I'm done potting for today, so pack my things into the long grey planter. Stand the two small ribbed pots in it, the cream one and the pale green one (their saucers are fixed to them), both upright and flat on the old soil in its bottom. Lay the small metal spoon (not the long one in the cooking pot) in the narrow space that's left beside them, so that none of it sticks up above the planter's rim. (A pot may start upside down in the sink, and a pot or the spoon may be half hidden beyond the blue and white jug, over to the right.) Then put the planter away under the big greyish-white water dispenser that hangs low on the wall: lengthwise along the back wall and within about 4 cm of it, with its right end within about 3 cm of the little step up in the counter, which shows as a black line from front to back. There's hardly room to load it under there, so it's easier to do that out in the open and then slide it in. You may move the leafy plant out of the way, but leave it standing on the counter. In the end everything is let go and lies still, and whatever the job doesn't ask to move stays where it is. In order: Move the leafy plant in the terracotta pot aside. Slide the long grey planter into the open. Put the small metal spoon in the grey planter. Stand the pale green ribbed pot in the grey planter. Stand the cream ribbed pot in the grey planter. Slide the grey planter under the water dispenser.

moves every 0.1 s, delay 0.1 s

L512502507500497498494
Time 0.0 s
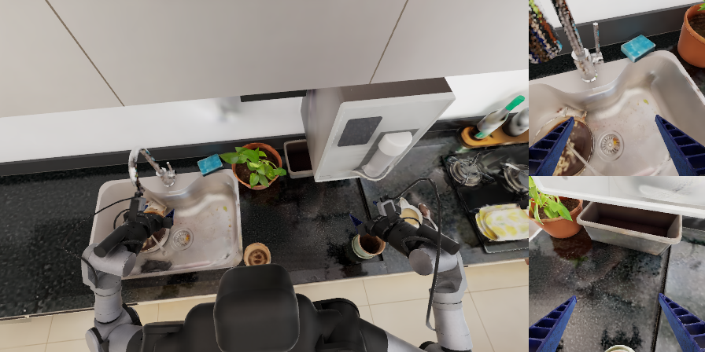C564 R585731330460556572588502548104e611702216 L401736333513562578599499484104e384734233

L524503514500493496494
L533504517500493495486
L534503518500494495488
L530503515500495496493e504498522
L530503515500494496488e504496523
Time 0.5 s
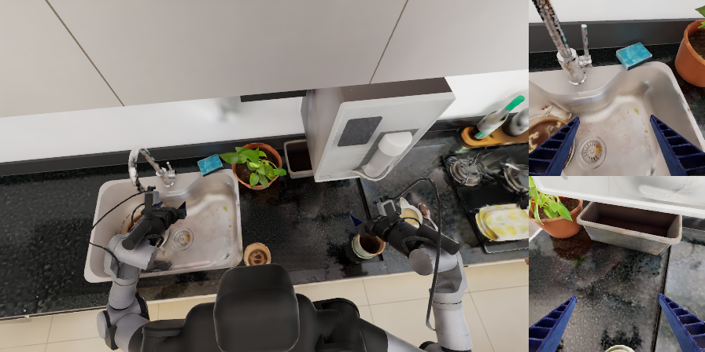C564 R585731330460556572588502548104e611702216 L414738340507561579599490498090e388736244

L531503517500493496489
L532503517500494496493
L531504517499494496488
L532505517499493495489e515496529
L531504517500493495493e514494527
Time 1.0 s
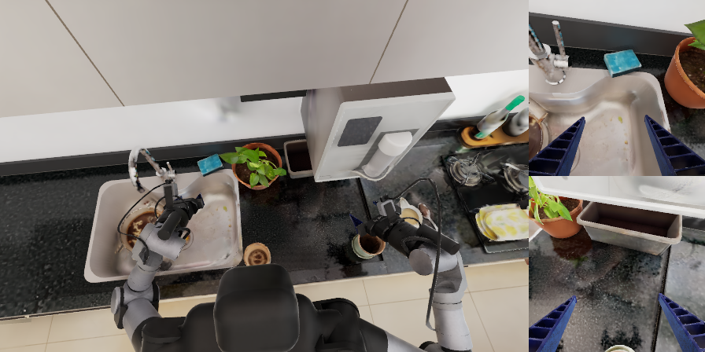C564 R585731330460556572588502548104e611702216 L428740347502561579598482511074e395736256

L530504517500493496488
L531505517499493495489
L531505517499493495493
L529504517499492496488e523494525
L531505517499492496489e523492524
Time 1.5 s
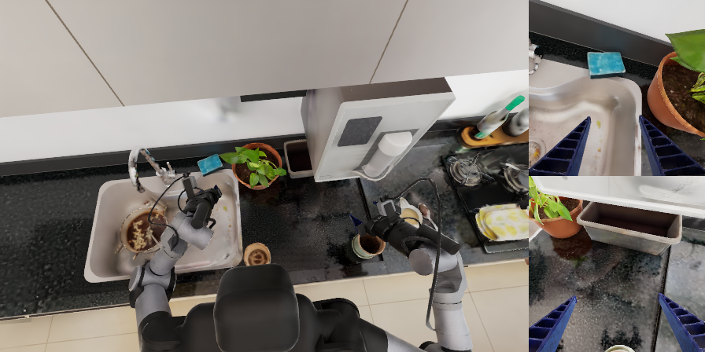C564 R585731330460556572588502548104e611702216 L444742356496562578593473526060e407735269

L529504517500493496493
L529505516500494496488
L525504515499494496489
L522503513499494497493
L516502510500495498500
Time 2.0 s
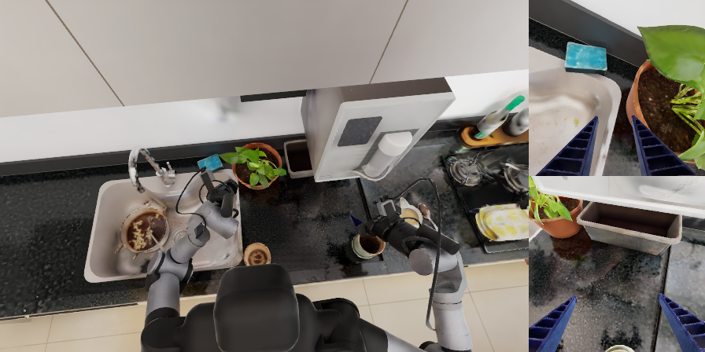C564 R585731330460556572588502548104e611702216 L458744363491563577586466537044e420732278

L514503507500497498492e508491509
L511502507500497498493e503490509
L508500506500498499495
L507500504500498499500
L506501504
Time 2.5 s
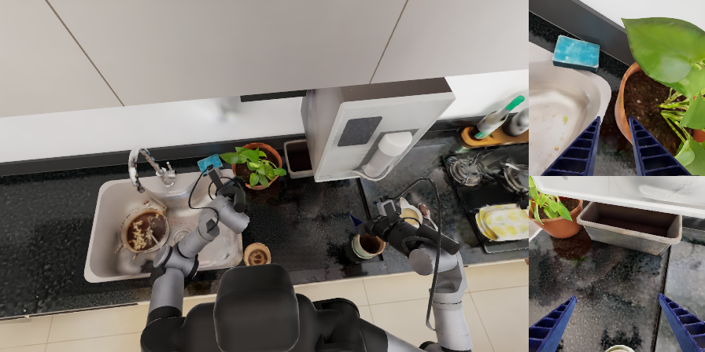C564 R585731330460556572588502548104e611702216 L465745367489564576583463543038e425729281

L505501503
L505500503500498500500e498490506
L505500503e498488507
L503499504500499500500
L502501502
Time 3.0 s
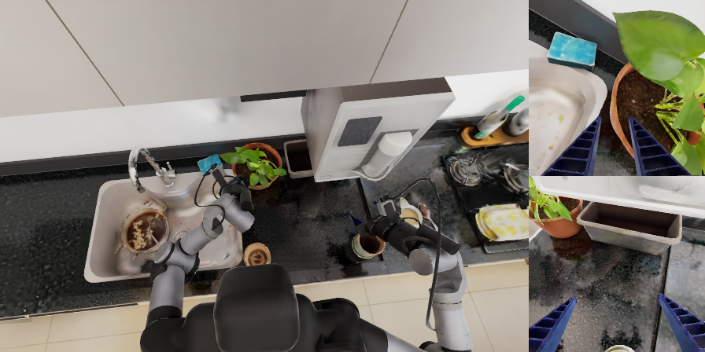C564 R585731330460556572588502548104e611702216 L467745368487564576581463545038e427726283

L502500501
hold
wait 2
L498506508
L496512514
L496511510
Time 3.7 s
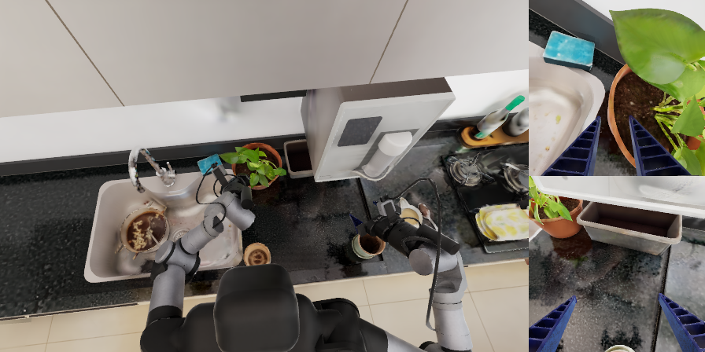C564 R585731330460556572588502548104e611702216 L468747370488564576581462545038e427726284

L496510508
L497510509e495496502
L496510508e495495502
L496506508
L498505506
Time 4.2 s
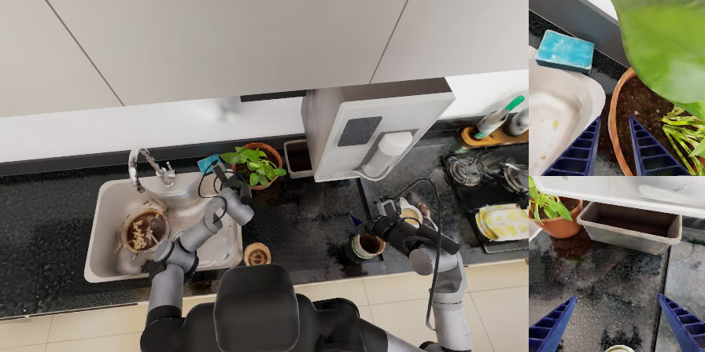C564 R585731330460556572588502548104e611702216 L466752375488564576581462545038e426725284

L499503503
L500503502
L499503504
L499504504
L499504504
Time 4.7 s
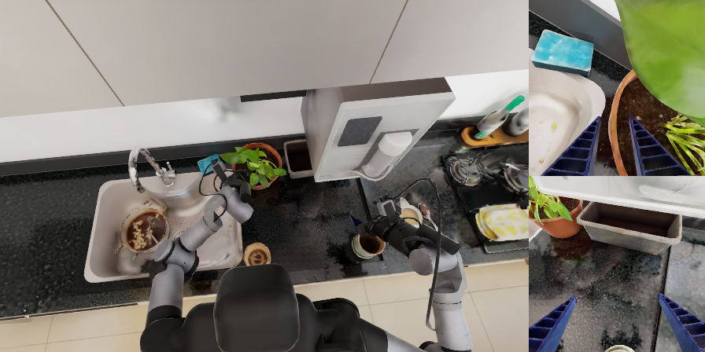C564 R585731330460556572588502548104e611702216 L466753377488564576581462545038e426725284

L499503504e497496502
L499501502500500500462e496496502
L498500501500500500462
L500500500500500500476
L500500500500500500494
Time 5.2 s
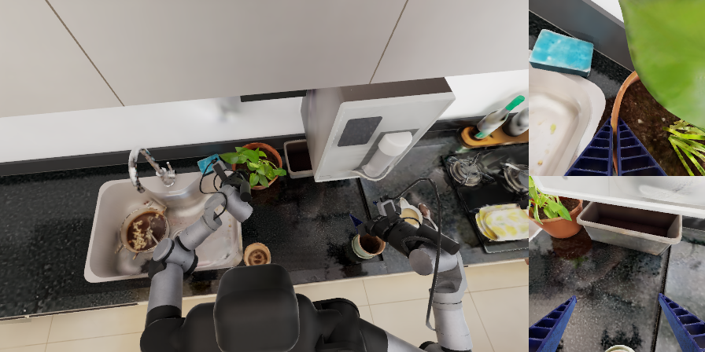C564 R585731330460556572588502548104e611702216 L465754378488565575581462545007e425724285

L500500500500500500494
L500500500500500500494
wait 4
L497500506500506500494
L493500512500512500494
L489500516501515500494
L487501518501516500494
L487501520500516500494
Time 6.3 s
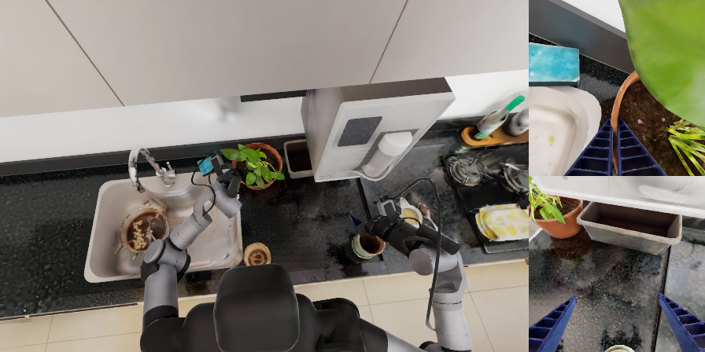C564 R585731330460556572588502548104e611702216 L464754383503564577588462528007e419722284

L487501519500515500494
L490501512500508500494
L492501510500507500494
L494501511500509500494
L493501511499508500494
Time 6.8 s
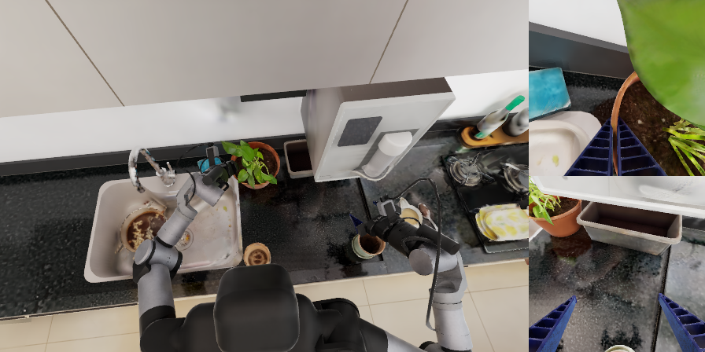C564 R585731330460556572588502548104e611702216 L462754391521564574592462506007e414718284

L493501509499506500494
L494501507500504500494
L495501507500504500494
L496501506500504500494
L496501506500504500494
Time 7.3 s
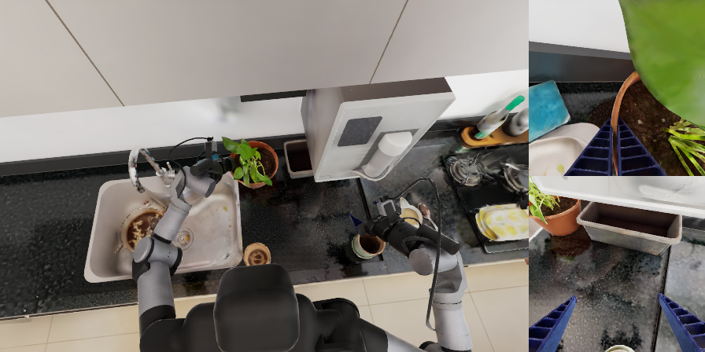C564 R585731330460556572588502548104e611702216 L461754395530564571592462495007e415715286

L496501506500504500494
L496501504499503500494
L497501502
L498501501
hold
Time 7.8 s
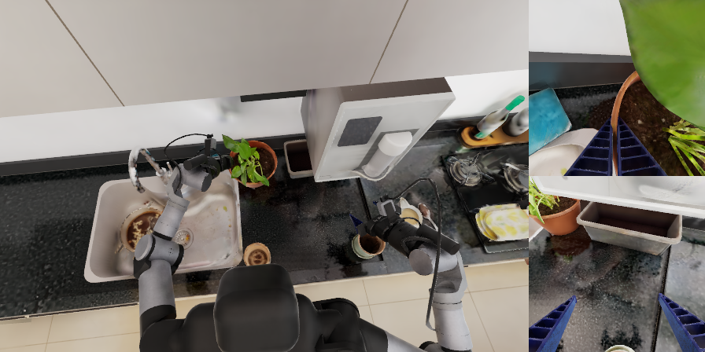C564 R585731330460556572588502548104e611701217 L460754396534564569592462490007e417713287

hold
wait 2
R485500501499498499489 L499500500500499500525
R470500502499497497489 L499500499500500500525
R475500501499497497494 L500500499500501500518
R475501501499497498482
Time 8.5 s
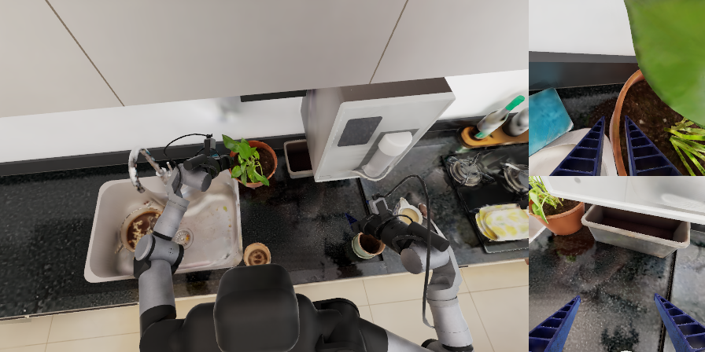C564 R578731331460558571587500549093e612699219 L460754396533564569592462491027e417713287

R469501502499497497482
R462500501498495497491
R477500500499497498500
R477500501499497498483 L499497497
R469501502498497497483 L498495495
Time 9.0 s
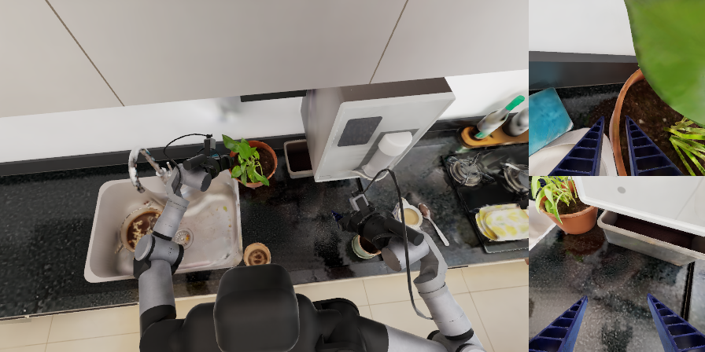C564 R565731333459561568585498553072e614693226 L460754396534564569592462491029e416713287

R462500502499495496490 L497495495
R475500501499496498500 L499497496
R475500501499497498483 L496493492
R469500503499497497483 L494488486
R462499501499495496491 L493485484
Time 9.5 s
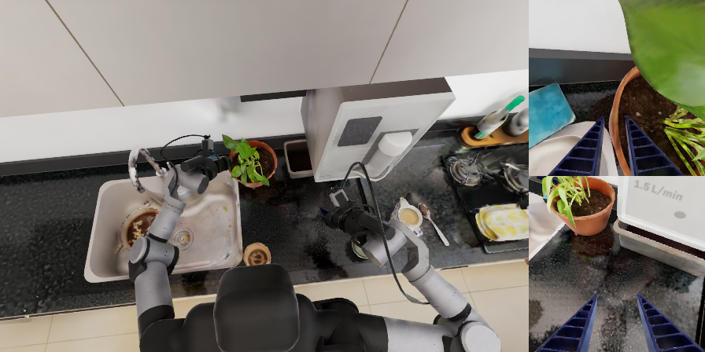C564 R550731335459565564582496557047e615682237 L458751393534564569592462491029e412713285

R476500500499497498500 L497491490
R479501502499499497486 L494487486
R475503506498502496486 L491481478
R473502505499500496493 L491479479
R480505508499505494500 L493481478
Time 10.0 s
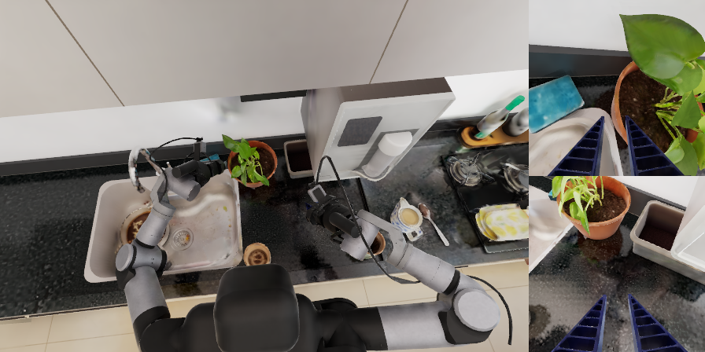C564 R536731337462569562581493558029e609667254 L454743384533564569592462491029e403713281

R484506513499511493500 L491479476
R487508515499513491500 L495486486
R491508517499516491500 L500496496
R493508518499516491500 L501502499
R492507519499516491500
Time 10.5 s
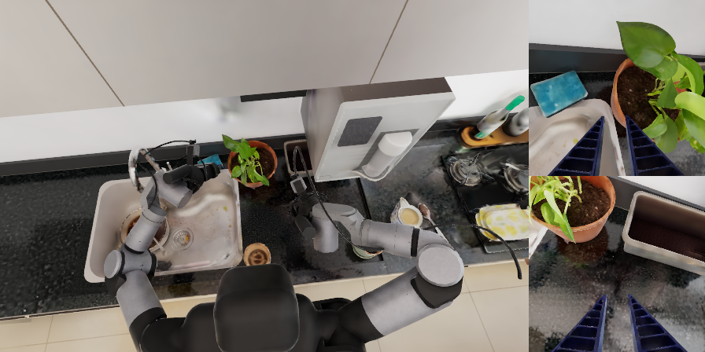C564 R530735345487575565591483538029e589649274 L451736378534564569592462490029e397711278

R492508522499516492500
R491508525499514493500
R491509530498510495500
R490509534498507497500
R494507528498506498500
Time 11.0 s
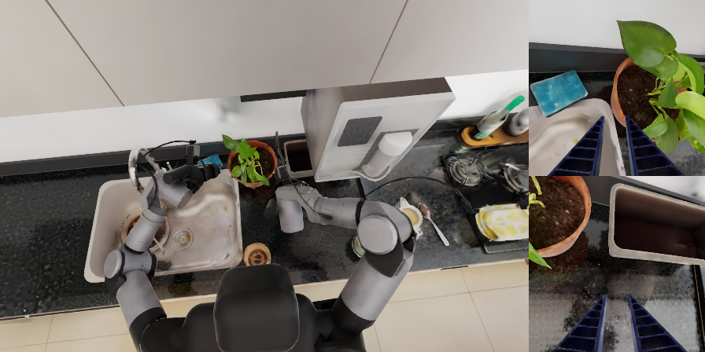C564 R526740357512577562595472517029e564646289 L451737378534564569592462491029e397712278

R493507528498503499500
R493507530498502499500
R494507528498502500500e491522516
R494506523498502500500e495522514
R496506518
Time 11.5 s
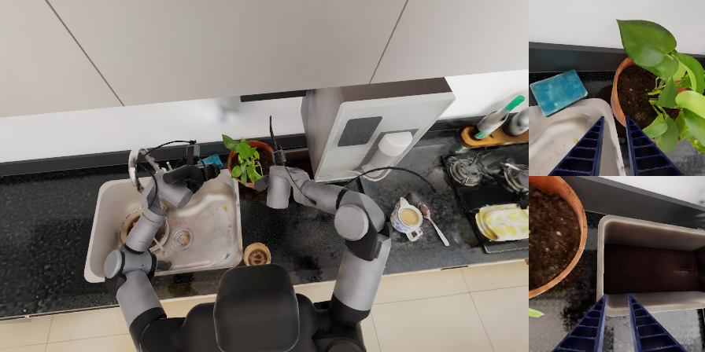C564 R523744371516580558595471514029e555654296 L451737378534564569592462490029e397712278

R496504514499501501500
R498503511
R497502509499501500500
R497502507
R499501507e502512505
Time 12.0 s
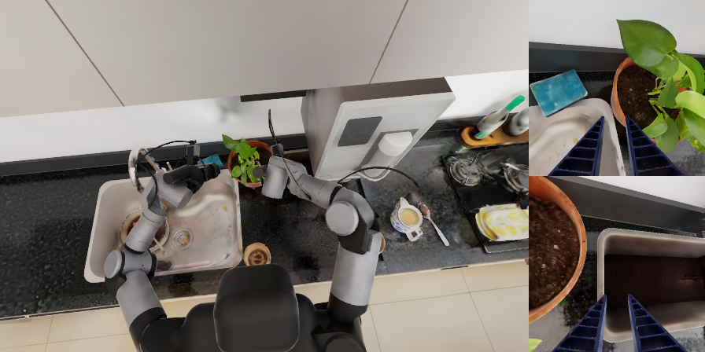C564 R522746377517581556595471513029e552660300 L451737378534564569592462490029e397712278

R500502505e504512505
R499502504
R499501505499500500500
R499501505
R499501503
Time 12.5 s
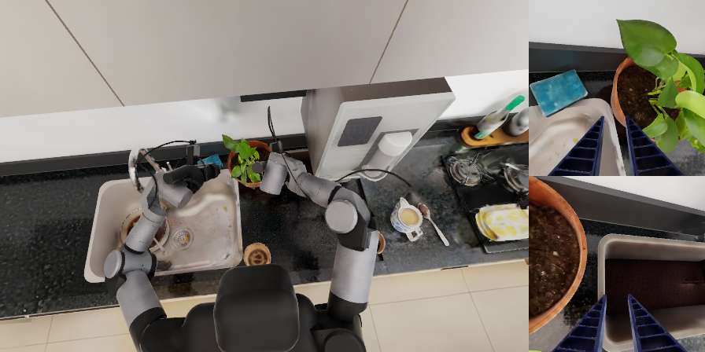C564 R521746380517581556595471513029e552663301 L451737378534564569592462490029e397712278

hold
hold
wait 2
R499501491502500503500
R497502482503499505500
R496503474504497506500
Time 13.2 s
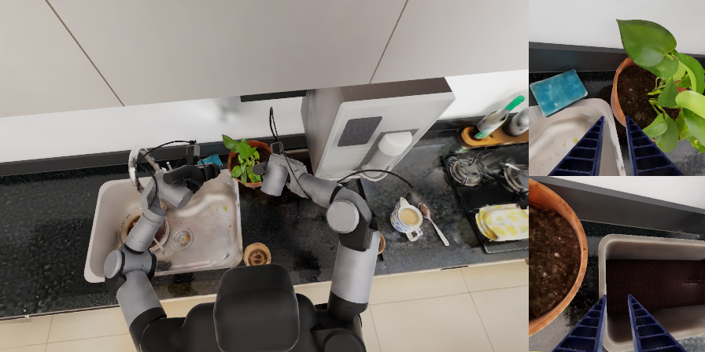C564 R521746378515580557596474512029e553663301 L451737378534564569592462490029e397712278

R495504472505497507500
R497504480502497504500
R498508491501497502500e512506501
R498511498503499503500e511511503
R499515500
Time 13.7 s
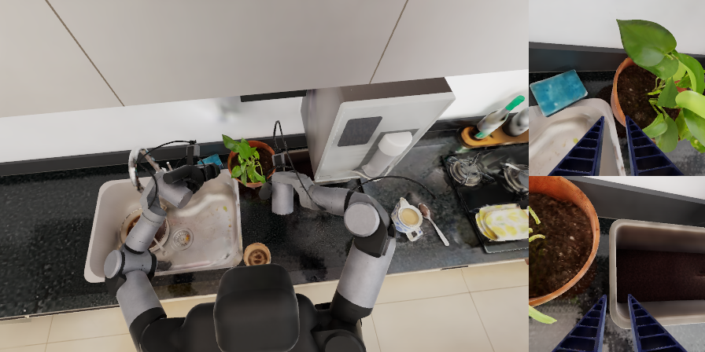C564 R519749371506577564597481514029e562660298 L451737378534564569592462490029e397712278

R499512504
R500509507
R501508506
R501506505
R501503503
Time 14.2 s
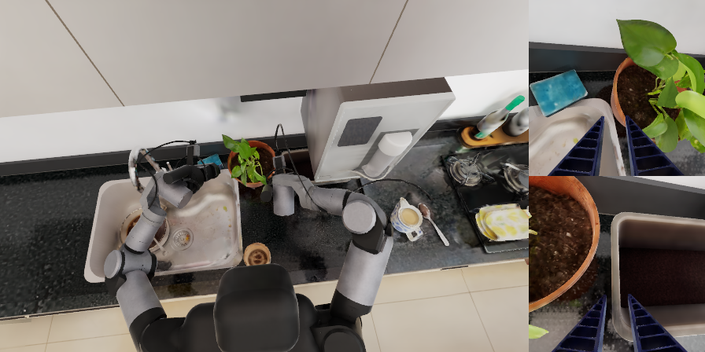C564 R519754372505577564597482514029e562664300 L451737378534564569592462490029e397712278

R501503503e504507502
R500504503e504509502
R500504503
R500503504
R500503503
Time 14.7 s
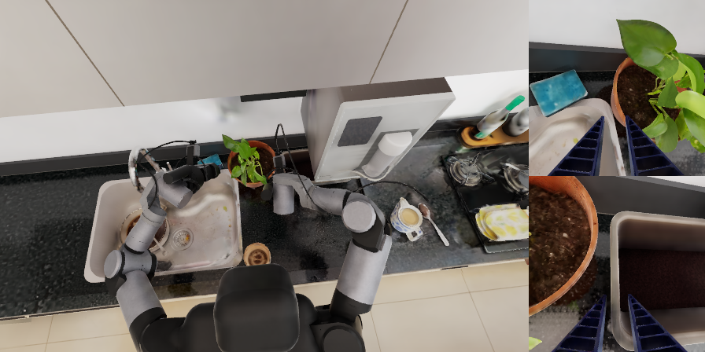C564 R519756374506577564597482514029e563667301 L451737378534564569592462490029e397712278

R500501502500499500471
R500500501500499500471
R500500501500500500485
R500500501500501500490
R501500500500500500490
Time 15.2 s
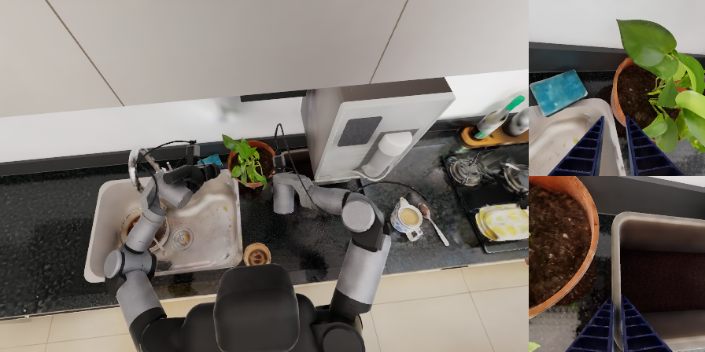C564 R519756374505577564597482514011e563668301 L451737378534564569592462490029e397712278

R501500500500500500490
hold
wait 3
R504500488500498500490
R508500477500495500490
R511500468500490500490
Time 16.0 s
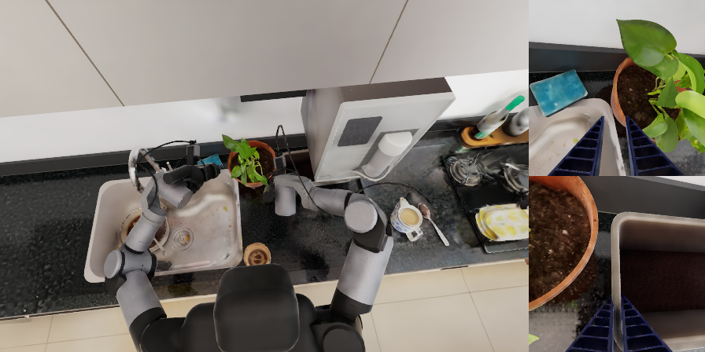C564 R520756372504577564597482516011e565667300 L451737378534564569592462490029e397712278

R511501465500487500490
R507501475499491500490
R507501475499489500490
R510500469500483501490
R507501478499489501490
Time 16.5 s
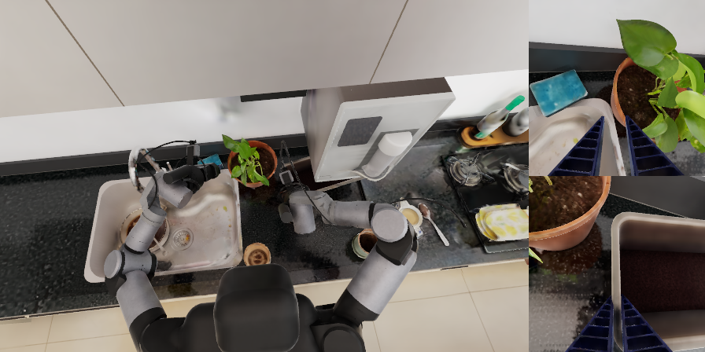C564 R526756358491577564592482536011e580664292 L451737378534564569592462490029e397712278

R507501479499489500490
R511500472500483500490
R515501467500481500490
R515501467499481500490
R516500467499481501490
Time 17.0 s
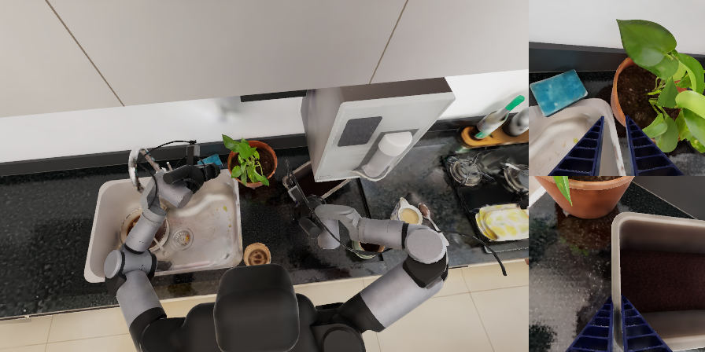C564 R532756345474577559578481560011e596664278 L451737378534564569592462490029e397712278

R517500467499482501490
R510501480499490501490
R509500480500491501490
R514500471500485501490
R510501478499490501490
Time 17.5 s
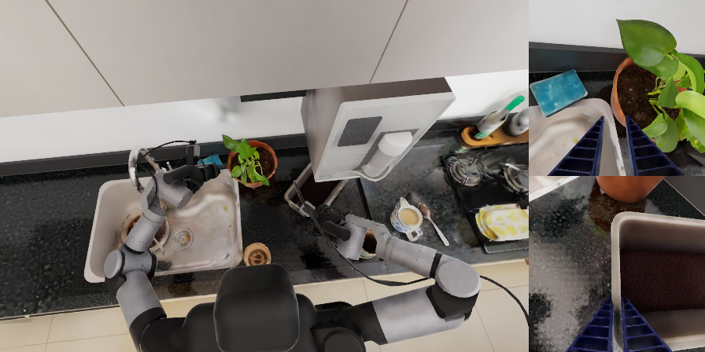C564 R539756331459577549558481579011e608667259 L451737378534564569592462490029e397712278

R511500477499490501490
R514500470499487501490
R512500475500490501490
R511500475500491500490
R512500468499489500490
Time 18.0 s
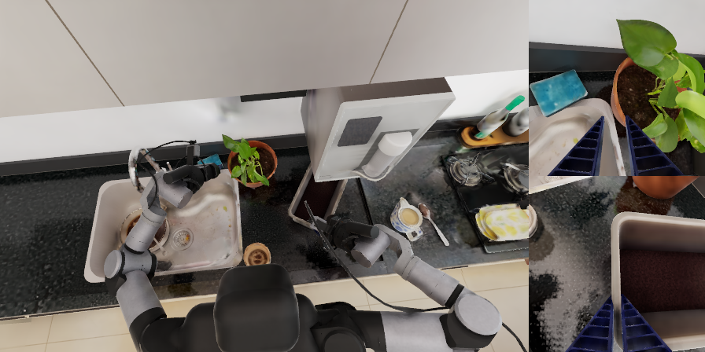C564 R545756319449577539540481589011e613672242 L451737378534564569592462490029e397712278

R509500472499491501490
R507500475500493501490
R506500474500493500490
R504500476499494500490
R503501481499495500490
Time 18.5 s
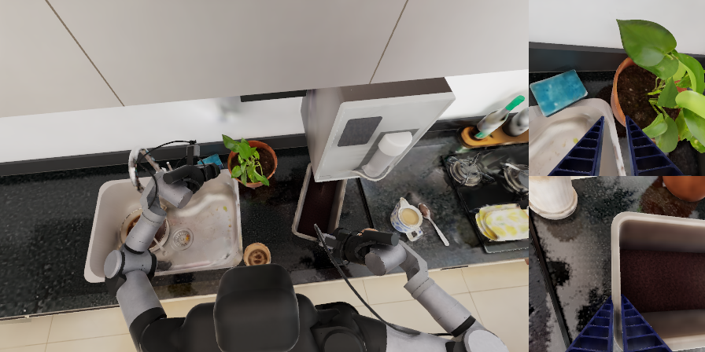C564 R550756305444577531526481595011e614678227 L451737378534564569592462490029e397712278

R502500484500497500490e499517481
R501500486500498500490e499520482
R499500489500497501490
R499500491
R500500492
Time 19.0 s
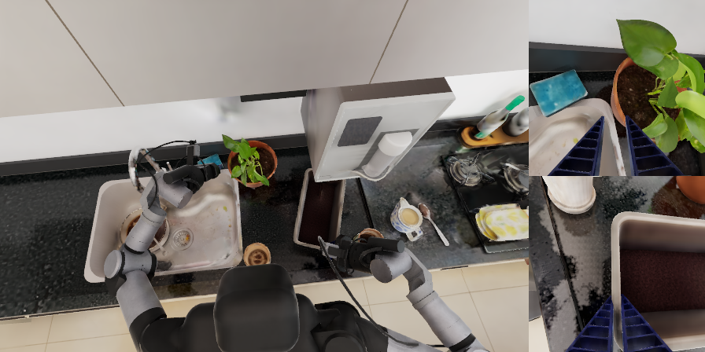C564 R551756298442577528521481596011e613685219 L451737378534564569592462490029e397712278

R500500493499499500490e498519492
R500500493e498523492
R499500494500498501490
R499500494
R499500496
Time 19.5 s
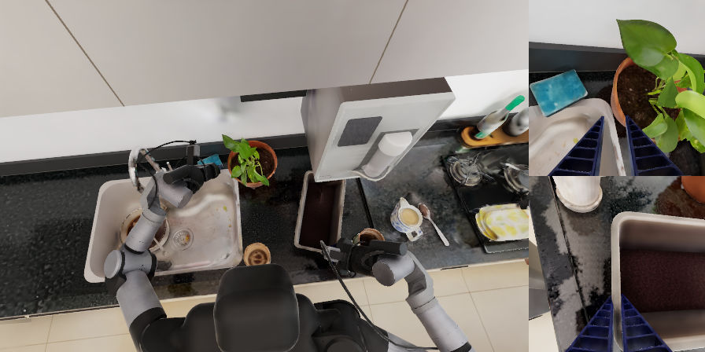C564 R551756296442577527520482596011e612691215 L451737378534564569592462490029e397712278

R499500498e499513498
R499500498e499513499
R498500499
R498500499
R498500499
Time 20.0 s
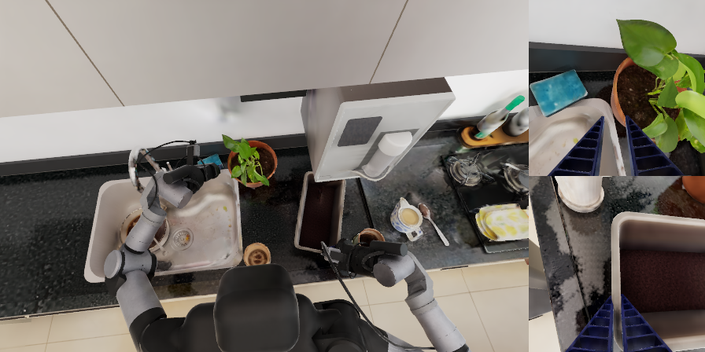C564 R551756295441577526520482596011e612694214 L451737378534564569592462490029e397712278

hold
hold
hold
R499500498500499500521
R500500498500499500521
R500499499500500500515
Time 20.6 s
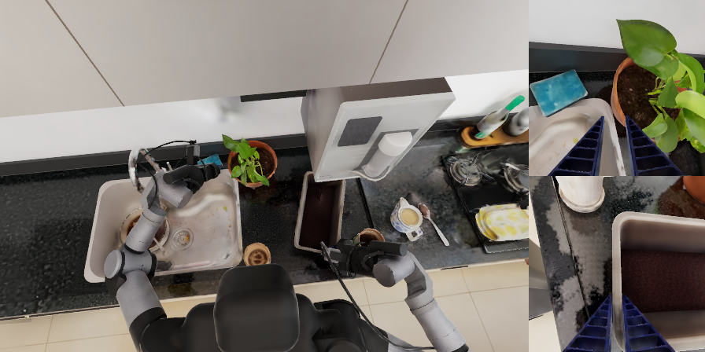C564 R551756295441577526519482597021e611694214 L451737378534564569592462490029e397712278

Re498517499
R505493499e496521495
R508487498
R519475499
R525466499e496513496
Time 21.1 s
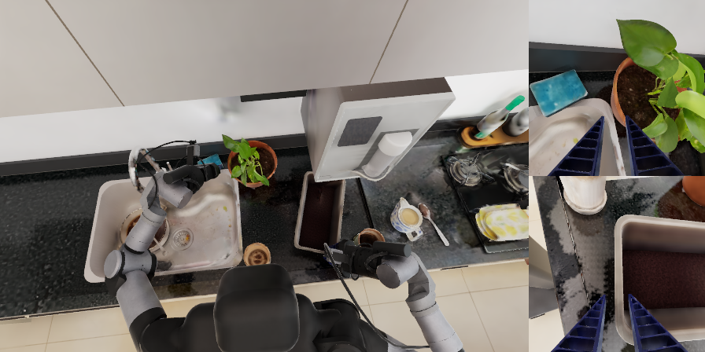C564 R553752293441576525518482597030e611699213 L451737378534564569592462490029e397712278

R531459504501503499500e499515504
R531453508501504500500
R531451509501504500500
R530452509501505499500e506494519
R526459508500504499500e505496519
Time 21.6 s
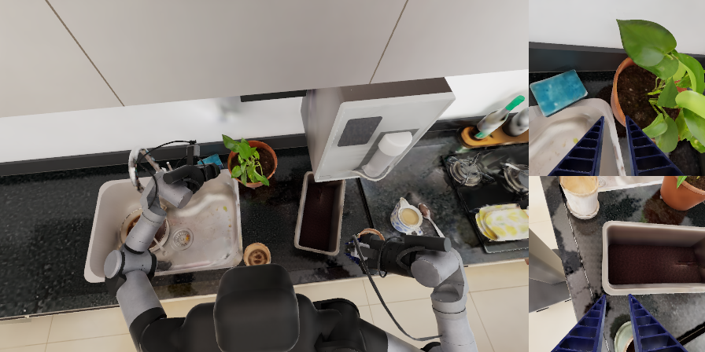C564 R567730294442577527522483596030e612698215 L451737378534564569592462490029e397712278

R522464507501503500500
R514480503
R506494500
R502500498
R502501499
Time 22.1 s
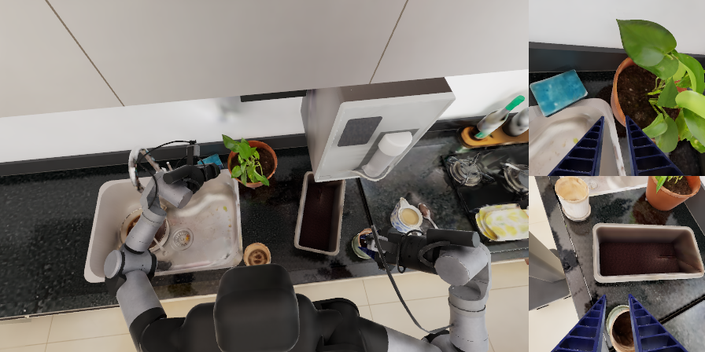C564 R574719296444577530525482595030e613696221 L451737378534564569592462490029e397712278

R502501499
R502501499
R502500499
hold
hold
hold
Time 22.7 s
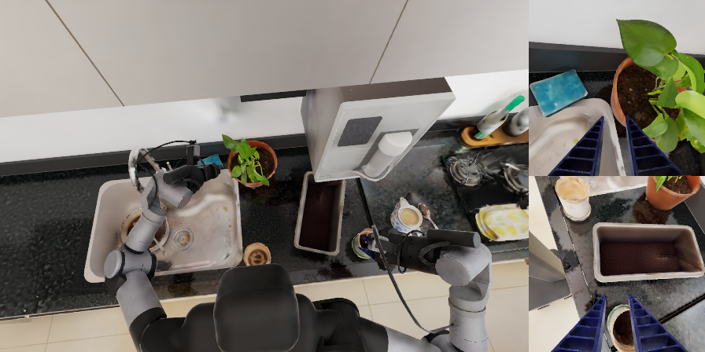C564 R574719296444577530525482595030e613696221 L451737378534564569592462490029e397712278

R504500503500501500500e500501501
R513499514502506501500e500503502
R526497527505512501500e500507504
R540496537507517502500e500510506
R554497543507522503500e500513509
R566500544507526504500e499515511
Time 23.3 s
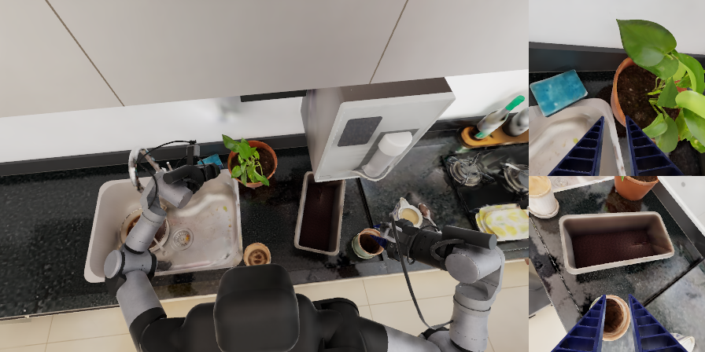C564 R589718308451574546544475586030e613699223 L451737378534564569592462490029e397712278

R575505542506528504500e499516513
R583514537504529505500e498516515
R585523529502530505500e498516517
R584533519499530505500e497516517
R578541511497528505500e496515519
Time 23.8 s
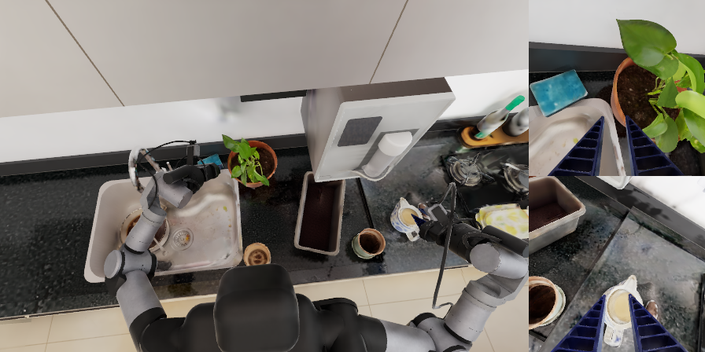C564 R632725325479568571583474549030e613707230 L451737378534564569592462490029e397712278

R570549503495526505500e496514519
R558553496493523505500e495513518
R546553491492520504500e495510518
R534548490492516503500e496509516
R524541490492512503500e496506514
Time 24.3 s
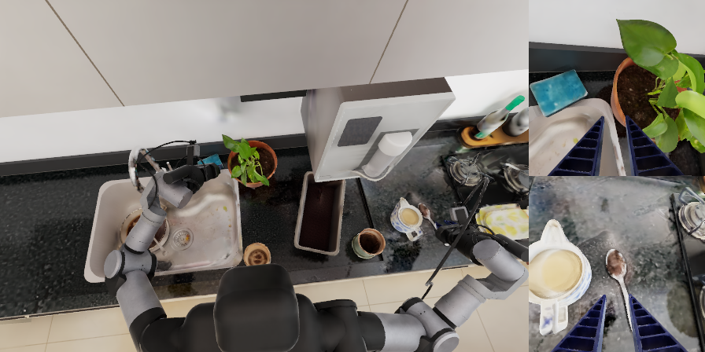C564 R666754322506576564598484509030e611714240 L451737378534564569592462490029e397712278

R516530492494508502500e497503511
R508518495497505501500e498502505
R502507499e499502501
R501501500
hold
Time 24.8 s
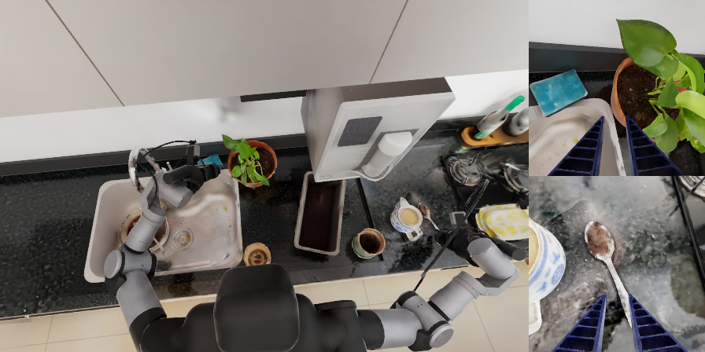C564 R670762319510580559599486502030e610716243 L451737378534564569592462490029e397712278

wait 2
R501500502500499500507
R501502503500499500507
R501504503
R501504503
R501504503500499499500
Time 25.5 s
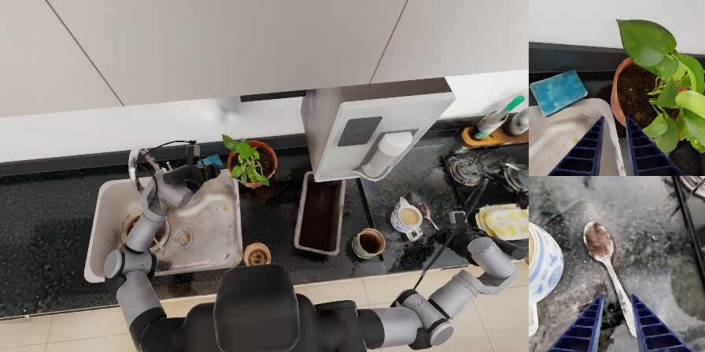C564 R671763320509580559599487503036e610715245 L451737378534564569592462490029e397712278

R502504503
R502504503500499500500e503492501
R501504503e503491501
R502504499
R501505500499499500500
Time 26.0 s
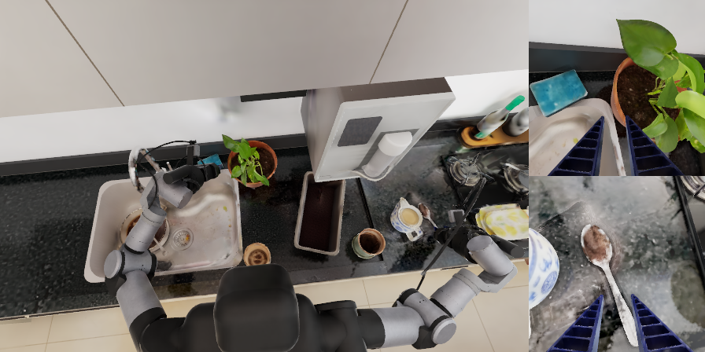C564 R671765322509580560599486504036e611713246 L451737378534564569592462490029e397712278

R501504503
R500504504
R500504503
R501504503
R501504503e502494501
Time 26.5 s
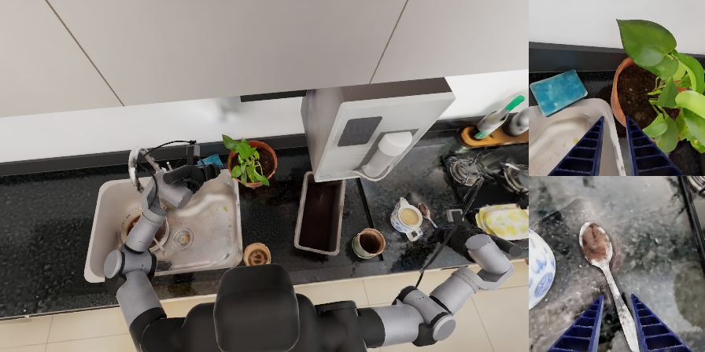C564 R672767323508580559599486505036e611713247 L451737378534564569592462490029e397712278

R501504503e502493501
R502506500
R501505501499499500500
R501502502
R500502502
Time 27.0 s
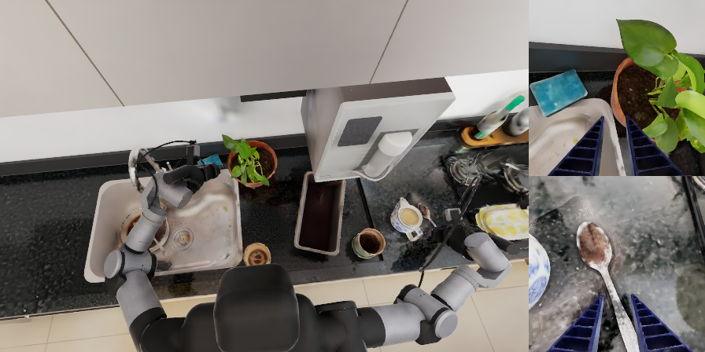C564 R672769324508580559599486506036e611711249 L451737378534564569592462490029e397712278

R500503503
R500504503
R501505503
R501504503
R500504503
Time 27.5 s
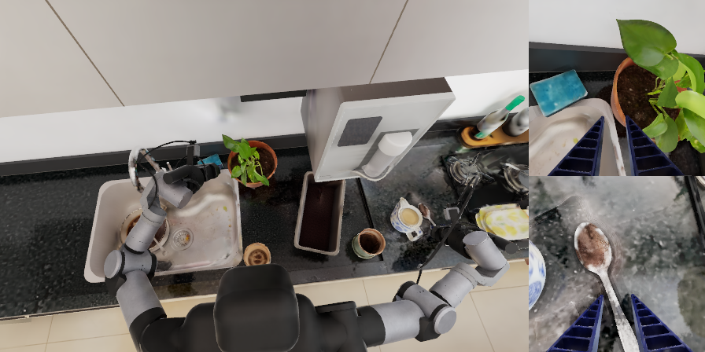C564 R672771326508580559599486506036e611710251 L451737378534564569592462490029e397712278

R500503502
Re502497497
Re502497496
R502502496
R501502498
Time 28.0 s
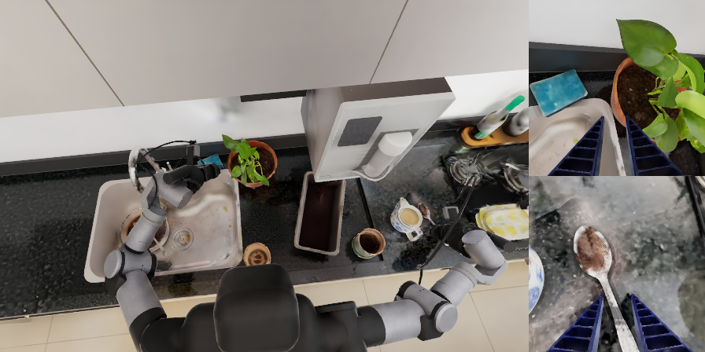C564 R672771327508580559599486506036e611709252 L451737378534564569592462490029e397712278

R501502498
R500500500
hold
hold
hold
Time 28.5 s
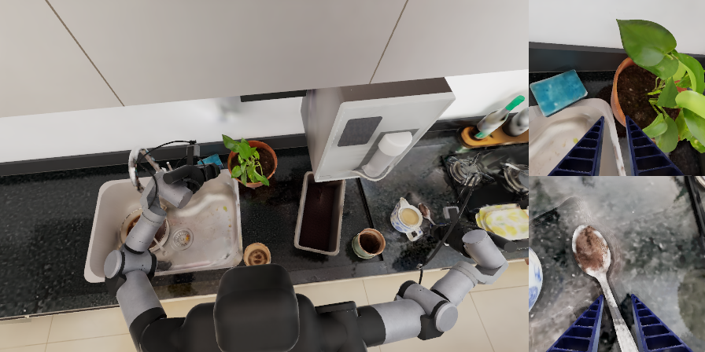C564 R672771327508580559599486506036e611709252 L451737378534564569592462490029e397712278

hold
R498500500500500500463
R497499500501500500463
R498498500501500500478
R499498501501500500491
R499498502500500500491
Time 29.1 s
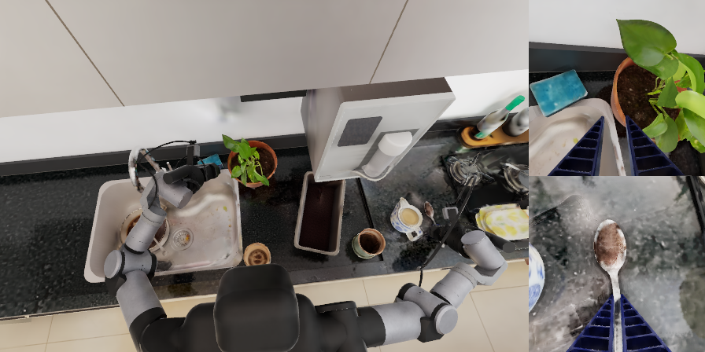C564 R672772326508580559599486506010e611710250 L451737378534564569592462490029e397712278

R499498502500500500491
R499498502
R500498501
R500498501
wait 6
R496486500501501500491
R492473499
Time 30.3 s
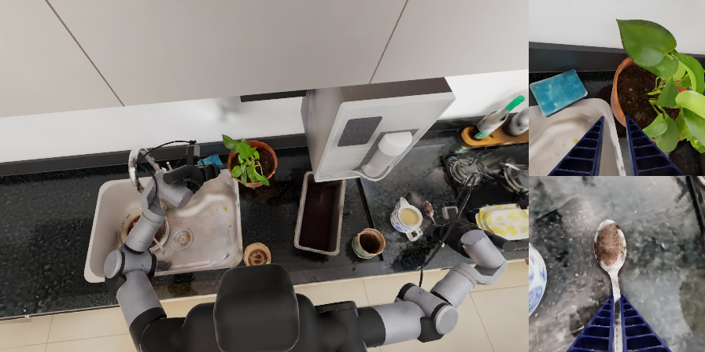C564 R671770327508580559599486505010e611710249 L451737378534564569592462490029e397712278

R484464499503501499491
R478460498503503499491
R469459497504503499491
R465459498505503499491
R463462496504503499491
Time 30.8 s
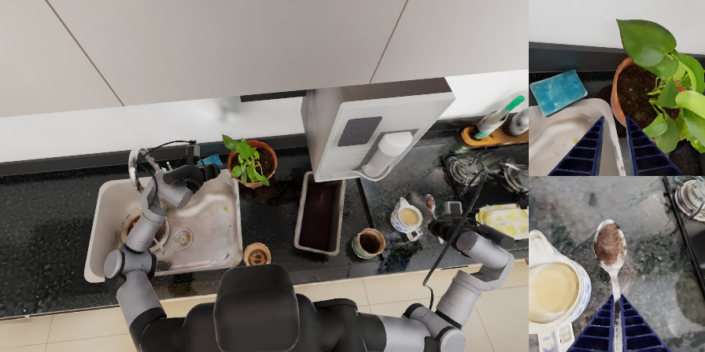C564 R660751326512577563599487497010e612710236 L451737378534564569592462490029e397712278

R463462496504504499491
R464473495501503498491
R466483495498502497491
R471489495498502498491
R470493494496501498491
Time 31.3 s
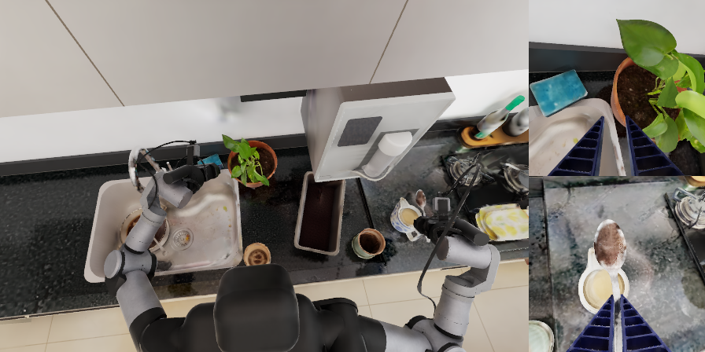C564 R641737325517575563598486490010e612710228 L451737378534564569592462490029e397712278

R468498492494502497491
R466499492493501496491
R465501491493501497491
R466502491493501497491e506476505
R465502492492501497491e507469507
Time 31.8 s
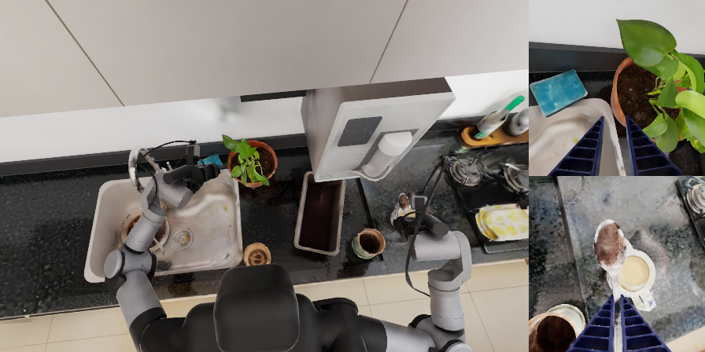C564 R624736321523581554597481487010e613706230 L451737378534564569592462490029e397712278

R480502495495500498491
R480502494495500498491
R472503491493502498491
R465502492492500497491e502462519
R480501495495500498491e501469509
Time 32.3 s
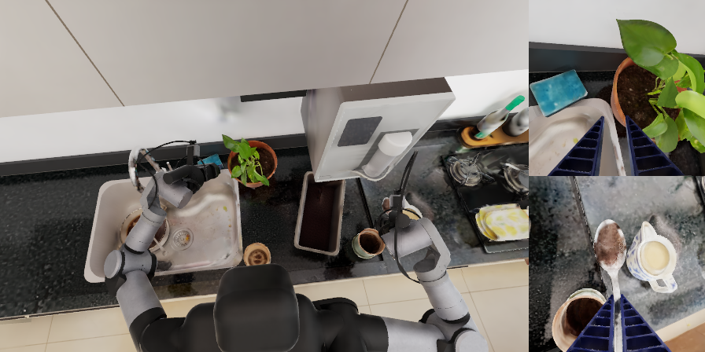C564 R609737318526586543596477487010e615694236 L451737378534564569592462490029e397712278

R481502495495500498491
R471502493494502498491
R466501491493501497491
R481501494495500498491
R480501497497500498491
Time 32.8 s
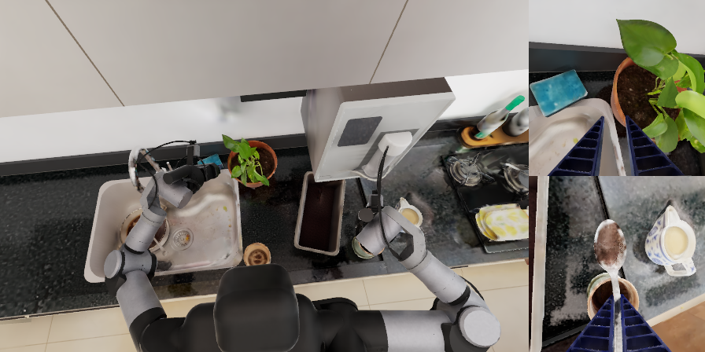C564 R595737314530590533595472488010e613675248 L451737378534564569592462490029e397712278

R470502497497501498491
R466502496496500497491
R467503499498500496491
R467504503502500495491
R467505503503499496491
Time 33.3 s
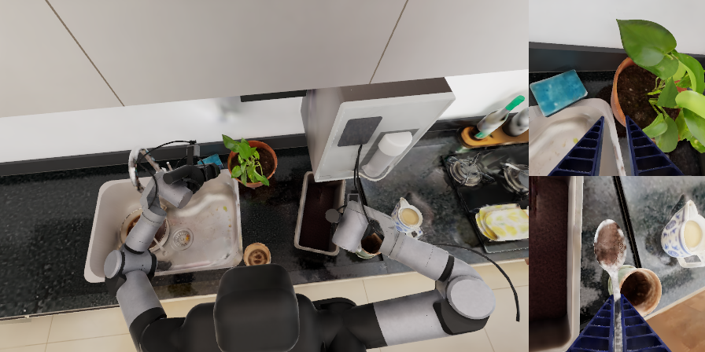C564 R580738314535589529594468486010e604659260 L451737378534564569592462490029e397712278

R467505505504498496491
R467504509507498496491
R467504510507498495491
R480503506504499497491
R480503507504499497491e473496518
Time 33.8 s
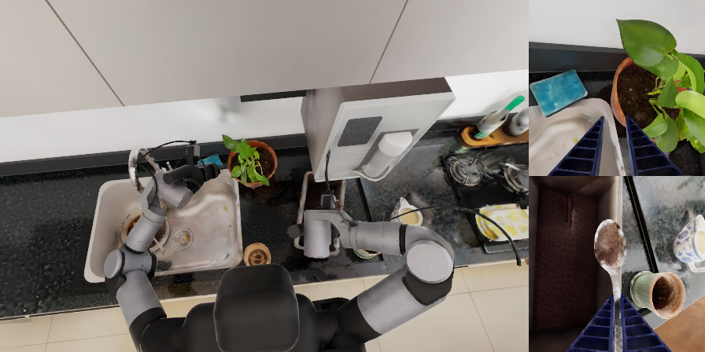C564 R563740318541583538591462484010e583644275 L451737378534564569592462490029e397712278

R475503509506499497491e464496521
R473503509506498497491
R479502508505499498491
R483502507504499498491
R486502506503500499491
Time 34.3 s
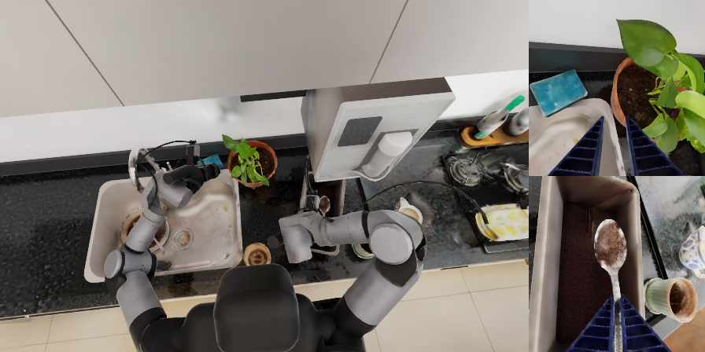C564 R552742322545576546589458482010e567642284 L451737378534564569592462490029e397712278

R489501505503500499491
R491500504
R493500503502499499491
R494500503e497506507
R495500503e499508507
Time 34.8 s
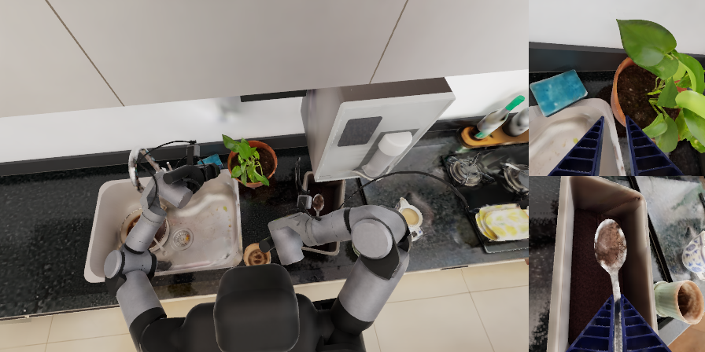C564 R548742323546574549588457481010e560642287 L451737378534564569592462490029e397712278

R495501503502500500491
R495500504
R495500502
R498500502
Re502505504
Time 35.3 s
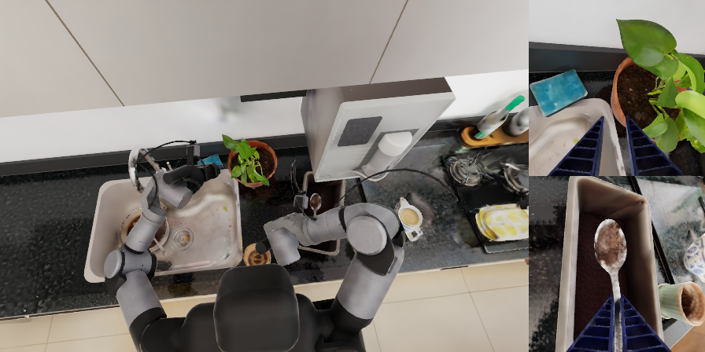C564 R545743324546573550588457481010e558644289 L451737378534564569592462490029e397712278

Re502505503
hold
R499499502
hold
hold
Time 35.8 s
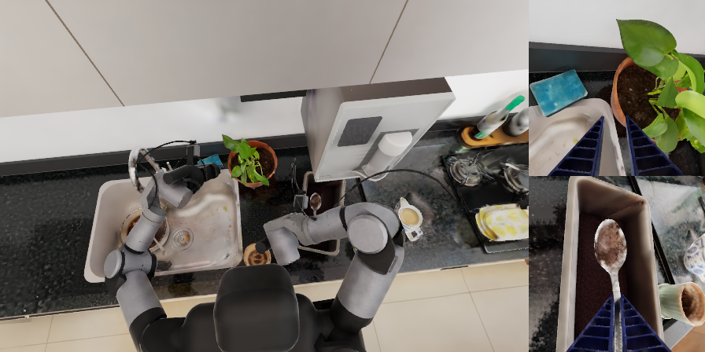C564 R545743324546573550588457481010e559645289 L451737378534564569592462490029e397712278

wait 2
R506507506
R513515512
R518522514500501499491
R520524516
R520524516e514521511
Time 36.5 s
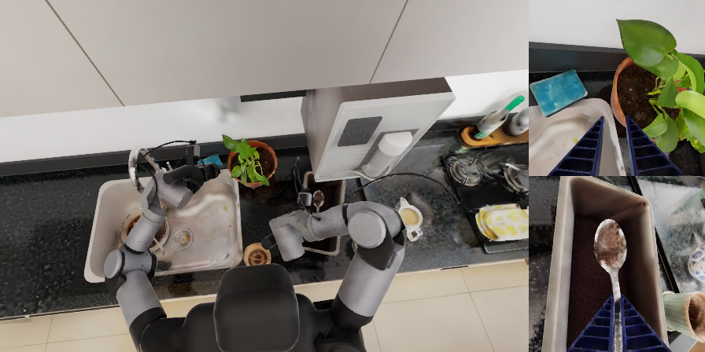C564 R550749330546572551588457481010e562649292 L451737378534564569592462490029e397712278

R521524516499502500491e516522510
R520523515
R517520514
R512515510
R510512508
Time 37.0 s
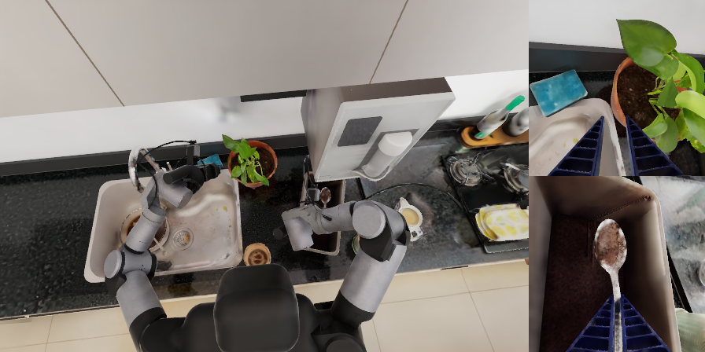C564 R560760338547573550588457480010e567658295 L451737378534564569592462490029e397712278

R510511507
R509510506
R507508505e507511503
R506507504e507510502
R504505502
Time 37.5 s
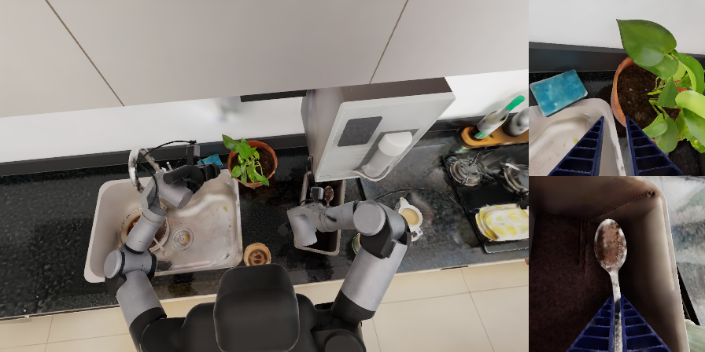C564 R564764341547573550588457480010e570662296 L451737378534564569592462490029e397712278

R503503501
R503503501
R504504500
R504504500
R505505500
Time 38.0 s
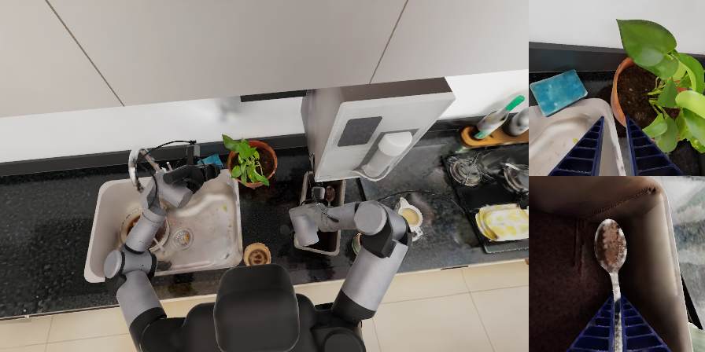C564 R565766341547573550588457480010e571663297 L451737378534564569592462490029e397712278

R503503500
R502502500
R500501500
hold
hold
R500500499500501500514
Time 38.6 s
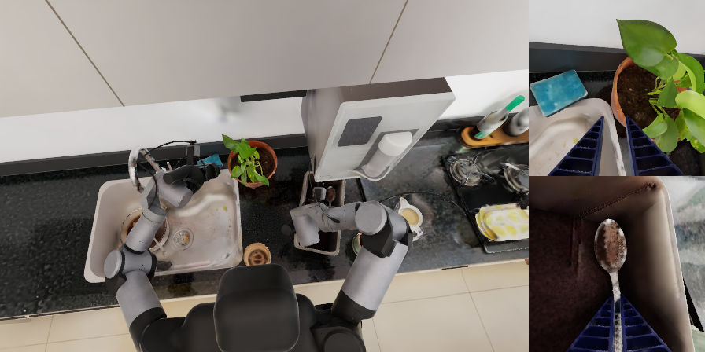C564 R566767342547573550588457480010e572664297 L451737378534564569592462490029e397712278

R500500499500501500505
hold
R500499500
R496493495
R493488490
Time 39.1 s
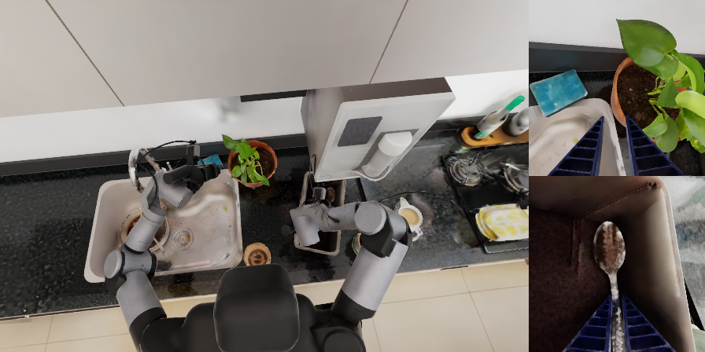C564 R566766341548572549587457478014e571662296 L451737378534564569592462490029e397712278

R485479482
R480472476
R476467473499498500500
R478465471499497500500
R489470478497494502505e518484483
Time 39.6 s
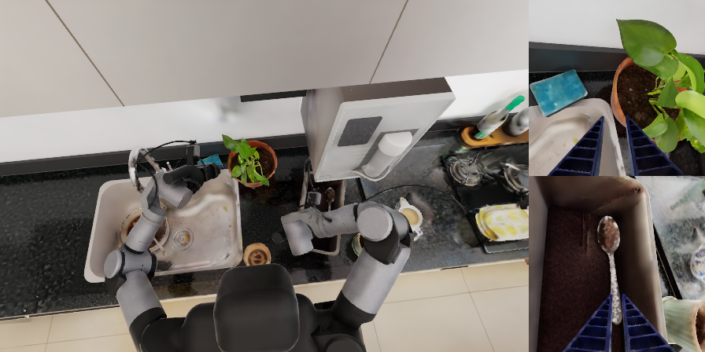C564 R558754330548573548587456479014e571656292 L451737378534564569592462490029e397712278

R500475483495492504505e535489476
R515483489492490505510
R524489495490487506508
R531492496489487507512
R530492496489487507509
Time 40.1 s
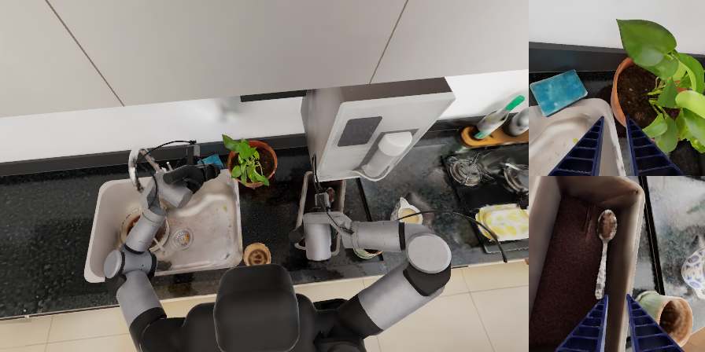C564 R564744324533583545592462502027e591654275 L451737378534564569592462490029e397712278

R529493495491488507512
R529494494493488508508
R527499485496487509506
R524502479499487509500
R518506473502487509500
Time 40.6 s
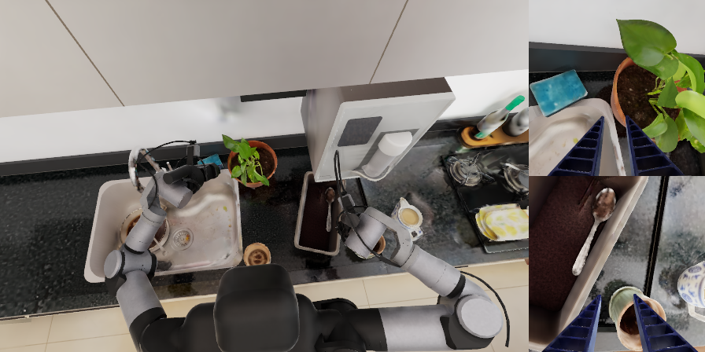C564 R579742318510591539592476531042e612672246 L451737378534564569592462490029e397712278

R516507472504488510500
R511507477503492508500
R510505481503494506500
R509505481503492506500
R509505482502493506500
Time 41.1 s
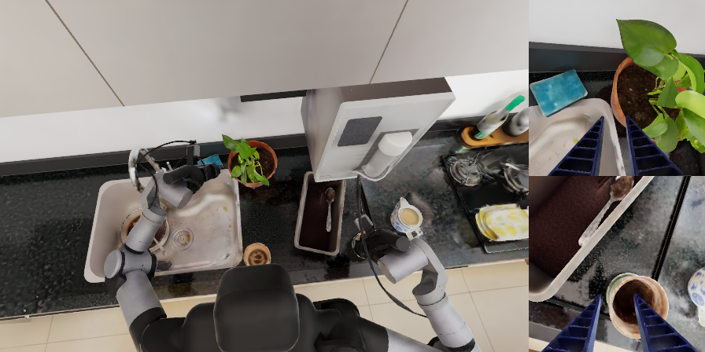C564 R586746304488589545586487549043e612695217 L451737378534564569592462490029e397712278

R509503486502495505500
R507502489502496503500
R506502491501497503500
R505502493501498503500
R504502494501498502500
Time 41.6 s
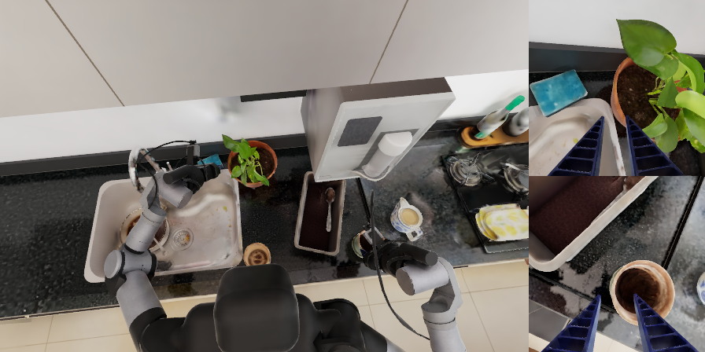C564 R589747299479586546583491555043e608702207 L451737378534564569592462490029e397712278

R503501495
R503501496501499501500
R502501496501498501500e496508496
R502501495500498502500
R502500497
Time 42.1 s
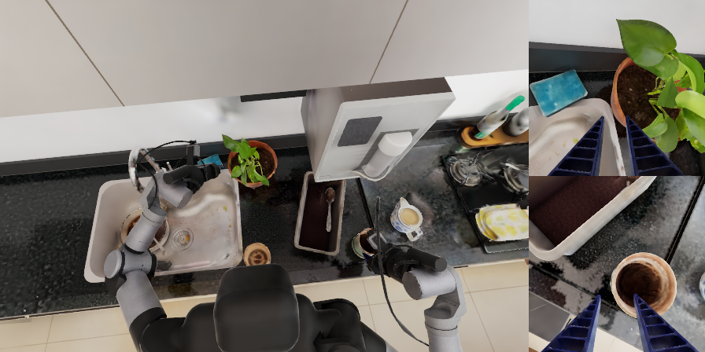C564 R590748296476585546581492558043e605705204 L451737378534564569592462490029e397712278

hold
hold
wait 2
R496506503501499500500
R492513505
R490517506
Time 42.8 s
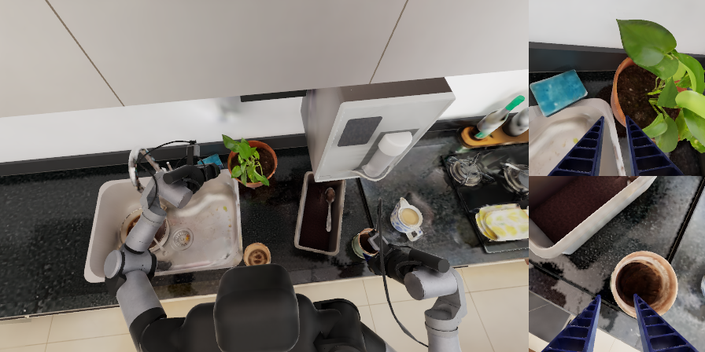C564 R590750296475585547581492558043e605707204 L451737378534564569592462490029e397712278

R491515506
R492512506500499501500
R494509505
R496507504
R497506504
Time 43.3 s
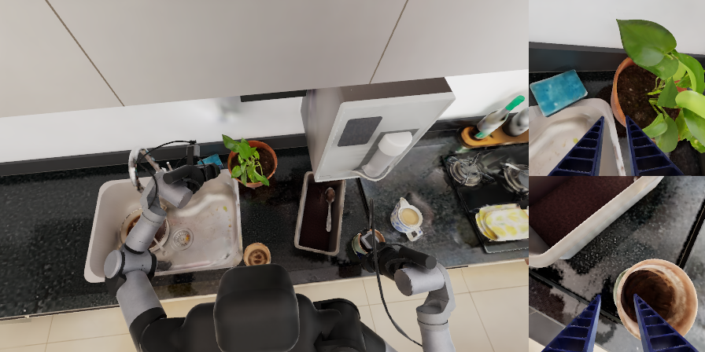C564 R587756299474585546580493559043e605709205 L451737378534564569592462490029e397712278

R498505504
R498505503
R498504503
R498504503
R498504503
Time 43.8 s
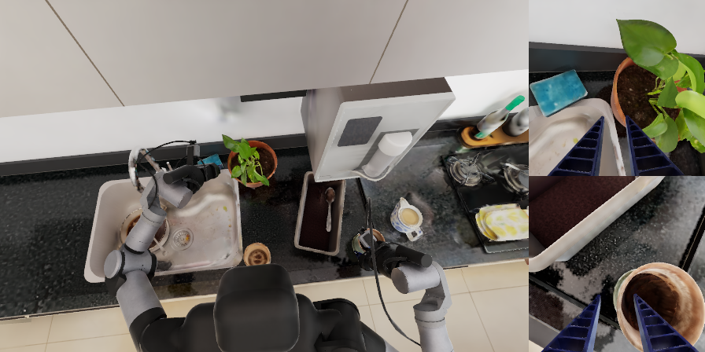C564 R586759300474585546580493559043e605709206 L451737378534564569592462490029e397712278

R498503502
hold
hold
hold
R500499501501500500460
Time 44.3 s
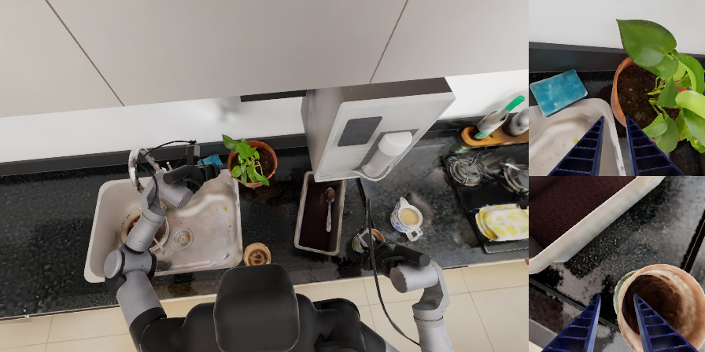C564 R586760301473585546580493559043e605710207 L451737378534564569592462490029e397712278

R500500501501500500460
R500500500500499500471
R499500499500499500491
R500500500500500500494
R500500500500500500494
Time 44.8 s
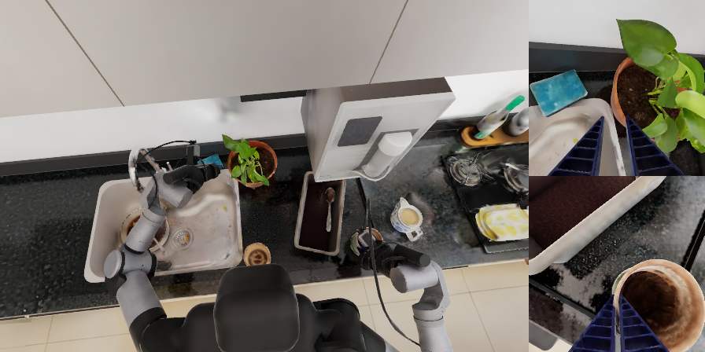C564 R586759301473584547580492559007e606709207 L451737378534564569592462490029e397712278

R500500500500500500494
R496485501500498499494
R493470502500497498494
R488455508501494496494
R483450509501492494494
R479448512502490493494
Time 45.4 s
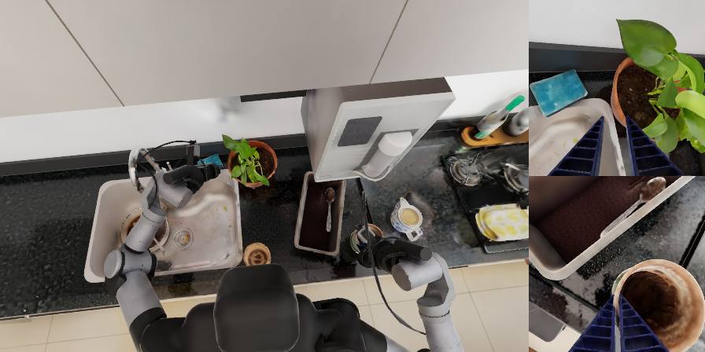C564 R582747302473586544576491564007e609703213 L451737378534564569592462490029e397712278

R477449512502489493494
R472457512502489495494
R468465512501489497494
R466481510500491500494
R466493510501493502494
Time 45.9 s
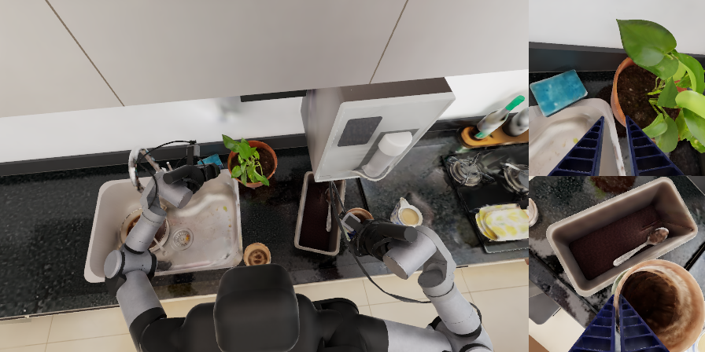C564 R567726307472588539561485578007e615687231 L451737378534564569592462490029e397712278

R467499507500493503494
R467502506499493503494
R468505506499494503494
R472505504499495503494
R477504503500496503494
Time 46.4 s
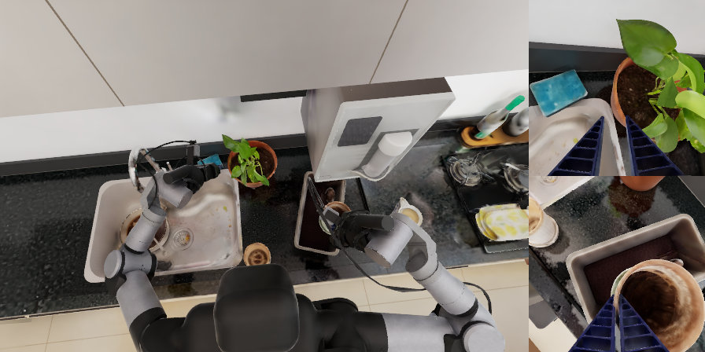C564 R551727312464586534553489584007e615678241 L451737378534564569592462490029e397712278

R488502502
R490502502500498501494
R488502503500498501494
R488501502500498502494
R491501502
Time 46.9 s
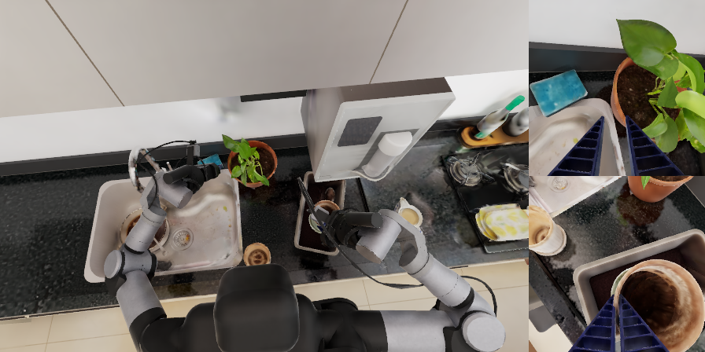C564 R543728313459585533549490587007e614674245 L451737378534564569592462490029e397712278

R492501502500498501494
R494501502
R495500502
R495500502500499501494
R495500502
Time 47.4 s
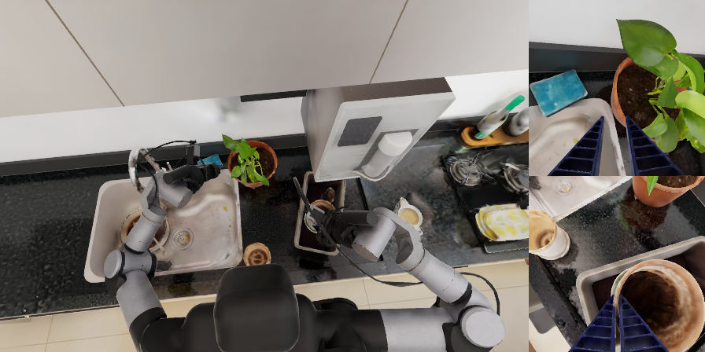C564 R540729314457585531547491588007e613672247 L451737378534564569592462490029e397712278

R495500502
R496500502
hold
hold
hold
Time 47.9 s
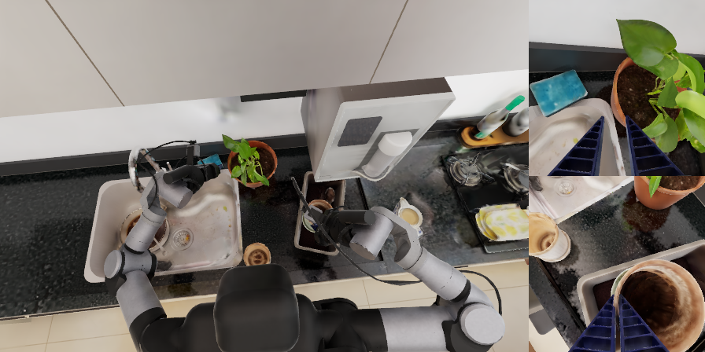C564 R538729314457585531547492588007e612671248 L451737378534564569592462490029e397712278

hold
R504507511500499501494
R507516521499498501494
R510521527
R508522528
R506518522
R506518518
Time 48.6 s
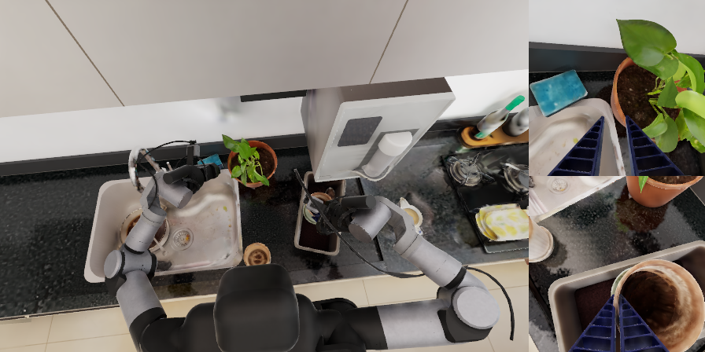C564 R542737325455584530545492589007e610667253 L451737378534564569592462490029e397712278

R504519517
R505518515
R504513511
R503511507
R501510504
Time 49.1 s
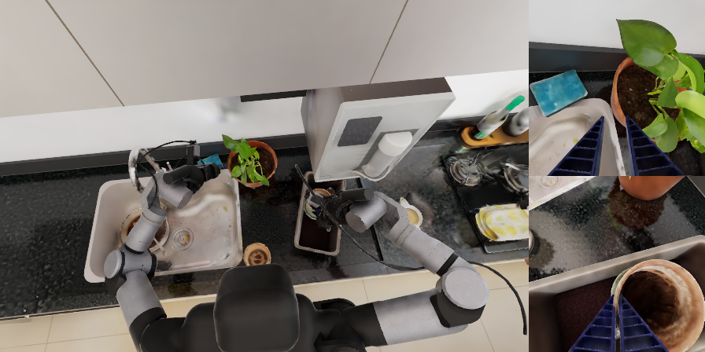C564 R543746332455585530545493589007e607664260 L451737378534564569592462490029e397712278

R501510502
R501508502
R501506502
R500504502
R500504502
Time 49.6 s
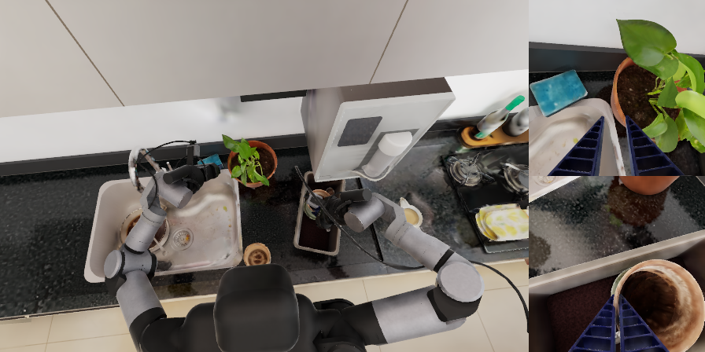C564 R544750332456585529545493589007e606663261 L451737378534564569592462490029e397712278

R500504502
R501505502
R501503502
hold
hold
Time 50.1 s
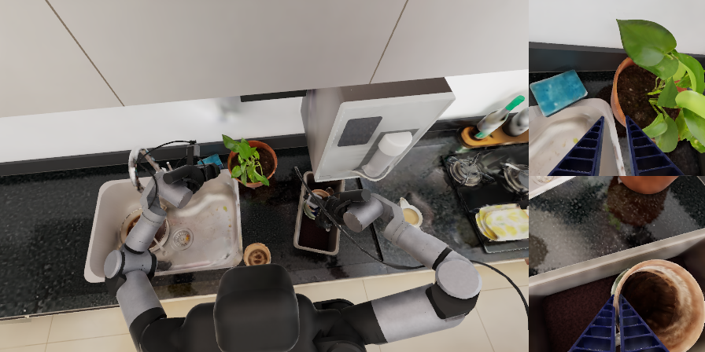C564 R544752333455584530545492589007e605663262 L451737378534564569592462490029e397712278

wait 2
R501501500500500500518
R501500500500500500518
R501500499499500500513
hold
R504494498
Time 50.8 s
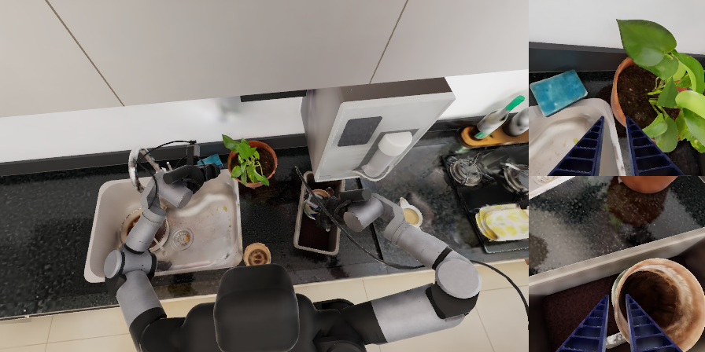C564 R544752333455584529545493589023e606664261 L451737378534564569592462490029e397712278

R506489496
R507478493500501500500
R508470488499502499500
R497474486496507498505
R486482485493510497505
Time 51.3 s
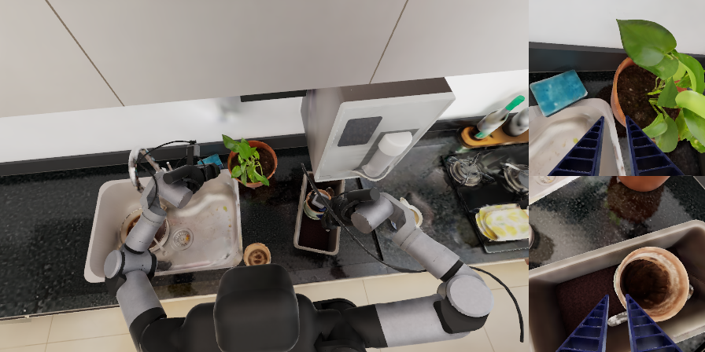C564 R548743329458586529550495587024e608665257 L451737378534564569592462490029e397712278

R479488483491510496508
R477490483490512495505
R476491482490512495507
R476491483490512495505
R476492482490513494507
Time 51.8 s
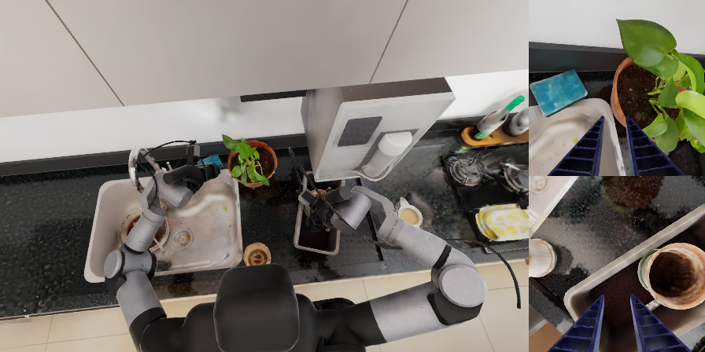C564 R537738321470593521569506572036e601656264 L451737378534564569592462490029e397712278

R477493484490513494505
R476498482490513495500
R476502481490514495500
R475506479490513495500
R474509480491513496500
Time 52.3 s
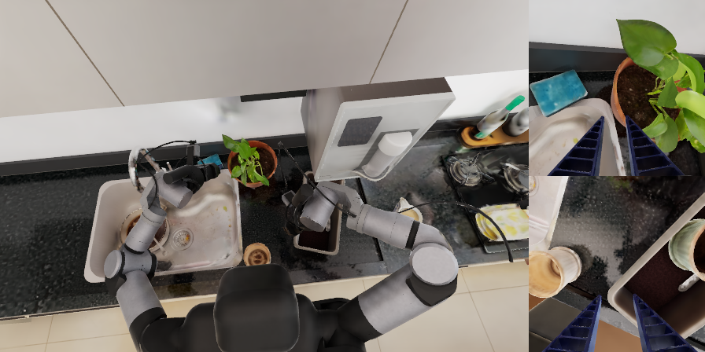C564 R523738310484599506587511548041e584645276 L451737378534564569592462490029e397712278

R484507487495508498500
R485507487494508497500
R479509481491511496500
R483507487494507497500
R486506489496507498500
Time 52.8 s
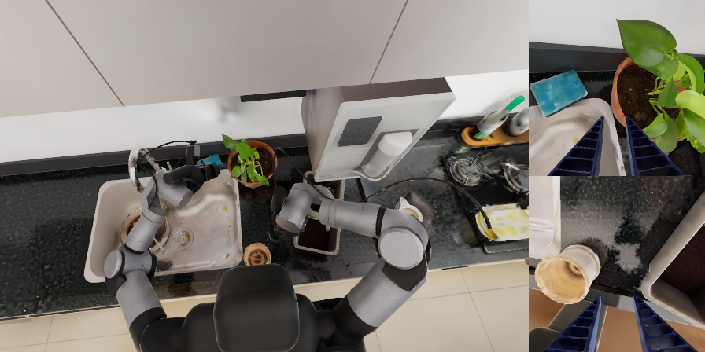C564 R514742303490599497594511532041e571642282 L451737378534564569592462490029e397712278

R485506487495509498500
R486505487494507498500
R488504491496505498500
R490503493497505498500
R492503493497504499500
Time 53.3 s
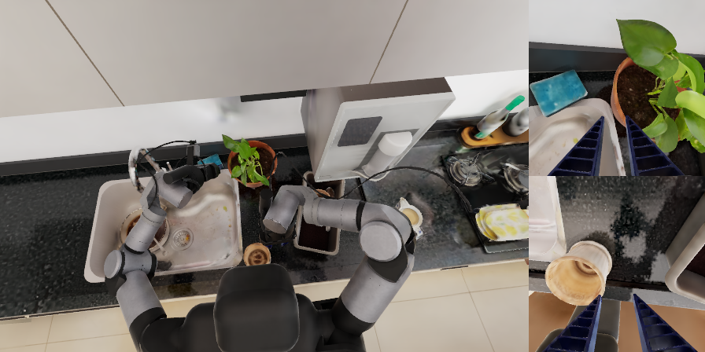C564 R508745298493599490598509519041e563642285 L451737378534564569592462490029e397712278

R493502495497503499500
R494502496498503499500
R495501496
R496501496498502500500
R496501495498502500500
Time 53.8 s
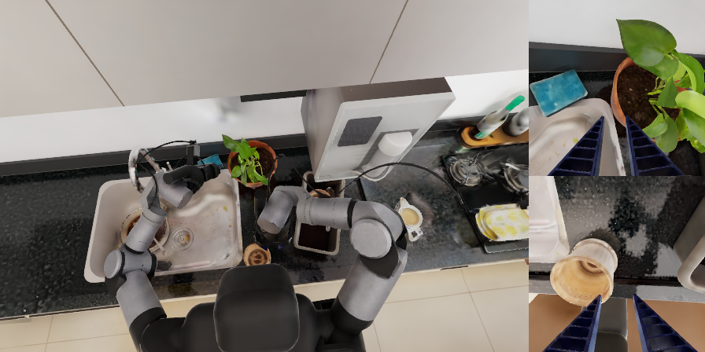C564 R505746296494599487599508514041e559643287 L451737378534564569592462490029e397712278

R496501496498502499500
R496500496e500505505
R498500498e503505504
hold
hold
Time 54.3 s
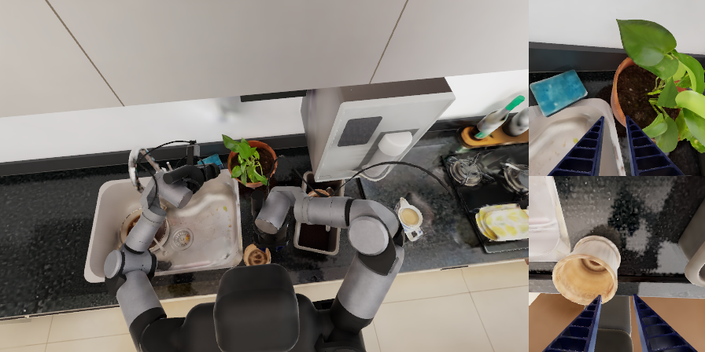C564 R503747295494599485599507511041e558644289 L451737378534564569592462490029e397712278

hold
R499507499
R499515497
R500519496
R500517495
R500514496
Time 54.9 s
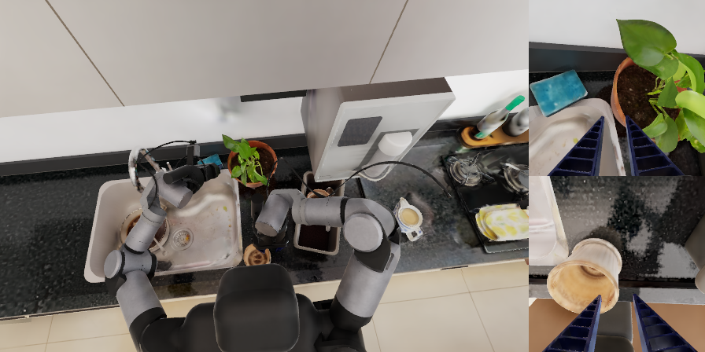C564 R502752294494599485599508511041e557646290 L451737378534564569592462490029e397712278

R501512497500501500500e502509507
R501510497e504510507
R499507496
R499505497
R499505498
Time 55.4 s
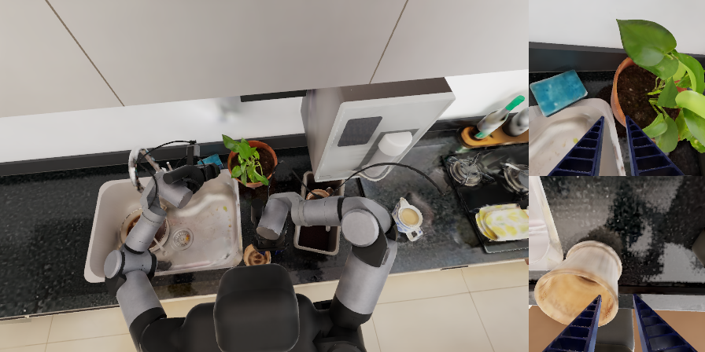C564 R502757293494599486599508510041e557649293 L451737378534564569592462490029e397712278

R500506498
R501506498
R501505498e503508505
R500503498e503508505
R500501497
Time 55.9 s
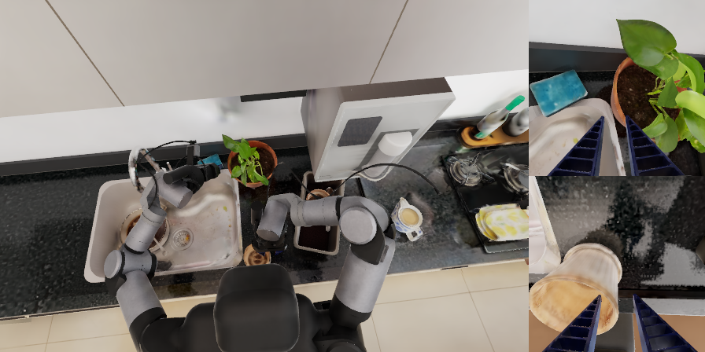C564 R502760293494599486599508510041e557651294 L451737378534564569592462490029e397712278

hold
hold
R500500499499500500460
R500500499499500500460
R500500500500500500473
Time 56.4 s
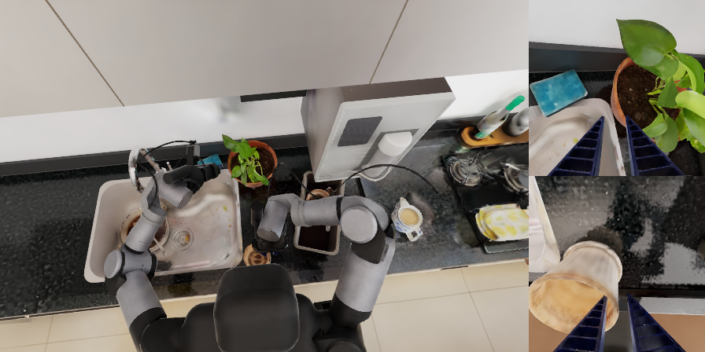C564 R502760293494599485599508510008e557652295 L451737378534564569592462490029e397712278

R500500500500500500493
R500500500500500500494
R500500500500500500494
R500500500500500500494
R503484501500502500494
R506468502500505500494
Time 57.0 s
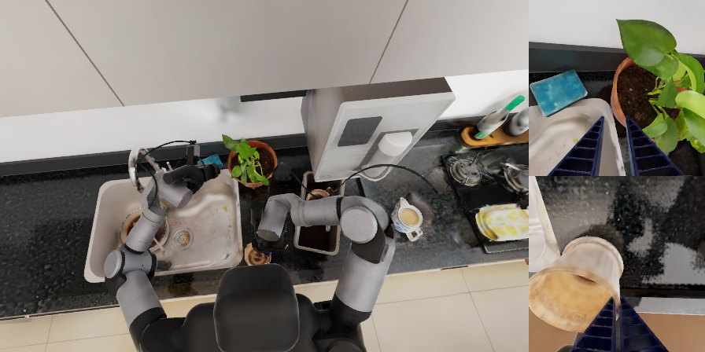C564 R503759293494599485599508509006e559651294 L451737378534564569592462490029e397712278

R511462505501510500494
R517465505500515500494
R521467506500517500494
R522467507500518500494
R522467506500518500494
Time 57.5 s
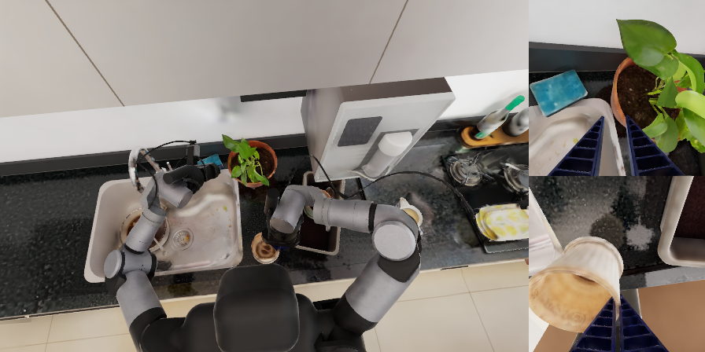C564 R511741295491599486599507485006e572645284 L451737378534564569592462490029e397712278

R522467506500518500494
R522467507500518500494
R521467509501518500494
R525478509501518500494
R528489509501518501494
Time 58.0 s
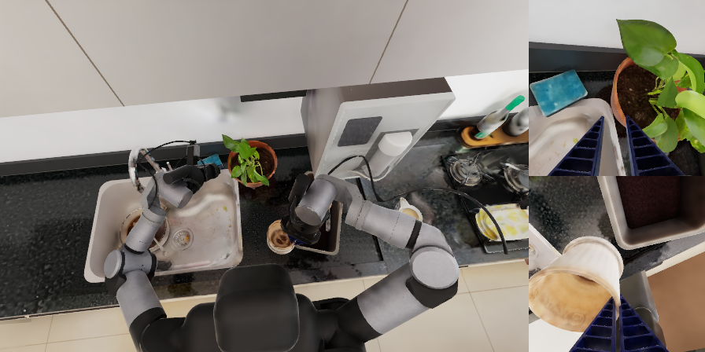C564 R523725297487599490588506453006e586645273 L451737378534564569592462490029e397712278

R532501509500518500494
R532507507500517500494
R521506504500511500494
R517504503500509500494
R520504505500510500494
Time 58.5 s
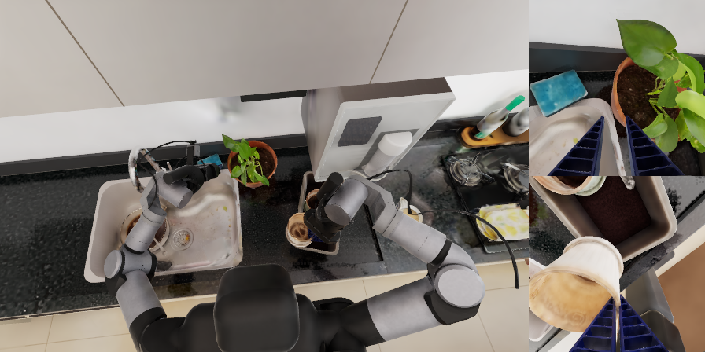C564 R538726301485599494572507431006e598651265 L451737378534564569592462490029e397712278

R520505504500510500494
R513503503500507500494
R510502502500505500494
R510502503501505500494
R509502503501505500494
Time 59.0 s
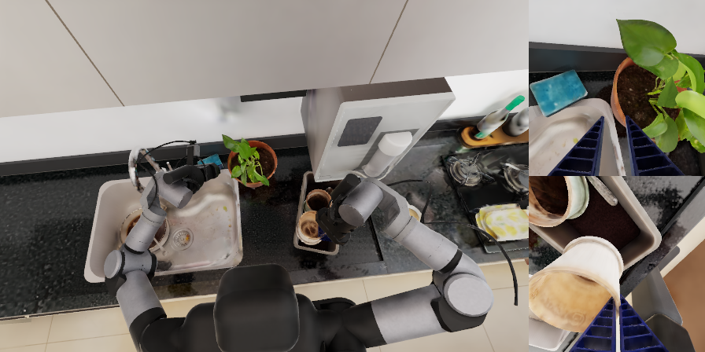C564 R546728302484599496561507421006e603656261 L451737378534564569592462490029e397712278

R507502502500504500494
R506501501
R505501501500503500494
R505501502500503500494
R505501502500502500494
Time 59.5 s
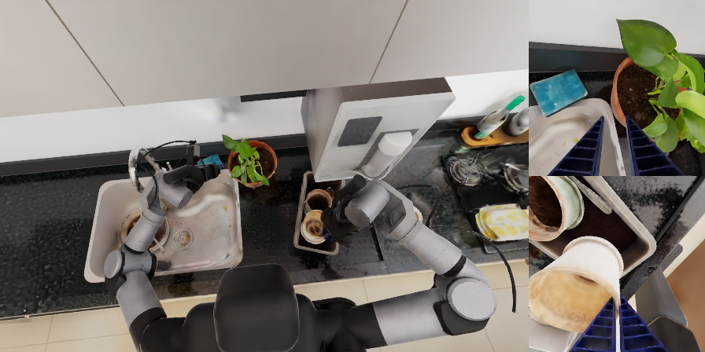C564 R549729303484599497557507418006e605659259 L451737378534564569592462490029e397712278

R505500502500503500494
R503500502
R501500501
hold
hold
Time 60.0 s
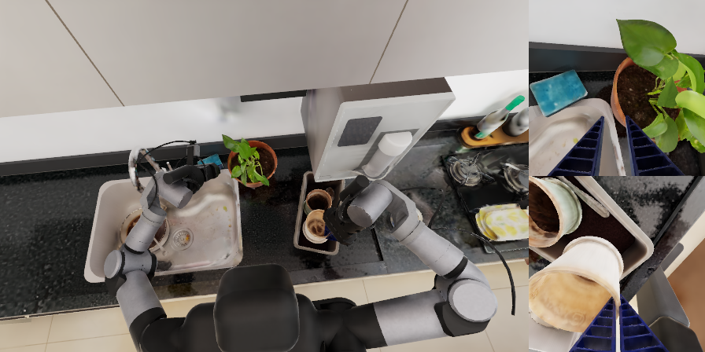C564 R551729303484599498554507416006e606660258 L451737378534564569592462490029e397712278

hold
R499513501501500500494
R497527500
R498533496500499500494
R499529497
R500524498
R500518498
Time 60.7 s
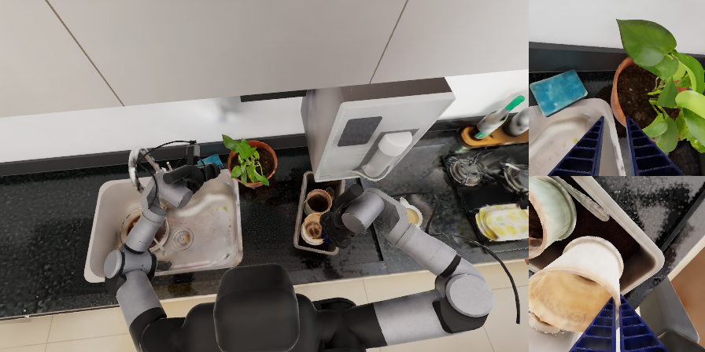C564 R550743304484599499554508416006e606661259 L451737378534564569592462490029e397712278

R500515498
R500513499
R500511499
R500508499
R500506499
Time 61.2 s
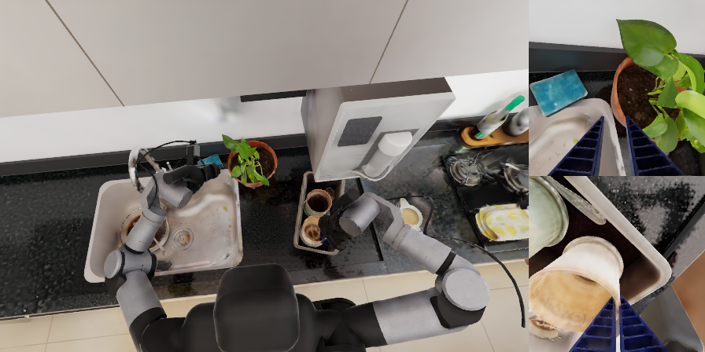C564 R550748303484599499554508416006e606661260 L451737378534564569592462490029e397712278

R499506499
R499506499
R500505499
R500505500
R500504500
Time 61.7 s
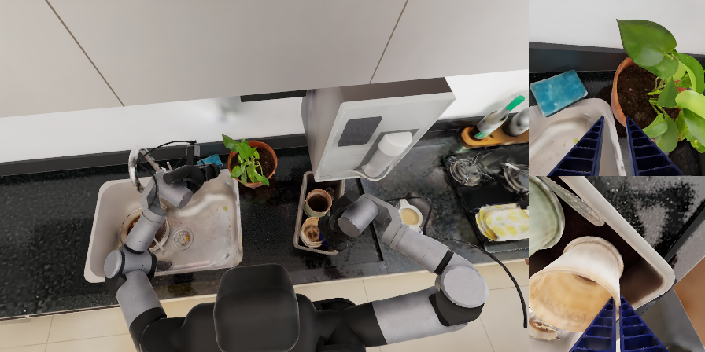C564 R550751303484599499554508416006e605661261 L451737378534564569592462490029e397712278

R500502499
hold
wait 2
R500500500500499500519
R500500500500500500519
R500499499500500500514
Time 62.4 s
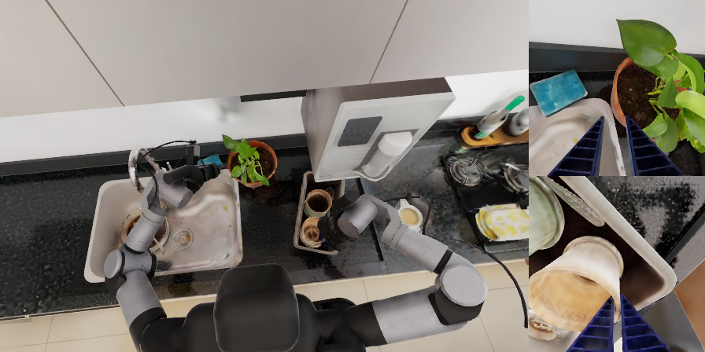C564 R550752303484599499555508417016e605661261 L451737378534564569592462490029e397712278

hold
R502491500
R503482501
R503475502500502503500
R505472502500504505500
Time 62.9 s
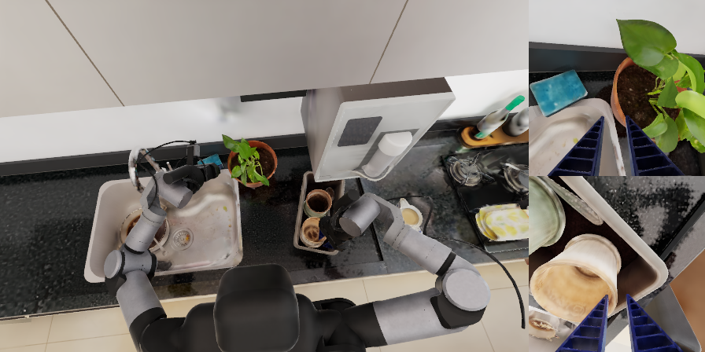C564 R551747303484599498555508417024e607663258 L451737378534564569592462490029e397712278

R505479501500508508500
R504487500500510511500
R504494498499512514500
R504497498499513515500
R505500497499513515500
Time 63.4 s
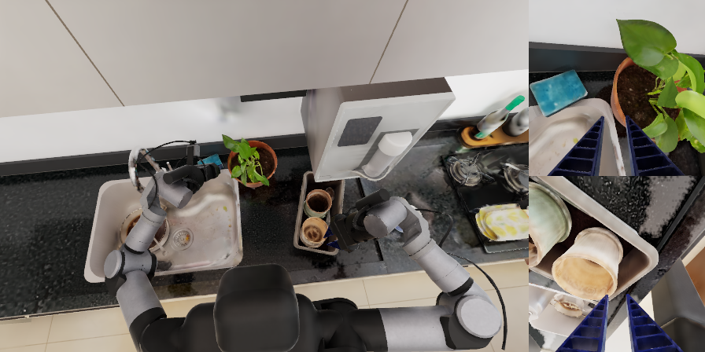C564 R553740302465594502538516409024e613674247 L451737378534564569592462490029e397712278

R505501496499512515500
R506504494499512515500
R507507492499513514500
R508510490498514515500
R507510490499512514500
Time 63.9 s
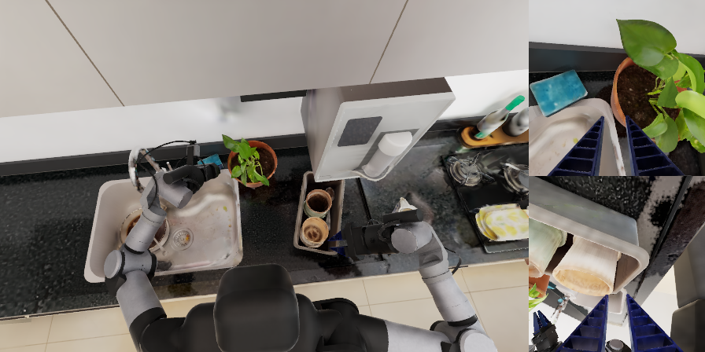C564 R556742299443581512511522403024e615690230 L451737378534564569592462490029e397712278

R505507494499508508500
R504506495499507507500
R504506494499507508500
R505507494499507508500
R504505496499505506500e493515486
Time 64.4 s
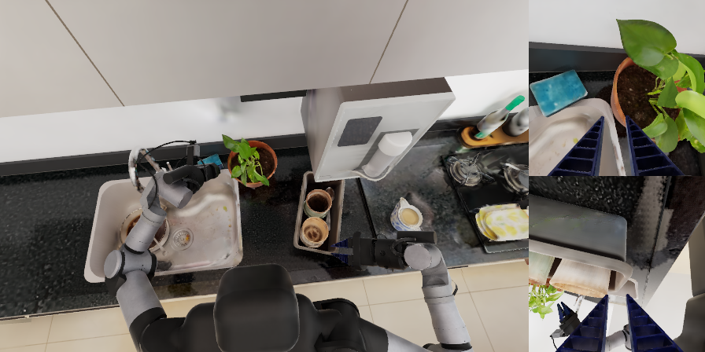C564 R558746295433571521493522403024e612700217 L451737378534564569592462490029e397712278

R503505496499504505500
R503503497500504504500
R503503497500504504500
R503503497499503504500
R502504497499503504500
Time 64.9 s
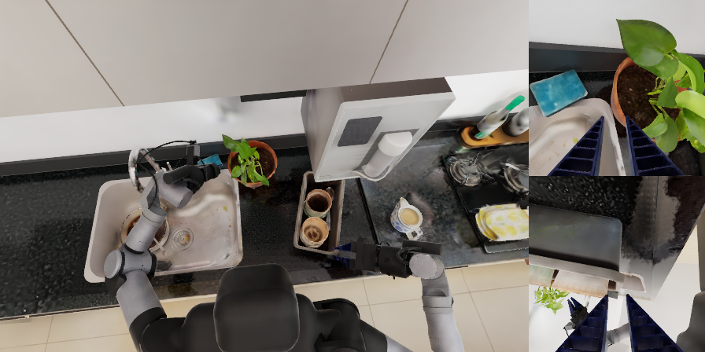C564 R559748293428565526484520403024e609705211 L451737378534564569592462490029e397712278

R502503498500503503500
R501501499
hold
hold
hold
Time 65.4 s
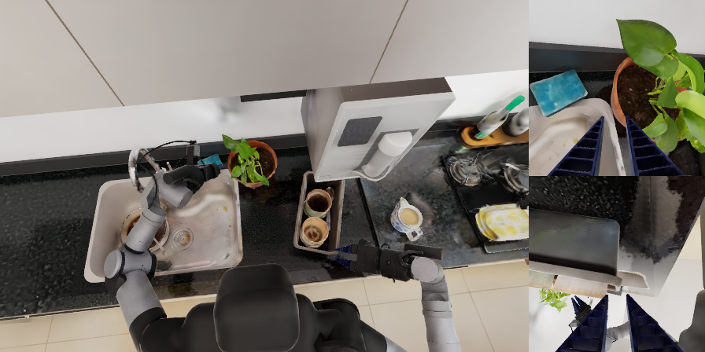C564 R560748292427563527481520404024e608707210 L451737378534564569592462490029e397712278

R493506502
R487511504
R489508501
R490506501
R490507503
R490507502499500501500
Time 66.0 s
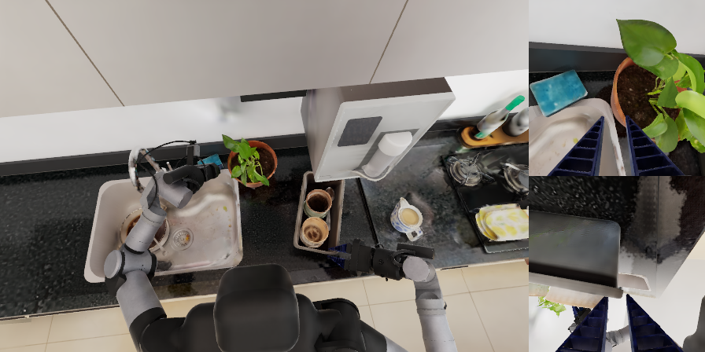C564 R555752294428563528480520404024e607708210 L451737378534564569592462490029e397712278

R492505502
R493504501
R495502500
R496502500
R496503501
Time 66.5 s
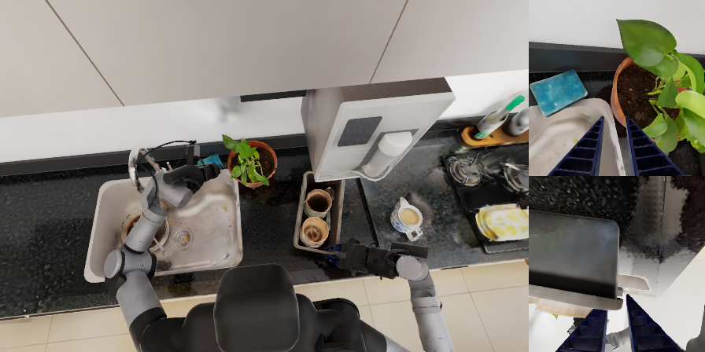C564 R552755295427563528480519404024e607709211 L451737378534564569592462490029e397712278

R495503501
R495503501
R496503501
R497501500500500500475
R498500500500500500475
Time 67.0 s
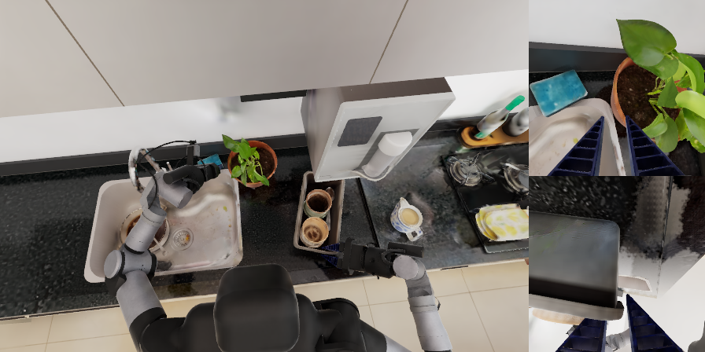C564 R551756296427563528480519404018e608710212 L451737378534564569592462490029e397712278

R499500500500500500489
R500500500500500500490
R500500500500500500490
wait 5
R502500513
R504500526
R506500536
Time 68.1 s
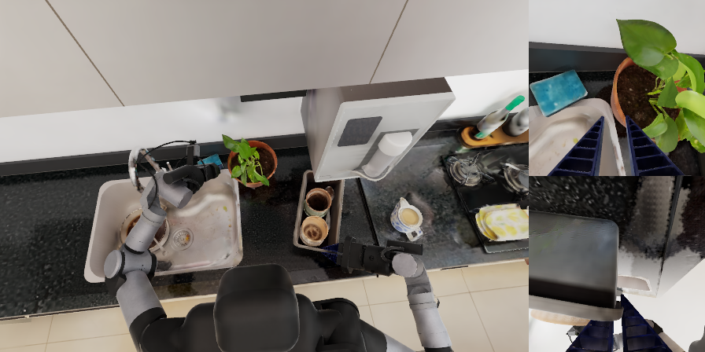C564 R551756300427563527481519404011e609710217 L451737378534564569592462490029e397712278

R506500538
R506500531500502500490
R505500531500503500490
R504500536
R505500534501503500490
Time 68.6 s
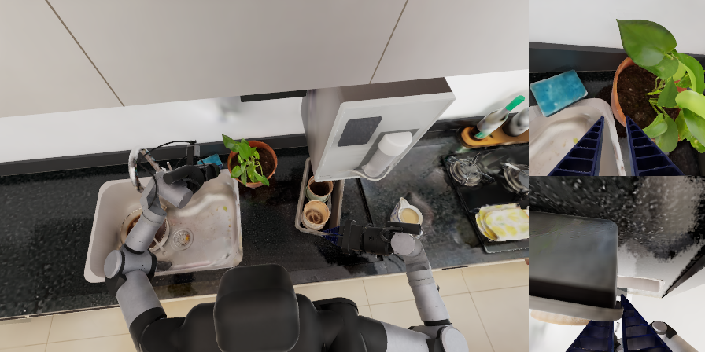C564 R553756314427563528479518404011e612710230 L451737378534564569592462490029e397712278

R503500533501505500490
R500500536500506499490
R501500533501505499490
R497500532501507500490
R492500534500510500490
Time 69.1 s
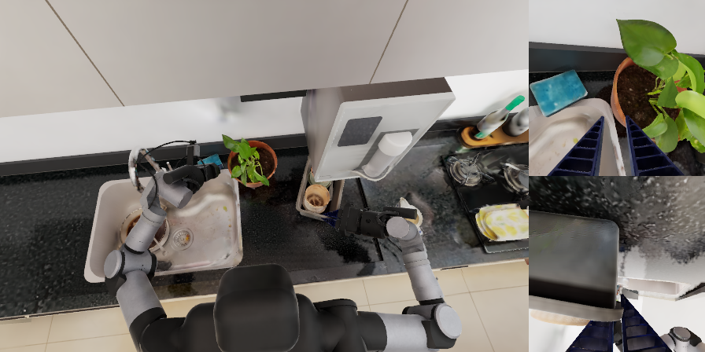C564 R553756331430563534471519406011e612711242 L451737378534564569592462490029e397712278

R494500528501509499490
R488500524501511499490
R481499527500515500490
R486499517501509500490
R483500513501510499490
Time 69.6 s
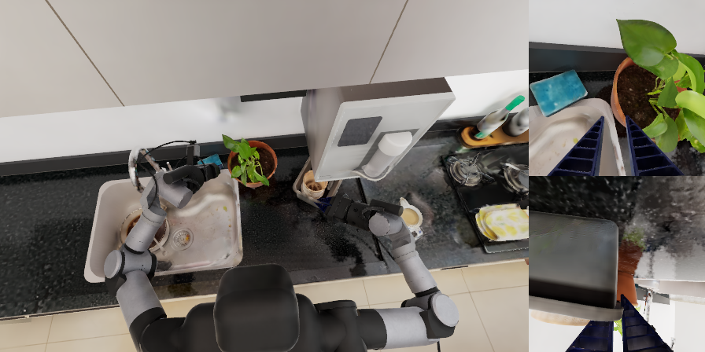C564 R548756346439563549451518415011e612709248 L451737378534564569592462490029e397712278

R478500519500515499490
R483500510501508500490
R485501508500507500490
R487500509500508500490
R482500512500510499490
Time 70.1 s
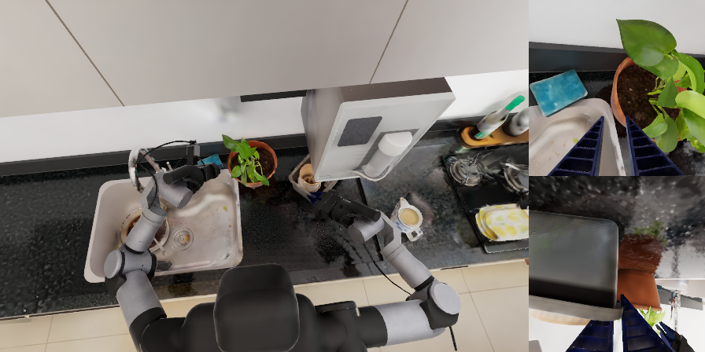C564 R541756354451563560434519427011e612706253 L451737378534564569592462490029e397712278

R486500510500508500490
R483499515501510500490e483536513
R479500523500516500490
R484499516500510500490
R485499517500509500490
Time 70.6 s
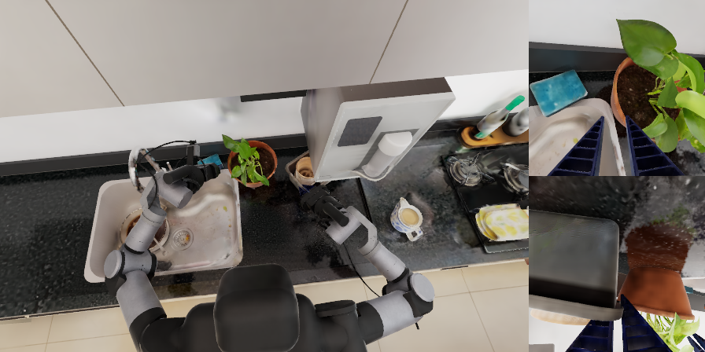C564 R534756363465563570420519443011e603720261 L451737378534564569592462490029e397712278

R484500526500514500490
R486500521500511500490
R489500522500511500490e466520520
R489500530500514500490e457521525
R490500526500512500490
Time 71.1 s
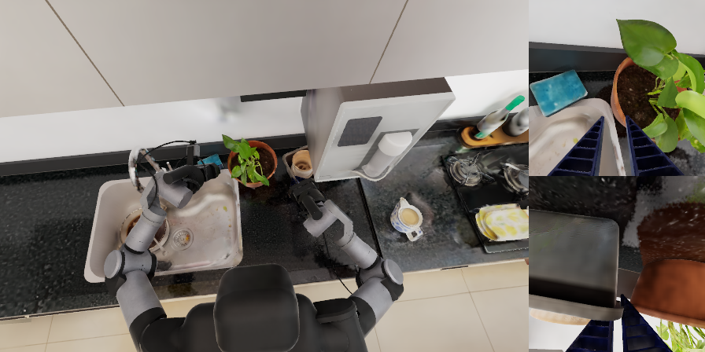C564 R527756374481562576410519461011e588731272 L451737378534564569592462490029e397712278

R492500524500510500490
R493500524500510500490
R495500523499510499490
R496500518499508499490
R498500515500506499490
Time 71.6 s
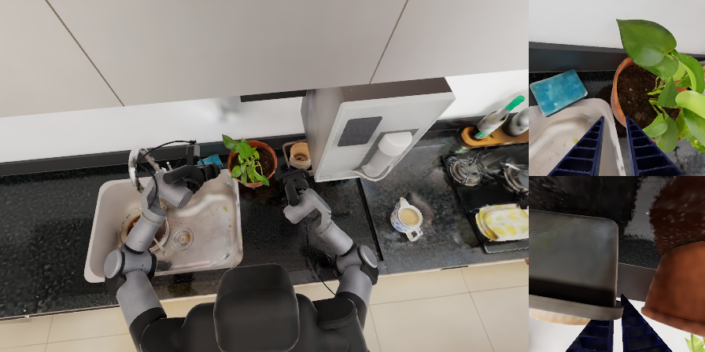C564 R523756386495563578404518478011e572735283 L451737378534564569592462490029e397712278

R500500512500505499490e483502506
R500500510500504500490e485502504
R501500509500503500490
R502500507500503500490
R502500506
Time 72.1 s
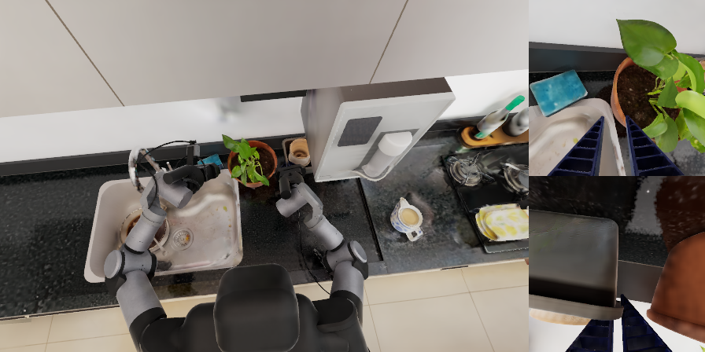C564 R522756392500563578403518485011e564734287 L451737378534564569592462490029e397712278

R501500506500503499490
R501500506500503499490
R501500506
R501500504
R502500502
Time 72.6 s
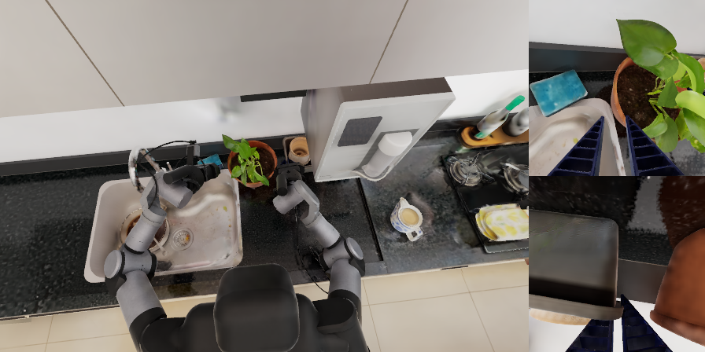C564 R522756394503563578402519488011e562734288 L451737378534564569592462490029e397712278

hold
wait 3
R501500500500501499515
R501500500500501500515
R501500499500501500511
hold
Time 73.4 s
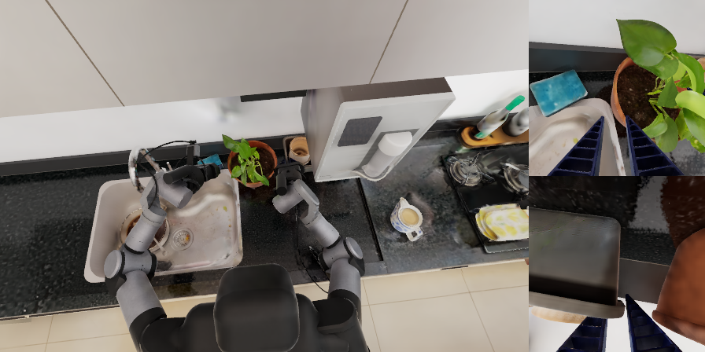C564 R522756395504563578402519489023e562733288 L451737378534564569592462490029e397712278

R499497495
R499494491
R499486482
R500480475
R498472469
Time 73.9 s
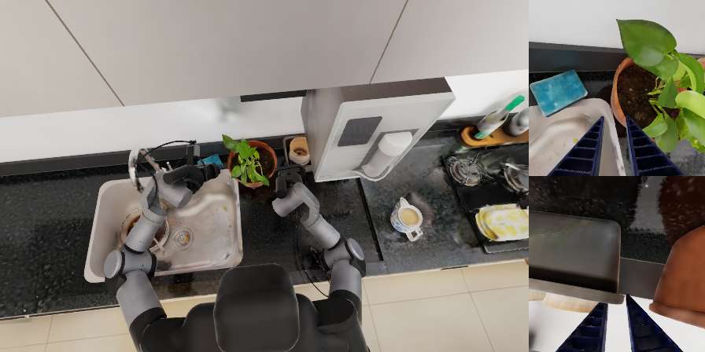C564 R522752389505563577403520490024e563734287 L451737378534564569592462490029e397712278

R498469464
R497471467e499505496
R498475472e496504497
R499486484
R499495495
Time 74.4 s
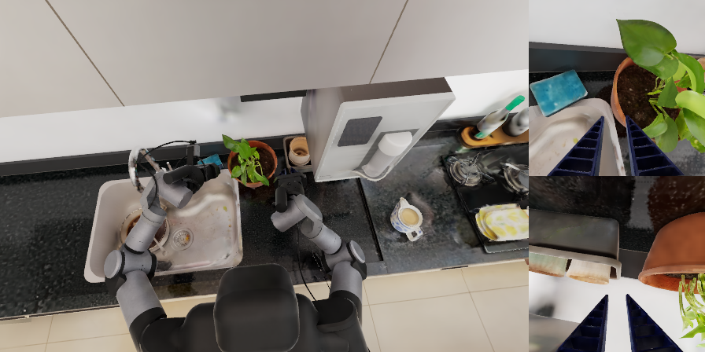C564 R521740374504563578402519490024e564735286 L451737378534564569592462490029e397712278

hold
hold
hold
hold
hold
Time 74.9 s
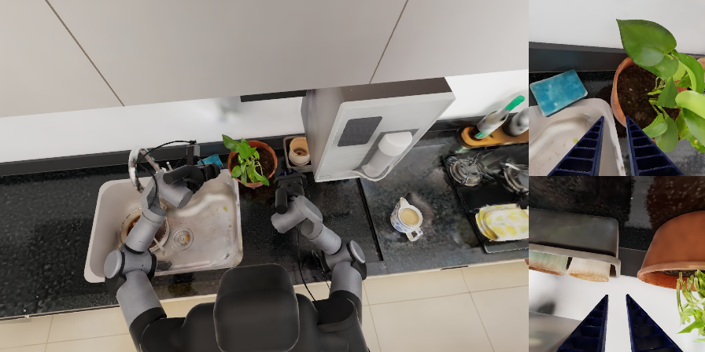C564 R521739373504563578402519490024e564735286 L451737378534564569592462490029e397712278

hold
hold
hold
hold
hold
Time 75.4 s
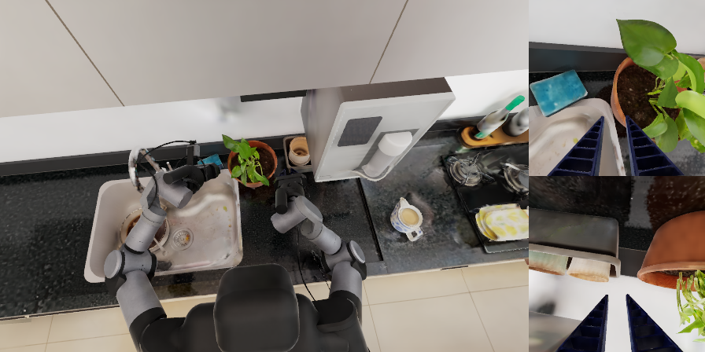C564 R521739373504563578402519490024e564735286 L451737378534564569592462490029e397712278

hold
hold
hold
hold
hold
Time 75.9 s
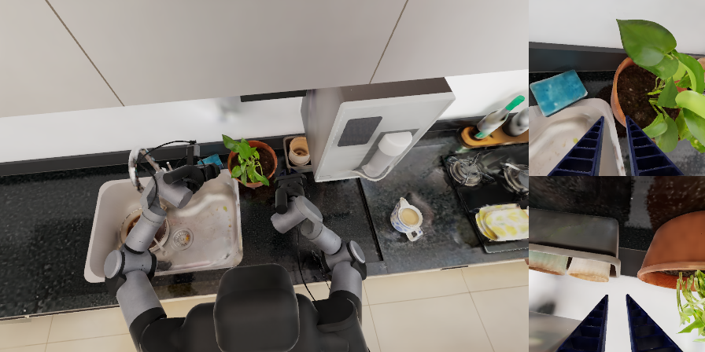C564 R521739373504563578402519490024e564735286 L451737378534564569592462490029e397712278

done
